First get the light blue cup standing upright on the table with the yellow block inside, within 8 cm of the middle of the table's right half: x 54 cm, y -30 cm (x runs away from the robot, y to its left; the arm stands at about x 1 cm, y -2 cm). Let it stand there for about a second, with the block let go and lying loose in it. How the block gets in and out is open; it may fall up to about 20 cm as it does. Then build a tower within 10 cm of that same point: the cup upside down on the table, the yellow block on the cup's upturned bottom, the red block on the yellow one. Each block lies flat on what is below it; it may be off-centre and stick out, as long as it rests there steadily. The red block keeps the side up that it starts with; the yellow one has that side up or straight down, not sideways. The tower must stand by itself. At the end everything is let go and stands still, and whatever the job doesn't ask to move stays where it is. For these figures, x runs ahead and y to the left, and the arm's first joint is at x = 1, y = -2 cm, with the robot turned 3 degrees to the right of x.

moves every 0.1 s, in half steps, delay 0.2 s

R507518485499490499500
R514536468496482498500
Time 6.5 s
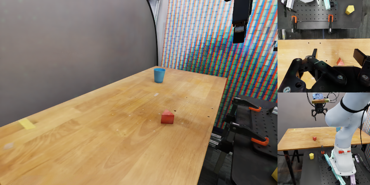C525 R566511345520598497440509420084e661408311

R520556451494470497500
R521570441493464498500
R520568440493466498500
R520570440493464498500
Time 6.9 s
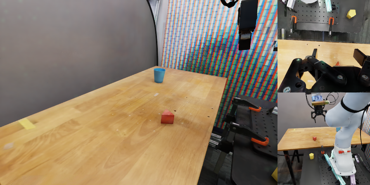C525 R568516342522597497448509415084e662408312

R520570440492464497500
R518566441490464498500
R520568437492464497500
R520570437492464497500
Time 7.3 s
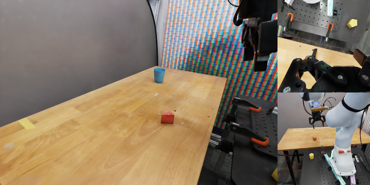C525 R572526333525597499464508407084e661408314

R518568438492466497500
R520570437492464497500
R521572435490464496500
R521570438492464494500
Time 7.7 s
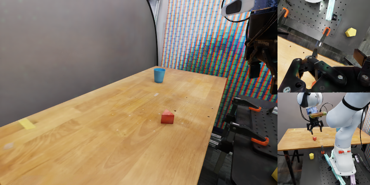C525 R575536325528596501482507402084e658406316

R521572435492464494500
R520574434492464494500
R521570435492466494500
R520568437493468493500
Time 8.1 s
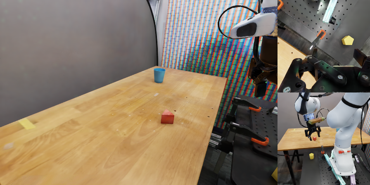C525 R579546317530595505500505400084e650405318

R520562442493470493500
R515556449494474494500
R509546458496478496500
R504534469497482497500
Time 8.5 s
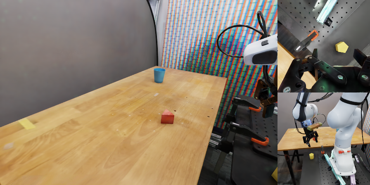C525 R583555308532594508516503401084e640404319

R499526473497484497500
R495520477497486497500
R493518479499488499500
R493516479499488499500
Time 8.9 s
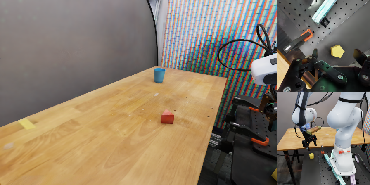C525 R585561304534594509524501403084e632404319

R493516479499490499500
R495516480500490500500
R495514480500492500500
R493510484
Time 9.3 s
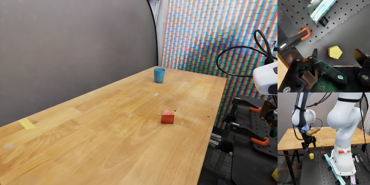C525 R586563302534593510529500404084e627405320

R492504486
R490502490
R489500491
R490500493
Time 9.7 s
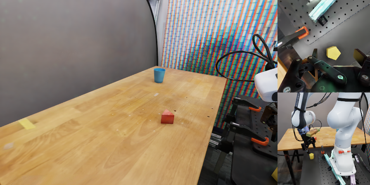C525 R587565301535593510532499405084e624405320

R490500493
R492500494
R496500496
hold
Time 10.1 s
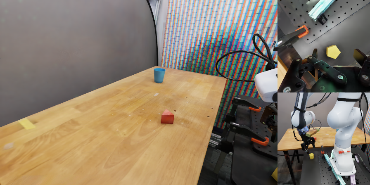C525 R586565301534593511532499405084e624405320

hold
hold
hold
R500514500
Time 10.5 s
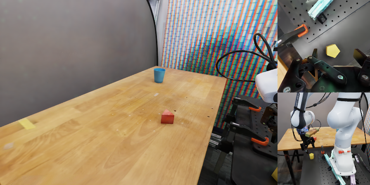C525 R585565300534593511532500405084e623405320

R499530499
R501528499
R504534499
R500534500
R497532503
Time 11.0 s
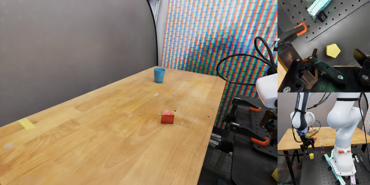C525 R585567300533594512533501406084e619406321

R496526504
R497522506
R496520507
R496520507
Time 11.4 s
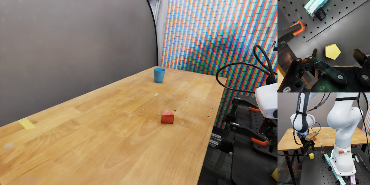C525 R586571299533594512533501406084e613408322

R496522507
R496522507
R497518506
R497512506
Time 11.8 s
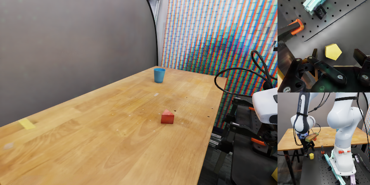C525 R585574299533594512533500406084e609409323

R497506506
R497502506
R496500507
R498500507
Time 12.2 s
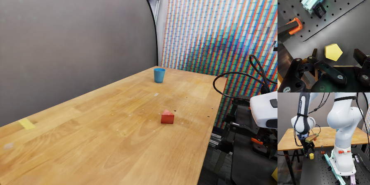C525 R586576299534593511532500405084e606411323

R498500504
hold
hold
hold
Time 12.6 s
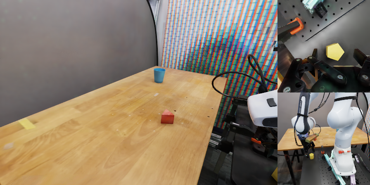C525 R585576299534593511532500405084e606411323

R500500500499500501460
R501500501499500501460
R501500501499500501460
R501500501499500501460
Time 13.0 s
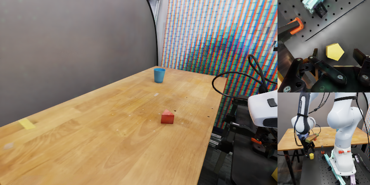C525 R585576299534593511532500405077e606411323

R503500503500500500460
R503500503500500500460
R503500503500500500460
R503500503500500500461
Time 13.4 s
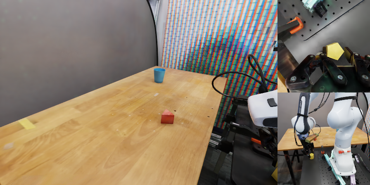C525 R585576299533594511532500405042e606411323

R503500503500500500461
R503500503500500500461
R503500503
R503500503
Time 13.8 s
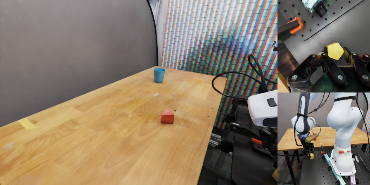C525 R585576299533594511532500405039e606410323

R503500503
R503500503
R503488503500510500490
R504476502500518500490
R504456502500534500490
R500440500501542501490
R497424503501546501490
R498416504503548500490
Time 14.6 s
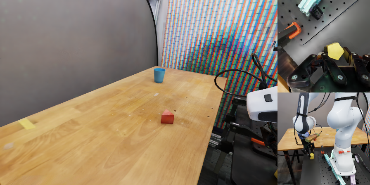C525 R586574299535593506520499402039e609409323

R498414510503550500490
R497416517503550500490
R492428541503548500490
R483440563503546500490
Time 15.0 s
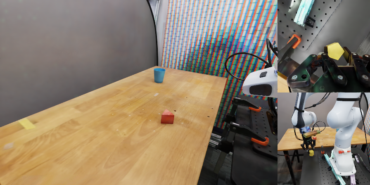C525 R585565299535593497494499400039e622405321

R483454566501540499490
R481466570500536497490
R480472572499534496490
R478476579499530496490
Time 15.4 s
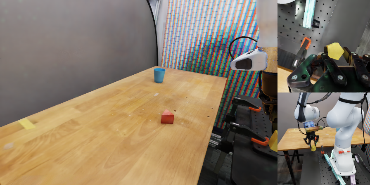C525 R582559309532594491474500403039e634404321

R483480560499522496490
R481480565499518496490
R477480569499518496490
R471478580499520496490
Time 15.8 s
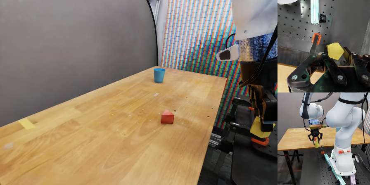C525 R579557320530594486459499409039e634403322

R473478562497516494490
R472480563497518494490
R469482566496518493490
R466484577496522493490
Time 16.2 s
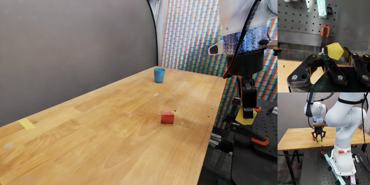C525 R576556332527595483449499414039e633403325

R469486560496518493490
R467488564495520491490
R466488569495520491490
R463486580495524491490
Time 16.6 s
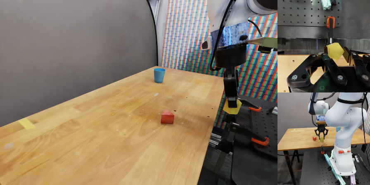C525 R573555342525595481441499419039e631403328

R469488563496520493490
R467490567497520491490
R467490570496522490490
R464488581496524490490
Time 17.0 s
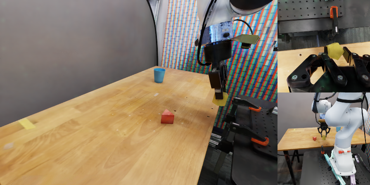C525 R569554353522595478433498426039e628404332

R469488566496520490490
R467490570495522491490
R466490574497524491490
R463488585497526491490
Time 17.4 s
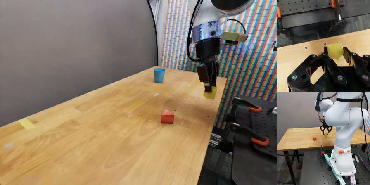C525 R566553364520595475426498433039e624405337

R469490569497520491490
R469490571495522491490
R466490574495522491490
R463490585495526491490
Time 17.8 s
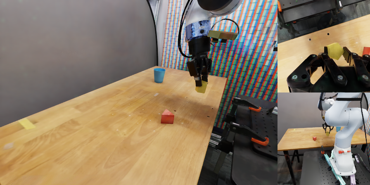C525 R562552375517595473419498441038e621406343

R469492569495520491490
R469492571495522491490
R466492574495524491490
R461490584495526491490
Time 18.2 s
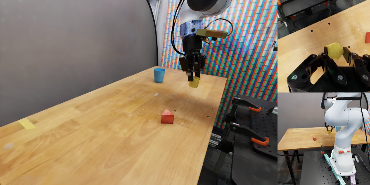C525 R559551386513595471413497450038e618408348

R466490569495520491490
R466492571493522493490
R463492574493524493490
R458490584493526493490
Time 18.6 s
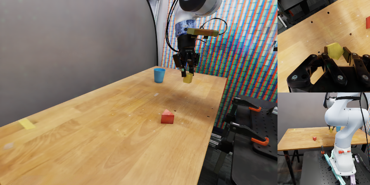C525 R555550398511595470408498460038e615410354

R463492566494522494490
R460492568493522496490
R459492570492526494490
R454490580490528496490
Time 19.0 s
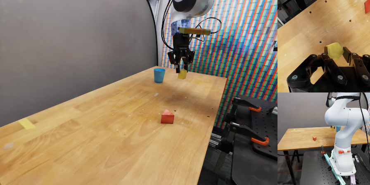C525 R552549409508595470405499469038e612414359

R459490564492524497490
R457492565490524498490
R455492568490526498490
R450490578490528498490
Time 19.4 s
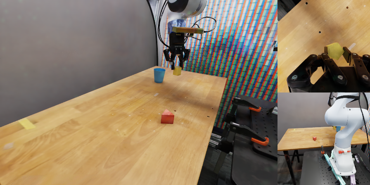C525 R549548420506595469402499479038e609417365

R456492564490524498490
R456492567490524498490
R453494570490526498490
R449492579490528498490
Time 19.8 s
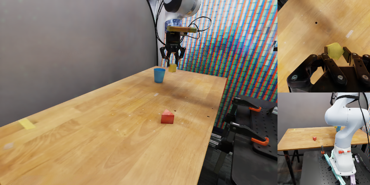C525 R546547432502595469400499490038e606422370

R455492563490524498490
R455494565489524500490
R453494570489526500490
R450492581489528500490
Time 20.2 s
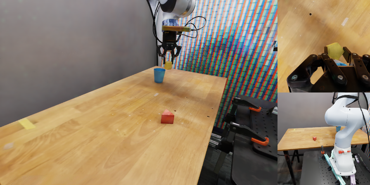C525 R542546443499595469400499501038e604427376

R455492565490524498490
R456494561490522498490
R458496554492520500490
R458494551490520501490
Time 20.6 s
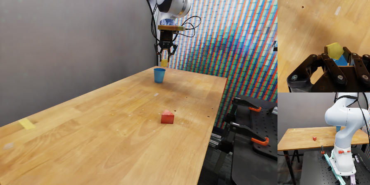C525 R538545454495595469401499512038e602434382

R462494544490518501490
R467494537490516501490
R471496525490512501490
R474502516490510501490
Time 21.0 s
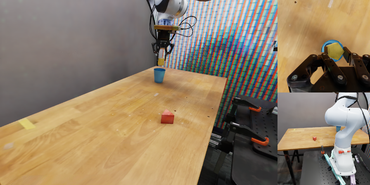C525 R535545462493595469402499520038e600440386

R476506509490508501490
R477510505490508501490
R479510504492508500490
R479510504492508500490
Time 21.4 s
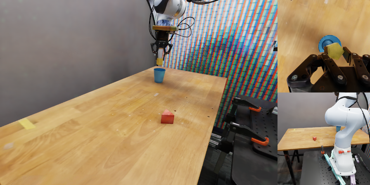C525 R534546465492595469403499523038e599444389

R480508505490508501490
R482504501490506501490
R484500498490506501490
R485496495490506501490
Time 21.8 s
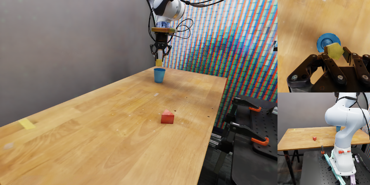C525 R533548467492595470403499524038e598446390

R485494493490506501490
R485494490490506501490
R485494490492504500490
R486494494493504501490
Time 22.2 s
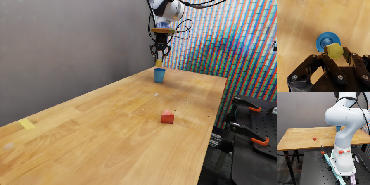C525 R533549467491595469403499525038e598448391

R490496498
R494498500
hold
hold
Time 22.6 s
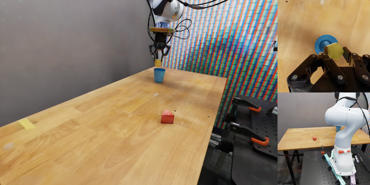C525 R531548466490594466404500527038e598450391

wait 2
R510502485
R522506471
R522508471
R520516475
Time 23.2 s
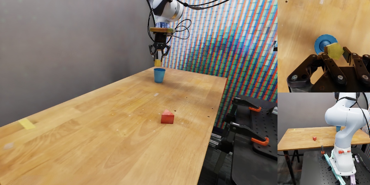C525 R531549466490593466404500527038e598450392

R515522483
R512524486
R509518489
R506518492506496503490
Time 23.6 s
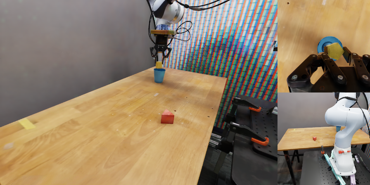C525 R533552464491593464404502528038e598449391

R504518493506496503490
R503520494506496503490
R503522494506496503490
R503524494506496503490
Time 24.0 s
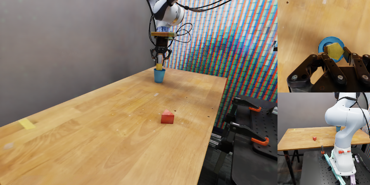C525 R534554464491593464404502528038e598449391

R502524496506496503490
R503520497504496504490
R501514499504494504490
R501510499504494504490
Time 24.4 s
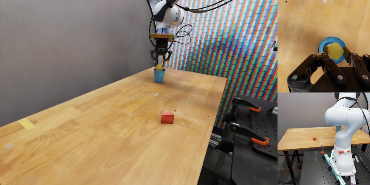C525 R534556463491593464404502529038e598450391

R501508499506496503490
R500508500506496503490
R500508500506496503490
R503506497503496503490
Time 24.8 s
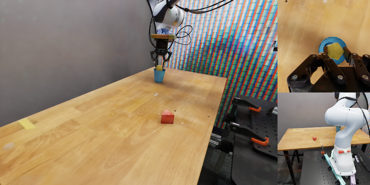C525 R534557463491593464404502528038e598450391

R503502494
R503498494
R502494496
R502490496
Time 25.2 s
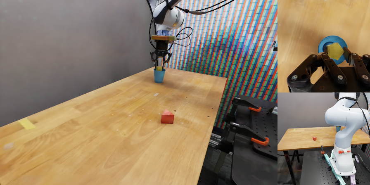C525 R534559463491593465404500527038e598450391

R500490497
R501494499
hold
hold
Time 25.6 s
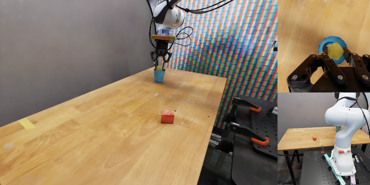C525 R534558463490593466404500527038e598449391

hold
hold
hold
hold
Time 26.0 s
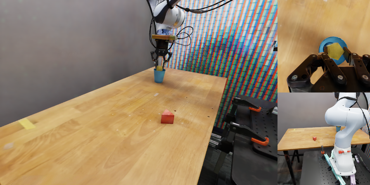C525 R534558463490593466404500527038e598449391

R499500501500500500515
R499500501500500500515
R499500501500500500515
R499500501501500499511
hold
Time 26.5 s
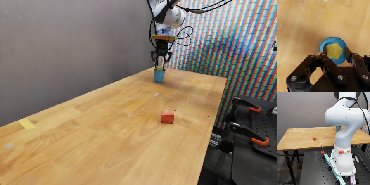C525 R534558463490593465404500527047e598449391

hold
hold
hold
hold
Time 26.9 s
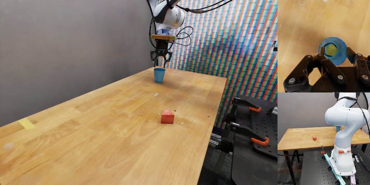C525 R534558463490593466404500527054e598449391

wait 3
R501482501494506500500
R501462501489512503500
R507448504480522505505
R515438507473532509505
R529452516470538512513
R538472522469542513508
R542488524470544515524
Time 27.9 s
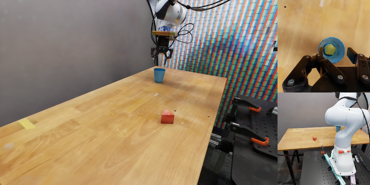C525 R535552464484591461407499536059e600448392

R539498524470544515517
R532508519470542518515
R527516513468542519506
R514534503465536525500
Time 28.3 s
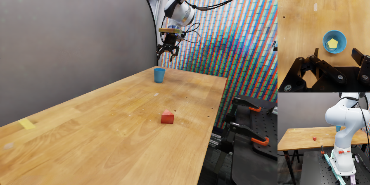C525 R542549470469585457417498556081e607449396

R504544496464532526500
R496540493471522522500
R492538491475516521500
R486530491478512521500
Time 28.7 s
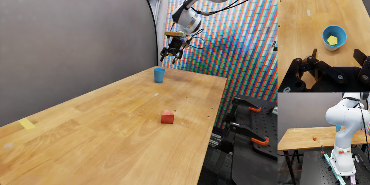C525 R546554472453575454429499570084e613452400

R483522494480510519500
R487518498483508519500
R490512501485506517500
R491510503488506517500
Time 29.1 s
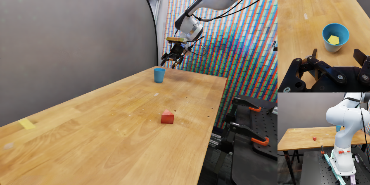C525 R546560471445568451434500575084e615457403

R490508504488506517500
R490510504487506518500
R491510503490504518500
R493508504491502517500
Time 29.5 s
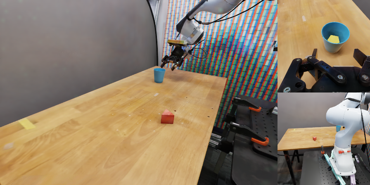C525 R545563470440563451437501578084e617460405

R493502504493500513500
R493496504494500511500
R491492503496498510500
R491490503496498510500
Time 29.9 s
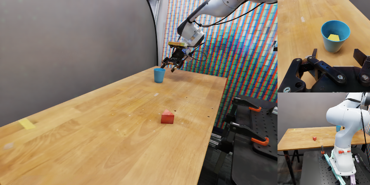C525 R545565470437560450439501579084e618462406

R491492503496498510500
R496496504497500508500
R498500504497500506500
hold
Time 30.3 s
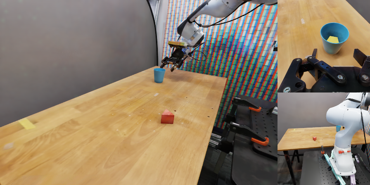C525 R544564470436558449438501579084e618463406

hold
hold
hold
hold
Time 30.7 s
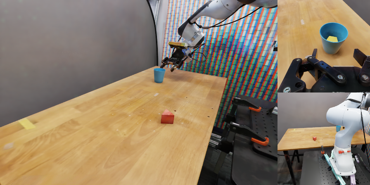C525 R545564471435556449438500579084e619465407

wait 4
R489508486
R477514475
R465520467
R460524464
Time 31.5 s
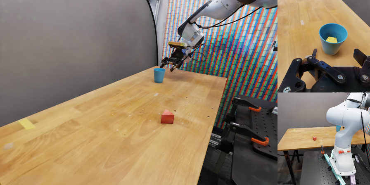C525 R544564471435556448438500578084e619465407

R470522474
R475520477
R481516483
R482514484504504499500
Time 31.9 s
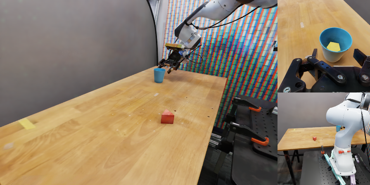C525 R538566466436555447437501577084e616465406

R488512487
R489510488
R489510488
R488508487
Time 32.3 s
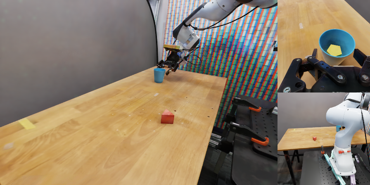C525 R535568464436555447437501577084e615465406

R486510486
R486510486
R490508490
R496504493
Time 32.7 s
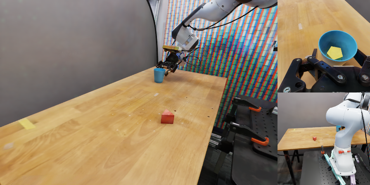C525 R533569462436555447437501578084e614465405

R499502496
R501502499504504499500
hold
hold
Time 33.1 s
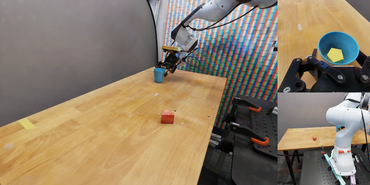C525 R532570461436555447437501577084e613465405

R502500496
R502496493
R502494496
R502496496
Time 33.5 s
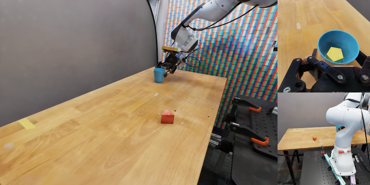C525 R532570462435556448438500578084e613464405

hold
hold
hold
hold
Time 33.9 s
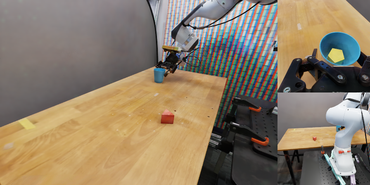C525 R533569461435557449438500579084e613462404

R498502504
R498502504
R498502504500500500460
R498502504500500500460
R498502504500500500460
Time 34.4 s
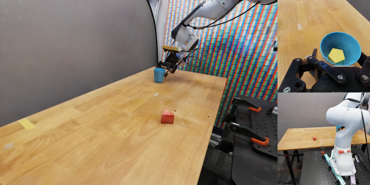C525 R533569461435557449438500579083e614462404

R498502504500500500460
R500502503500500500460
R500502503500500500460
hold
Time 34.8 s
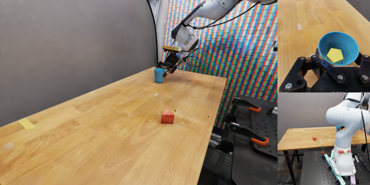C525 R533569461435557449438500579073e614462404

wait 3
R501474504
R503444503500502500490
R531434501499508501490
R560430496497514500490
R581436489496518498490
R600454480496520498490
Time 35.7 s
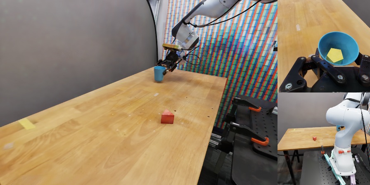C525 R533566463434557451439498580073e615460404

R607470476497522497490
R607480470499522499490
R574486468499516499490
R564494466500514497490
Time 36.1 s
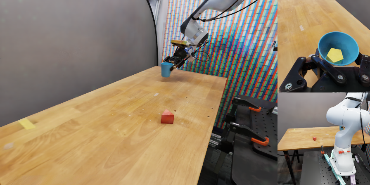C525 R546560465429556457448500585073e621451402

R554500470500512497490
R546502473500510497490
R533508474501506499490
R523512478
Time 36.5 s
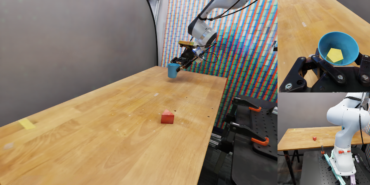C525 R555562464426556462454500589073e625446401

R513514479
R508514482
R505510485
R505512487
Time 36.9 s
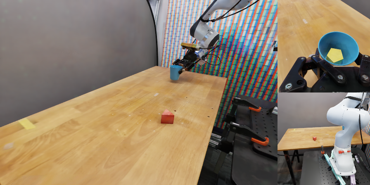C525 R558565463426556463456500590073e626446401

R503514489
R503512489
R503514489
R502516490
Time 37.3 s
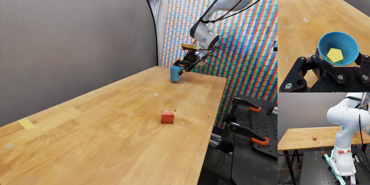C525 R559566463426556464456500590073e626446401

R502512490
R500508492
R502504493
R500500494
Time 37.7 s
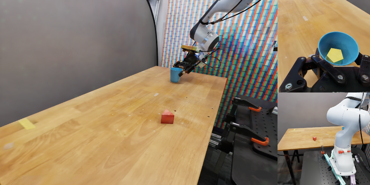C525 R559568462426556464456500590073e626447402

R500500494
R500500494
R500500494
R502500493
R502500493
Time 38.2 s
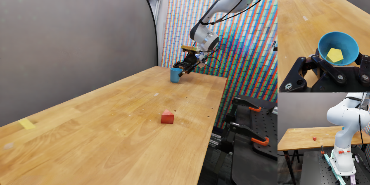C525 R559568462425556464456500590073e626448402

R502500493
R502498496
hold
R501496499
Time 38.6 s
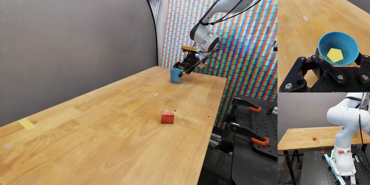C525 R559569461425556464456500590073e626448402

R501496499
R501494499
R501494499500500500514
R501496499500500500511
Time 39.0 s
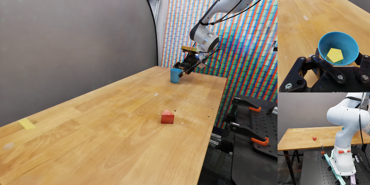C525 R559569461426556464456500590073e626447402

R500498500500500500511
R500500500500500500507
hold
hold
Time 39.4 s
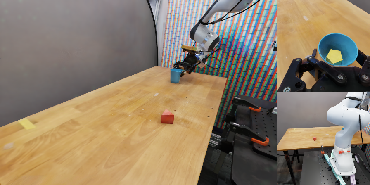C525 R559568461426556464456500590084e626447401

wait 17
R500500500500500500460
R500500500500500500460
R500500500500500500460
R500500500500500500460
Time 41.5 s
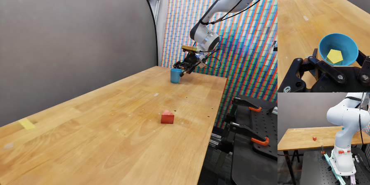C525 R559568461426556464456500590078e626447401

R500500500500500500460
R500500500500500500460
hold
hold
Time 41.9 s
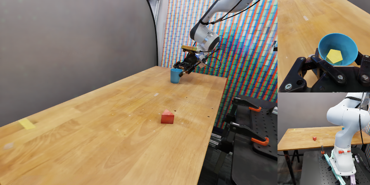C525 R559568461426556464456500590074e625446401

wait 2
R500494500503500492490
R499486501506500483490
R499480501513500471490
R502476496518500458490
R505476487520500451490
R509474483521500447490
R513476479520500445490
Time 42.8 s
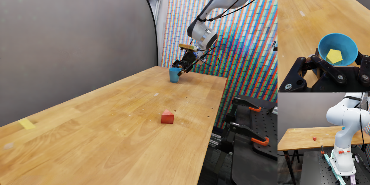C525 R557568464432567469456498590074e621443398

R516476479518502447490
R517478481520502448490
R519480482520502448490
R520486484521502450490
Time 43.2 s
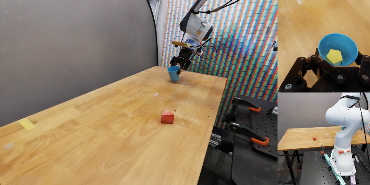C525 R557567464452585478456498590074e613435390

R519492485521502450490
R517496486521502450490
R517498489522504451490
R516498490522504451490
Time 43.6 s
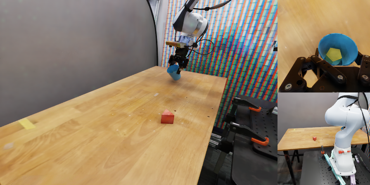C525 R557567463475596488455499589074e605432382

R516498493522504451490
R516504496524502450490
R516514502525502451490
R515524505525502451490
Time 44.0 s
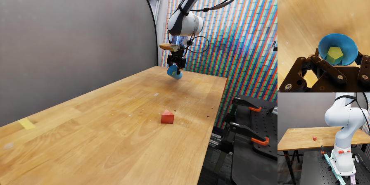C525 R558567462499600499455500589074e596432375

R515530507524502452490
R512526513519502462490
R511522517516502468490
R511518520515502469490
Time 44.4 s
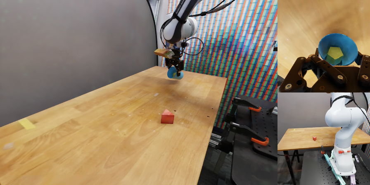C525 R559569460521597510455500590074e587435368

R514512520512502472490
R512512516511502473490
R510514513509502475490
R510510510508502479490
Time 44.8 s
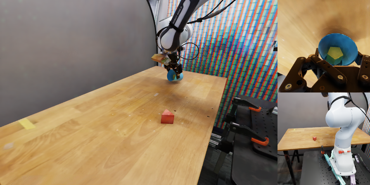C525 R560573461531593517455499589074e580440365

R510506510506502483490
R510500510505502487490
R511496509503504489490
R510494507502504490490
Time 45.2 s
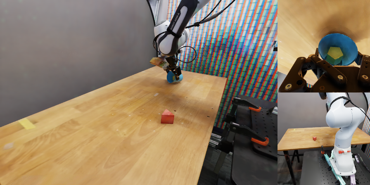C525 R560575461537591520455499589074e577444363

R508494506500502492490
R506496506500502494490
R503500503
hold
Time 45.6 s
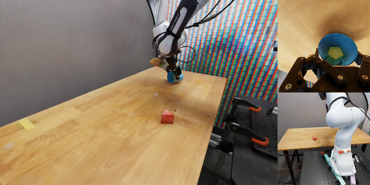C525 R560574462540589521456499590074e576445363

hold
R501502501500500500514
R500500500500500500510
R500500500500500500510
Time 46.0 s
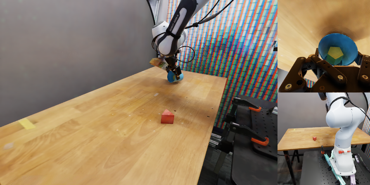C525 R561574462541589521456500590074e576445363

R499500499499500501507
hold
hold
R499502496
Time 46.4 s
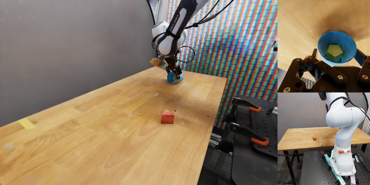C525 R561574463542589521456499590084e576445364

R497502494
R497502494
R499500496
hold
R500500497494500508500
R499500499491500517500
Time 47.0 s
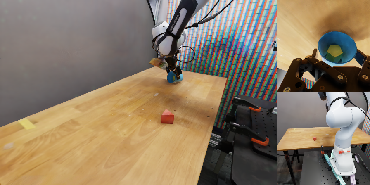C525 R561574463542589521456500590084e576445364

R499496499485500531500
R496492498481498543500
R497490497478498552500
R499486493476498553500
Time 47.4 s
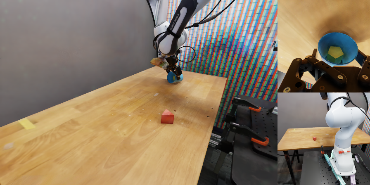C525 R561576463536592516457501590084e579444367

R500486489477498555500
R498486486479498553500
R499488484479498553500
R499492484480498552500
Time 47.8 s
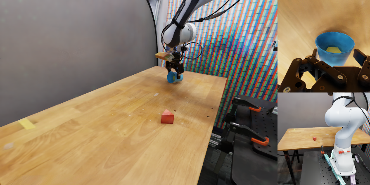C525 R561575464513599503457502590084e590439376

R500496486480498552500
R503498486482498550500
R506500483480500549500
R506502483478500549500
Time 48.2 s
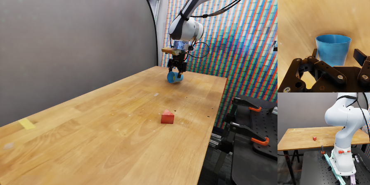C525 R560574464486599492457501590084e602436384

R505502485478500549500
R500506489478500549500
R499512496478500549500
R496522498478502549500
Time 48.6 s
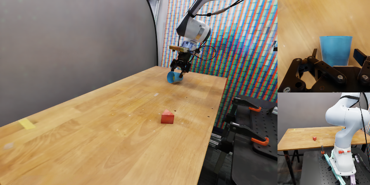C525 R561573462462591481456501590084e614436390

R494528503478502549500
R494532506478502549500
R494532506478502549500
R494532508478504546500
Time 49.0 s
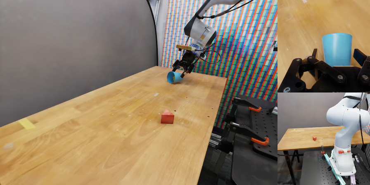C525 R561572461442576470455501590084e623440397

R494532508481504541500
R491532508484504535500
R490530507490504521500
R489528505494504511500
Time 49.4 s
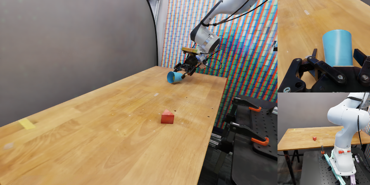C525 R562572461427557463455501589084e631449403

R489524503497502506500
R489522500
R492522497
R496524496
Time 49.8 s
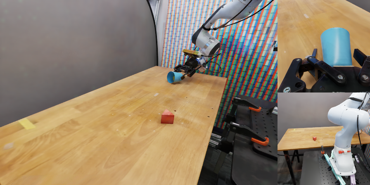C525 R561573463423551462455500589084e634454406

R499524496
R500520497
R501514501
R501506501
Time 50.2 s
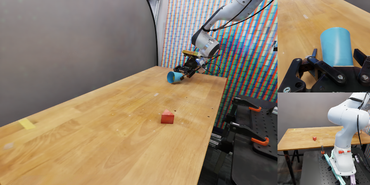C525 R560575462422549462456500590084e633456406

hold
hold
hold
R504498499
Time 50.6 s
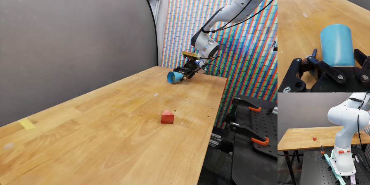C525 R560576462422550462456500590084e633457407

R504498499
R503496497
R501496499
R500496497
R500496497
R500496497500502500460
R500496497500502500460
R502498496500500500460
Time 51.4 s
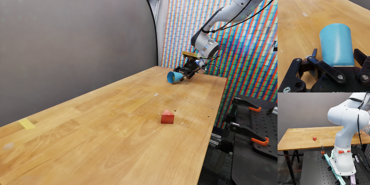C525 R560576462422550462456500590083e632457407

R502498496499500499460
R503500494499500499460
R502500496499500499460
R502500496499500499460
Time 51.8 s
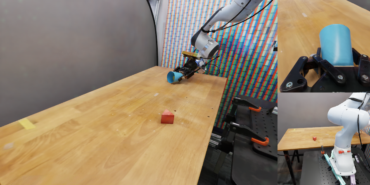C525 R560576463422550462456500590068e632457407

hold
hold
hold
hold
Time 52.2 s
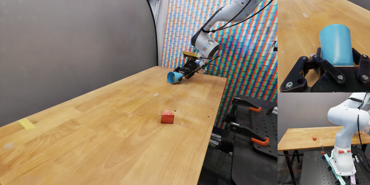C525 R560576462422550462456500590068e632456407

R504492504504500490490
R508484506509500483490
R507478504515500469490
R504476499518500458490
R497478491521498452490
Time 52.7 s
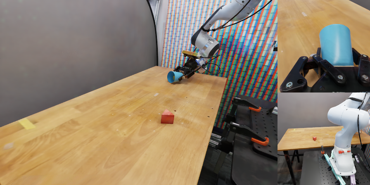C525 R561575463423553464457500590068e631454405

R493480484521496450490
R493484481522496448490
R498488483522498448490
R499490484522498448490
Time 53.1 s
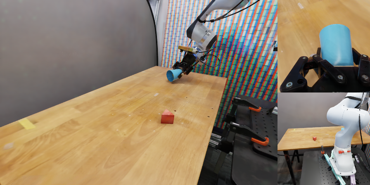C525 R559572464437572471457499590068e624443399

R500492486522498448490
R499492487522498451490
R497492489522500451490
R500486492522500451490
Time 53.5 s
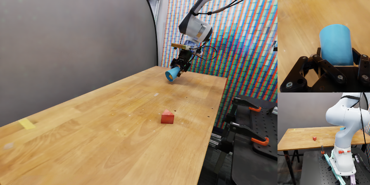C525 R558570463457588480457500590068e615435390

R504482496524498450490
R513472502524498450490
R517464506525498451490
R525464512524498452490
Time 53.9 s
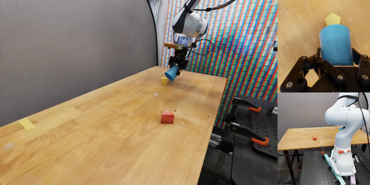C525 R558567461481598490457501590068e606431382

R529466513524498452490
R541482519524498452490
R552496522522498451490
R560508525521498450490
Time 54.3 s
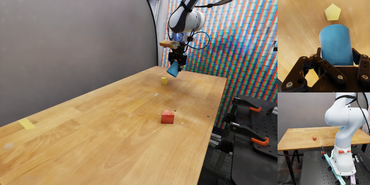C525 R561561463504600503457499590068e599428373

R563514531521498447490
R561522535521498447490
R556526538521496447490
R535524533517496459490
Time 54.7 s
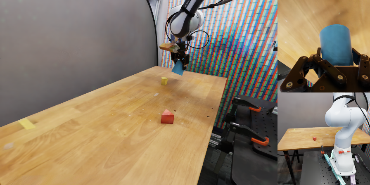C525 R570560466527595514458499591068e593429369

R522530534515496464490
R513532534514496468490
R511532534512496469490
R504526530509494475490
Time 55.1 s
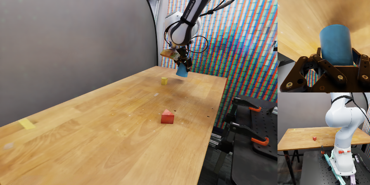C525 R577563467542588521458499591068e586434366

R499526528506494478490
R497522525505494482490
R495522524503496483490
R495518521505496485490
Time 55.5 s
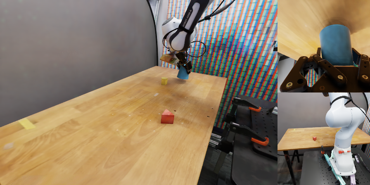C525 R580566469549584524458499591068e582439366

R494520520503494486490
R494522520503494486490
R491522520503494489490
R491518520503494489490
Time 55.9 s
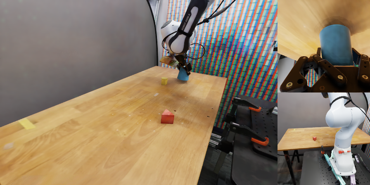C525 R580568469551583524458499591068e581441366

R488514520502494490490
R488512520502494490490
R487510518502494490490
R488510517502494490490
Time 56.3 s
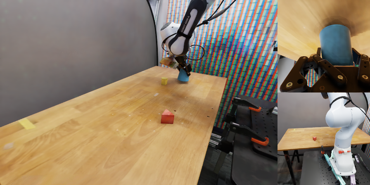C525 R581570469552582524459499591068e580442367

R488510517502494490490
R490510515502494493490
R491508511500496494490
R494504506
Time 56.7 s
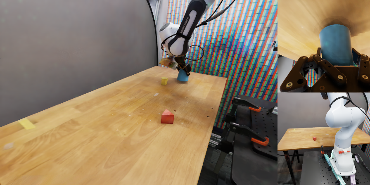C525 R580570471553581526457499590068e579444367

hold
hold
R499498496
R500498494
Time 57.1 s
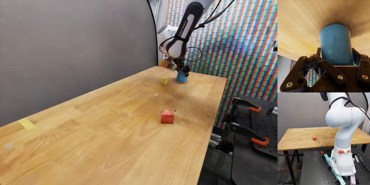C525 R579571472555579527456500590068e578446367

R502498496
R502498496
R502498496
R502498496
R502498496
R502498496
R502498496
R502498496
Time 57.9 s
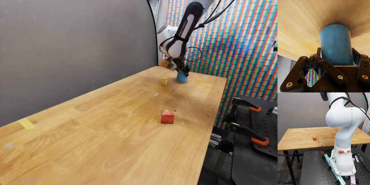C525 R579571472555579527456500590068e578446368

R502498496500500500516
R502500496500500500516
R502500496500500500516
R502500496500500500511
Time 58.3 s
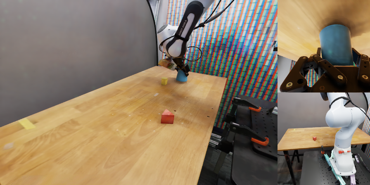C525 R579571472554580526456500590070e578446368

hold
hold
hold
hold
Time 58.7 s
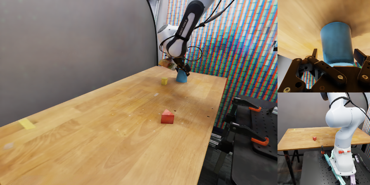C525 R579571472554580526456500590084e578445368

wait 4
R486480494
R472460488
R444440473
R420426460
R411440455
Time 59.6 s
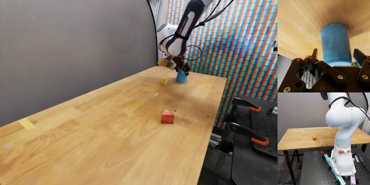C525 R576569470554580526456500590084e578444366

R408460458
R416484464
R416500467
R414508468
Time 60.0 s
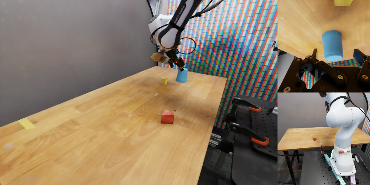C525 R563560463553580527455500589084e578440360

R414512471
R414516474
R420520477
R427522481
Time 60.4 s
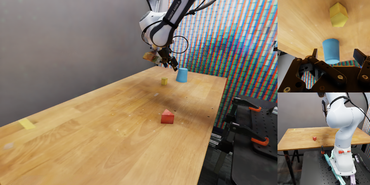C525 R552559456553580528454499589084e576440357

R438524487
R451522492
R458522493
R463522493
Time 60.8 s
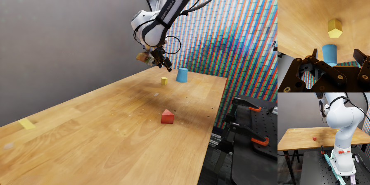C525 R543559452553580528454499589084e574443356

R466522494
R468522495
R468522495
R469522494
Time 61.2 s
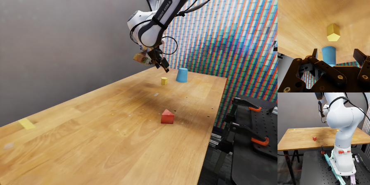C525 R539559451554580528454499589084e573445355

R469522494
R473522495
R479522498
R483522500
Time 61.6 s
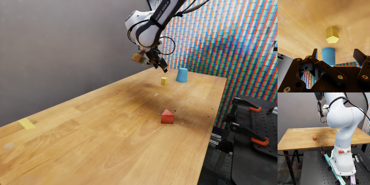C525 R536559450554579528455499589084e572446355

R486520500
R487520498
R487518501
R490512507
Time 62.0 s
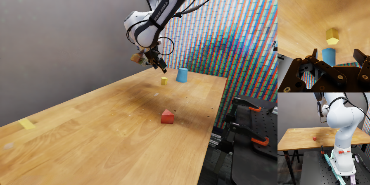C525 R535560449554580527455499590084e571447355

R494504508
R498498507
R503494506
R503494503
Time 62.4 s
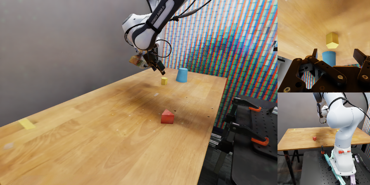C525 R534562449554580526456500590084e570450356

R503494500
R503496497
R502498496
R502498496
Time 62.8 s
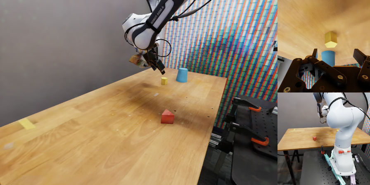C525 R534562450554580527456500590084e570450356

R502498496
R502498496
R502498496
R502498496
R502498496
R502498496
R509504497500510500500
R516510499500518500500
R522518506501528501500
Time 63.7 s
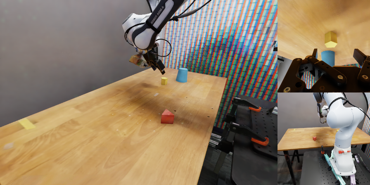C525 R534562450554580526456500590084e570450356

R526524516504538502500
R524536522504536502500
R521550525506530500500
R509546521507520499500
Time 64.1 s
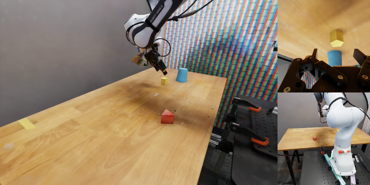C525 R538563448557580517468502595084e570451358

R504550516507512499500
R498548513507508499500
R496544510506506500500
R493536513506506500500
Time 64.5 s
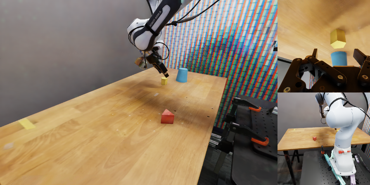C525 R542567450558580512476502597084e570455361

R493536515507504502500
R491534517507504502500
R493538515506504503500
R492540518506504503500
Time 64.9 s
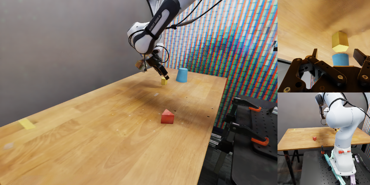C525 R543570450559580512477503597084e569457362

R492540518506504503500
R491538520507502504500
R488532520507502504500
R487528518507502504500
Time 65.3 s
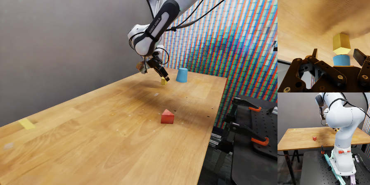C525 R544573449560579511478503597084e569458362

R485524517507502504500
R485522517507502504500
R485522517507502504500
R490520515506502503500
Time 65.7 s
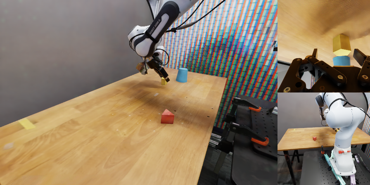C525 R544574450560579511478503597084e569459363

R494514511
R497508508
R498502504
hold
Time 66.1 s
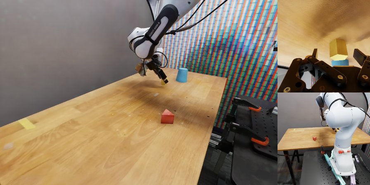C525 R543577451559580512479500598084e569461364

R499496499
R501494499
R503496497
R503496497
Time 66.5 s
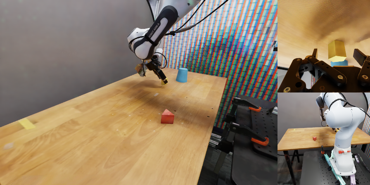C525 R542577452558580513479500598084e569462364

R503496497
R503496497
R503496497
R503496497
R503496497500500500460
R503496497500500500460
R503496497500500500460
R503496497500500500460
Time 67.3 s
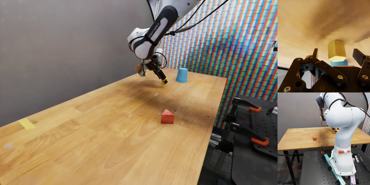C525 R542577452558580513479500598077e569462364

R503496497500500500460
R503496497500500500460
R503496497500500500460
R504498496500500500462
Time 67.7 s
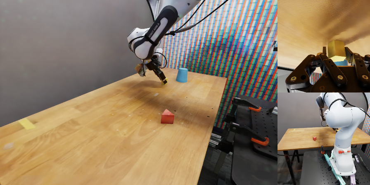C525 R542577452558580513479500598041e569462364

R503498497500500500462
R502500496500500500462
R500500497
hold
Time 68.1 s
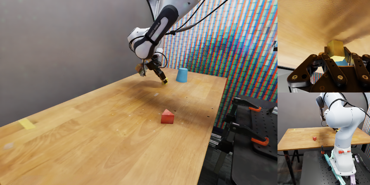C525 R543576452559580513479500598038e569461364

hold
hold
R500474506500492500490
R500446506500484500490
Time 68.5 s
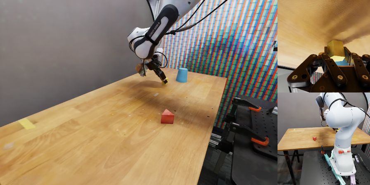C525 R543576451559580513479500598038e569460363

R521410513500478500490
R541384519497476500490
R573378530497478500490
R595382539496482501490
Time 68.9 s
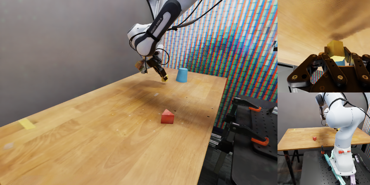C525 R543569453558579518473498596038e570455362

R608390544493484501490
R612396545493484501490
R608402544496484501490
R605404544496484501490
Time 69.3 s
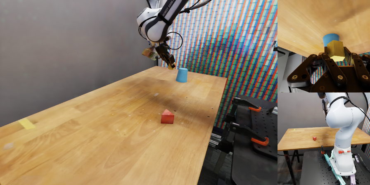C525 R555552460557579523465498594038e577441359

R592432539496486501490
R581456536494486503490
R556496527496490501490
R536526521497492500490
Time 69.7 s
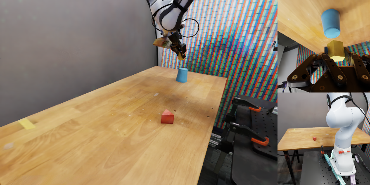C525 R570539467556579525460499592038e585430358

R518546516499494499490
R507552516499494499490
R500542520
R498540524
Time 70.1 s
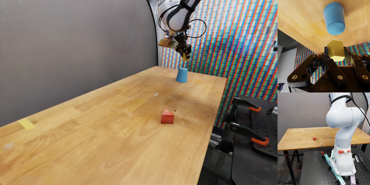C525 R576542467554580525458500591038e588428359

R498534524
R498532524
R498528524
R498522524
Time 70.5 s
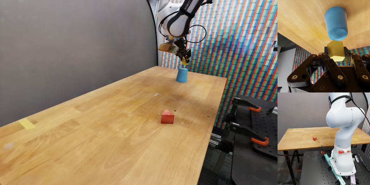C525 R577548467554580526456501590038e586430360

R498520524
R497520523
R497518523
R497520523
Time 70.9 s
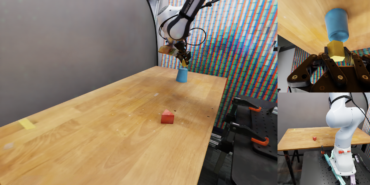C525 R577550467554580526455501589038e585432361

R497522523
R497518523
R497514523
R495510521
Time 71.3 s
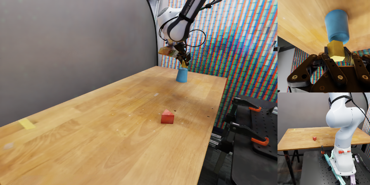C525 R577552467554580527455501589038e585433361

R494508522
R494506522
R494504520
R495502513
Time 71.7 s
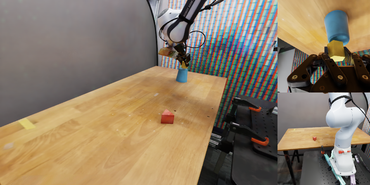C525 R577553468554580526456500590038e584433362

R497500506
hold
R500496497
R502496496
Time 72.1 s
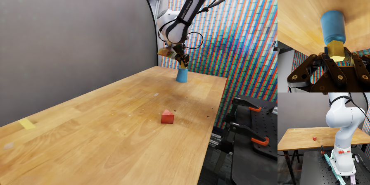C525 R576554470554580527457499590038e583435363

R503496497
R504496496
R504496496
R504496496
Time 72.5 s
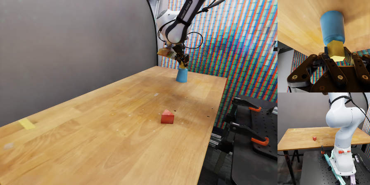C525 R576554470554580527456500590038e583436363

R504496496
R504496496
R504496496500500500540
R502496496500500500540
R502496496500500500540
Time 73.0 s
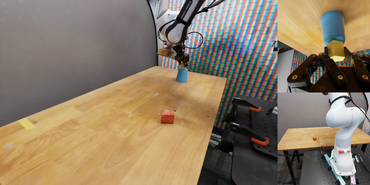C525 R576554470554580527456500590038e583436363

R502496496500500500539
R500498494500500500531
R500498494500500500522
R500498494500500500514
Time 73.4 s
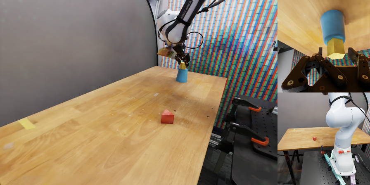C525 R576554470554580527456500590066e583436363

R502498496500500500505
R502500496
hold
hold
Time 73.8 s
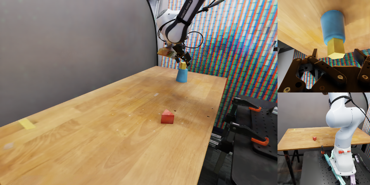C525 R576554470554580527456500590084e583435363

hold
hold
hold
hold
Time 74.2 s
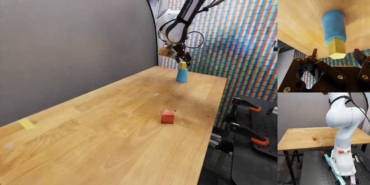C525 R576554470554580526456500590084e583435362

R500476503500492503500
R499452501497482506500
R492434488494470511500
R485422473493458515500
R476446443491456517500
R469470419490458515500
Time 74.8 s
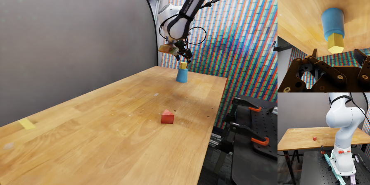C525 R576548470551581529449501586084e586430360

R464494407490460515500
R461506404491462514500
R460512409493462513500
R460510409491462511500
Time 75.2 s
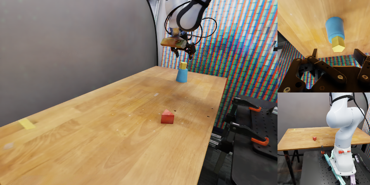C525 R571543459539586533434501575084e596420354

R469506436494472508500
R468502437493472510500
R465502437493470510500
R461504427491466511500
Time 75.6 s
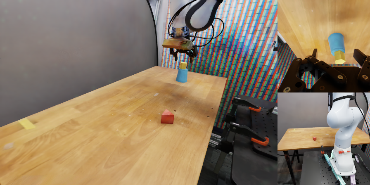C525 R566545446530589534423502564084e602415350

R469502444494474508500
R467502440494474508500
R463500435494472508500
R458504427493466510500
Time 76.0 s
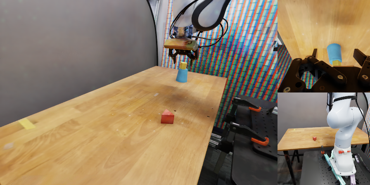C525 R562547436523592533416502554084e607412348

R466500444494474508500
R467500443494474508500
R465500440493472507500
R459502428491468508500
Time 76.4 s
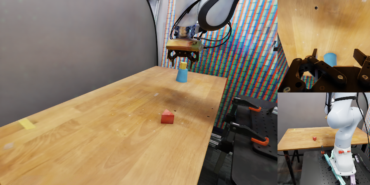C525 R557548425516594531410502543084e610410346

R466502447494474506500
R465502443493474507500
R462504437493472507500
R457506425490470507500
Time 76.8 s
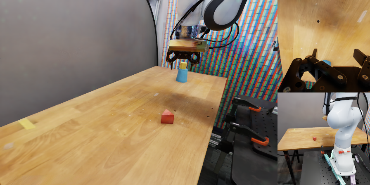C525 R553550415511595529405502530084e613409344

R465504443490478507500
R462504440490478507500
R460504438490476507500
R455506427489472505500
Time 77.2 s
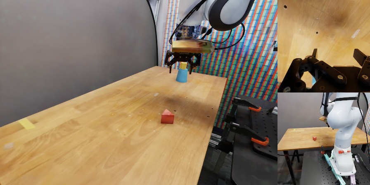C525 R548551404506596525401502517084e615408343

R463504444491478505500
R462504440490478504500
R461504435490476504500
R454506425487472504500
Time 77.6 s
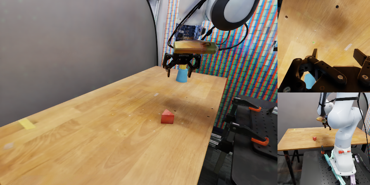C525 R544552394503598521400502504084e615408341

R463504444491478505500
R462506443490478504500
R460506438490476504500
R455508427489472503500
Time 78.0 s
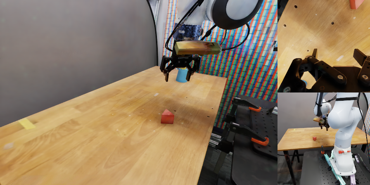C525 R539553383501599516400502492084e614408339

R462508445491478503500
R460510444491478503500
R459512440492476500500
R454516428489472500500
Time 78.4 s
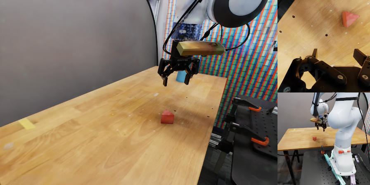C525 R535554372499599510402501479084e613408338

R460516447493480498500
R459522451492480497500
R457526458493482496500
R456528459493482496500
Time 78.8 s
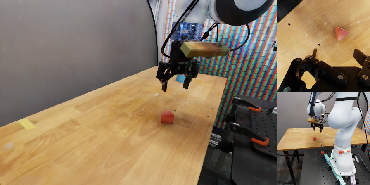C525 R532555362497600505406499466084e612408336

R456528462493484496500
R461524474494490494500
R468528486496494496500
R473530495
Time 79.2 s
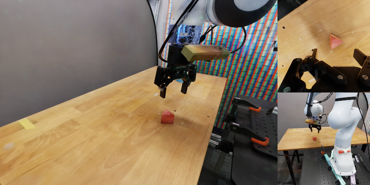C525 R529557355498600502409499458084e609409335

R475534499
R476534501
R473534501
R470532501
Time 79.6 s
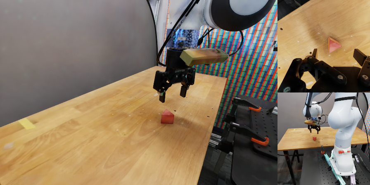C525 R528560353500600501410500455084e606410335

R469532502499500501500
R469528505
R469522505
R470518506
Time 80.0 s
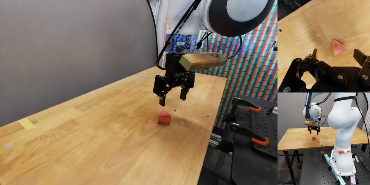C525 R528562352501600501411502455084e604411335

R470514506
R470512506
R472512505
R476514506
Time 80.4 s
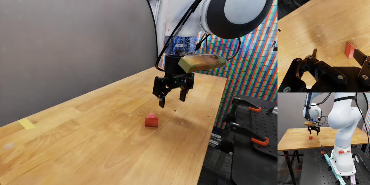C525 R528563352502600500411502455084e602412335

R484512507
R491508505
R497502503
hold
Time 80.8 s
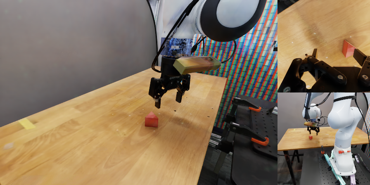C525 R525565353500600500411500455084e600413335

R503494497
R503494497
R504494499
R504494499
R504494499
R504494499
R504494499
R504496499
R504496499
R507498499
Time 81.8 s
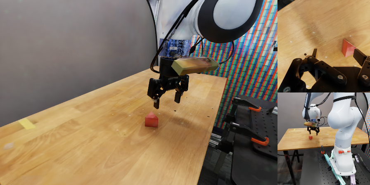C525 R524565353500600500411500455084e599414335

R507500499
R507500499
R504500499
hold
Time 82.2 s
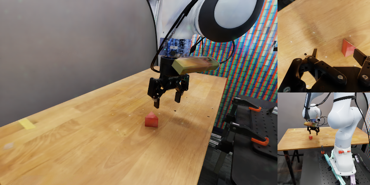C525 R524565353500600500411500455084e599414335

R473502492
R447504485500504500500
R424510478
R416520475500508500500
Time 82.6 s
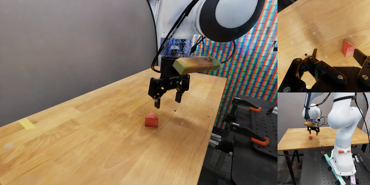C525 R524564353500600500411500455084e599414335

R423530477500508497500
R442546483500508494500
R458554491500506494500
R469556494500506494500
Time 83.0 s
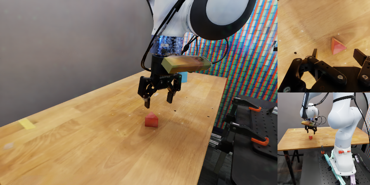C525 R515564349497600500410497456084e596415334

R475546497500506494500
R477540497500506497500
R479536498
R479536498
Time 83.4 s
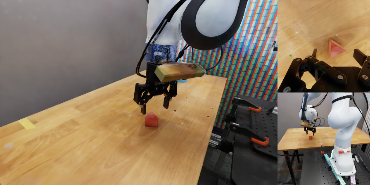C525 R513569349499600500410499457084e591419334

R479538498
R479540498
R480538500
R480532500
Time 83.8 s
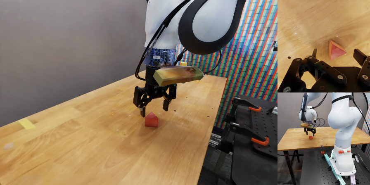C525 R513571348500600500410500457084e589420334

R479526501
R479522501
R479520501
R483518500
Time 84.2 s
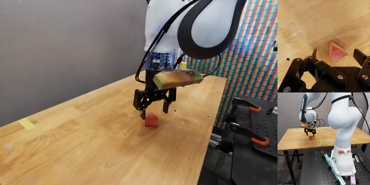C525 R513573348500600500410500457084e588422334

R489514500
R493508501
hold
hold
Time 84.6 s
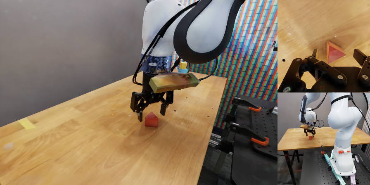C525 R510576348500600500409500459084e586423334

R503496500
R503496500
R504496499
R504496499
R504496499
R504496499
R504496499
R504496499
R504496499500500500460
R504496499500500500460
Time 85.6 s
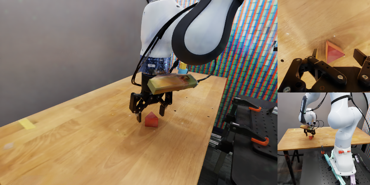C525 R510576348500600500409500459084e585424334

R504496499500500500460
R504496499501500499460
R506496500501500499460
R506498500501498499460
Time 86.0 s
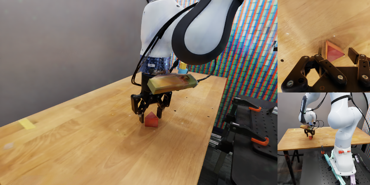C525 R510576348499600500409499459059e585424334

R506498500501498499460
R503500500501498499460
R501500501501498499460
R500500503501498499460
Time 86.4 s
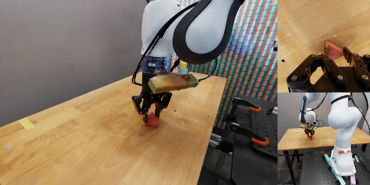C525 R510576348499600500409499459040e585424334

hold
R500500506
R500500506
hold
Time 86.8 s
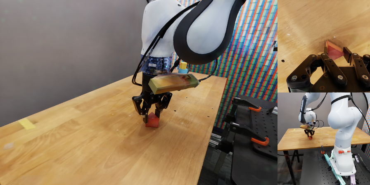C525 R510576348500600500409500458040e585424334

R500472503
R500444503
R515420530
R530406557
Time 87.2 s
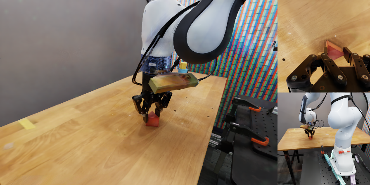C525 R510575349500600501409500458040e586423334

R546420577
R557442586
R560460586
R545480559
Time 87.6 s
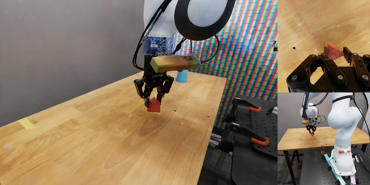C525 R513563357500600501408501460040e594417336

R540482556
R537482559497494500490
R542478570497494500490
R533480557
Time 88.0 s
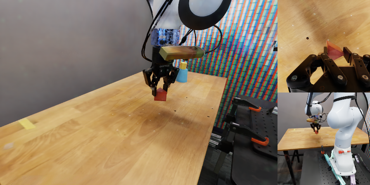C525 R520559368500600501408501461040e600414339

R535478560
R537476562
R541474572
R531480556
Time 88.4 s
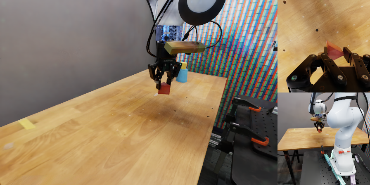C525 R525556377501600501408501461040e603412341

R534478559
R534478562
R541476572
R531480556
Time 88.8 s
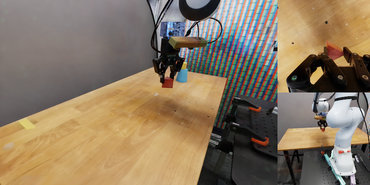C525 R530553387501600501408501461040e607411343

R533478560
R532476563499494501490
R538474574499494501490
R527480560
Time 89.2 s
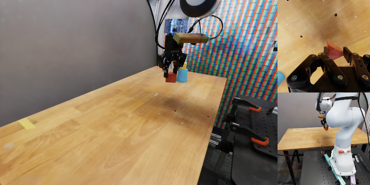C525 R536550396501600501408501461040e610410345

R527478566
R525476570499494501490
R529472583499494501490
R520478567
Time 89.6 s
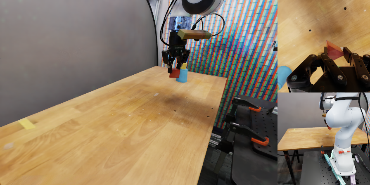C525 R542547405501600500408501461040e613409346

R522478570
R522476573499494501490
R528474581499494501490
R518480566
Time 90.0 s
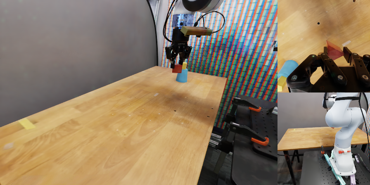C525 R547544415501600500408501461040e615409348

R520480570
R521480574499494501490
R525478584499494501490
R517484570
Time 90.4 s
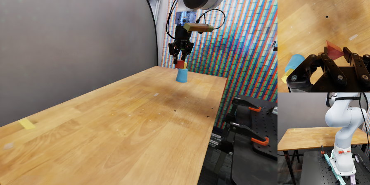C525 R552541425501600500408501461040e616409350

R518486574
R518488580
R522488590
R514494575
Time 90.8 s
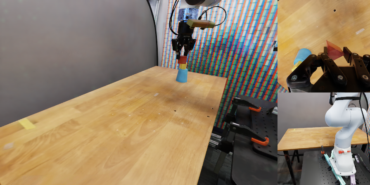C525 R558537434501600501408501461040e617409352

R514494578
R514494581497496503490
R518490591497496503490
R508496575497496503490
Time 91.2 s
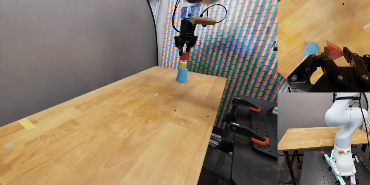C525 R563534444501600501408502460040e617410354

R509496579498494504490
R511496584497494506490
R515494591496494504490
R519502595497496503490
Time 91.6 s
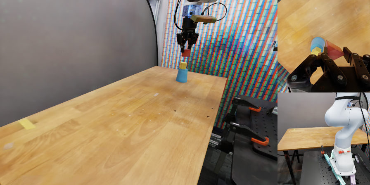C525 R568531453502600501408502461040e617411357

R519512595497496503490
R504520571498494504490
R493540554498494504490
R486552538497494506490
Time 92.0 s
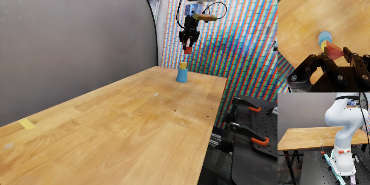C525 R574528464502600501408502461040e615413362

R481550529497494506490
R481550529500496506490
R478546529500496506490
R478544529501496507490
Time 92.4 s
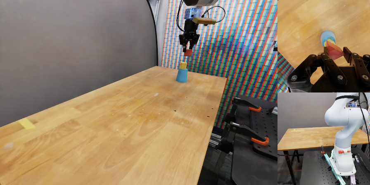C525 R576533466503600499408502460040e613416365

R478542529503494509490
R478534529504494507490
R477532528504494507490
R477532525503496509490
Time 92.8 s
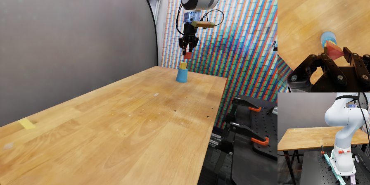C525 R576537467503600499408502460040e611417367

R477528525503496509490
R477530525503496509490
R478532524503496509490
R478530524503496509490
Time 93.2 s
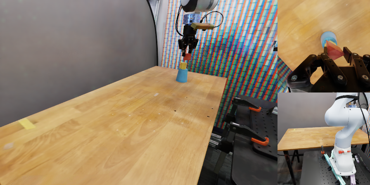C525 R576539467503600499408503460040e610418368

R478526524503494509490
R478522524503494509490
R478520524503496509490
R478518524503496509490
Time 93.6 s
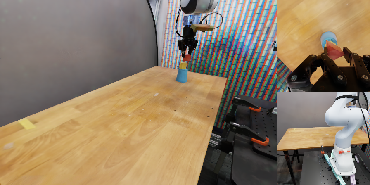C525 R576540467503600499408503460040e610419368

R478518524503496509490
R484518521503496506490
R488514517
R494508511
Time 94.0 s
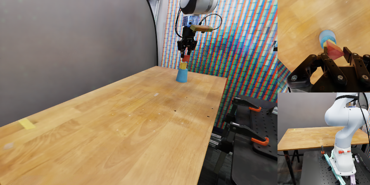C525 R574542468501600499409501459040e610419369

R496500504
R499496501
R500494497
R502496496
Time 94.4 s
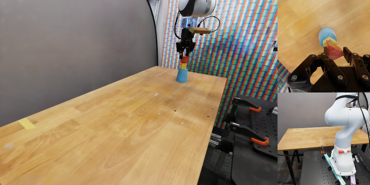C525 R573544470500600500409500458040e609421371

R503498494
R503498494
R503498494
R503498494
R503498494
R503498494
R503498494500500500540
R503498494500500500540
R503498494500500500540
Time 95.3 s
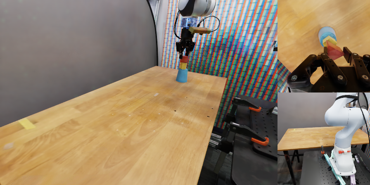C525 R573543470500600500409500458040e609421371

R503498494500500500537
R503498494500500500529
R502498496500500500520
R500498497500500500512
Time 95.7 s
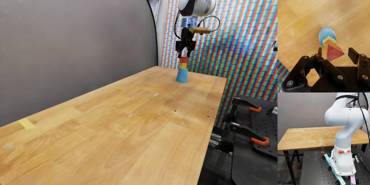C525 R573543470500600500409500458068e609421371

hold
hold
hold
hold
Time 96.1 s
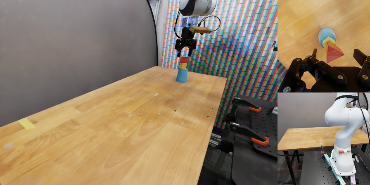C525 R573543470500600500409500458084e609420370

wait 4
R500476503
R500450503
R498414507
R498386510
R501384513
R502394514
R505434511497504494500
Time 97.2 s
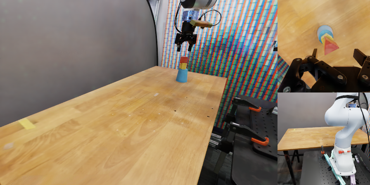C525 R572532470497600501410498457084e612418368

R507468510499504493500
R508492509497504491500
R510500507497504491500
R510502507497504491500
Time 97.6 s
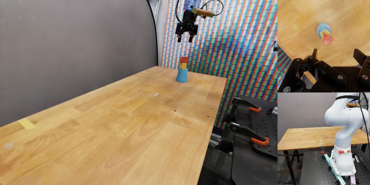C525 R571522471496600501410497457084e615415365

R508500509497504491500
R505500511499504493500
R503502511
R500504508
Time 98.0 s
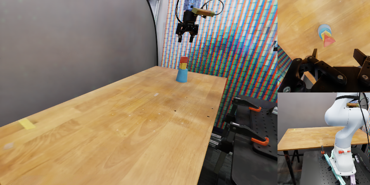C525 R572521471498600500409498458084e615415365

R498504504
hold
hold
hold
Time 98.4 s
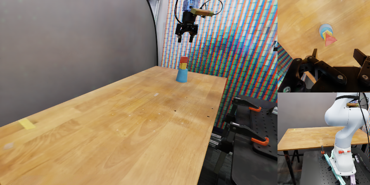C525 R572522472500600500409500459084e613416366

hold
hold
hold
hold
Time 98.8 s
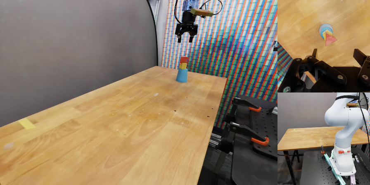C525 R572522472500600500409500459084e613416366

hold
hold
hold
hold
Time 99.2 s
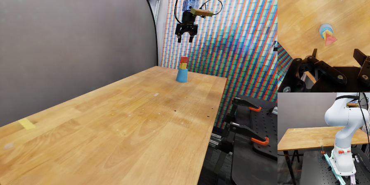C525 R572522472500600500409500459084e613416366

hold
hold
hold
hold
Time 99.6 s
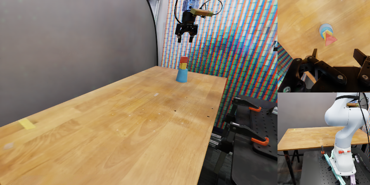C525 R572522472500600500409500459084e613416366

done
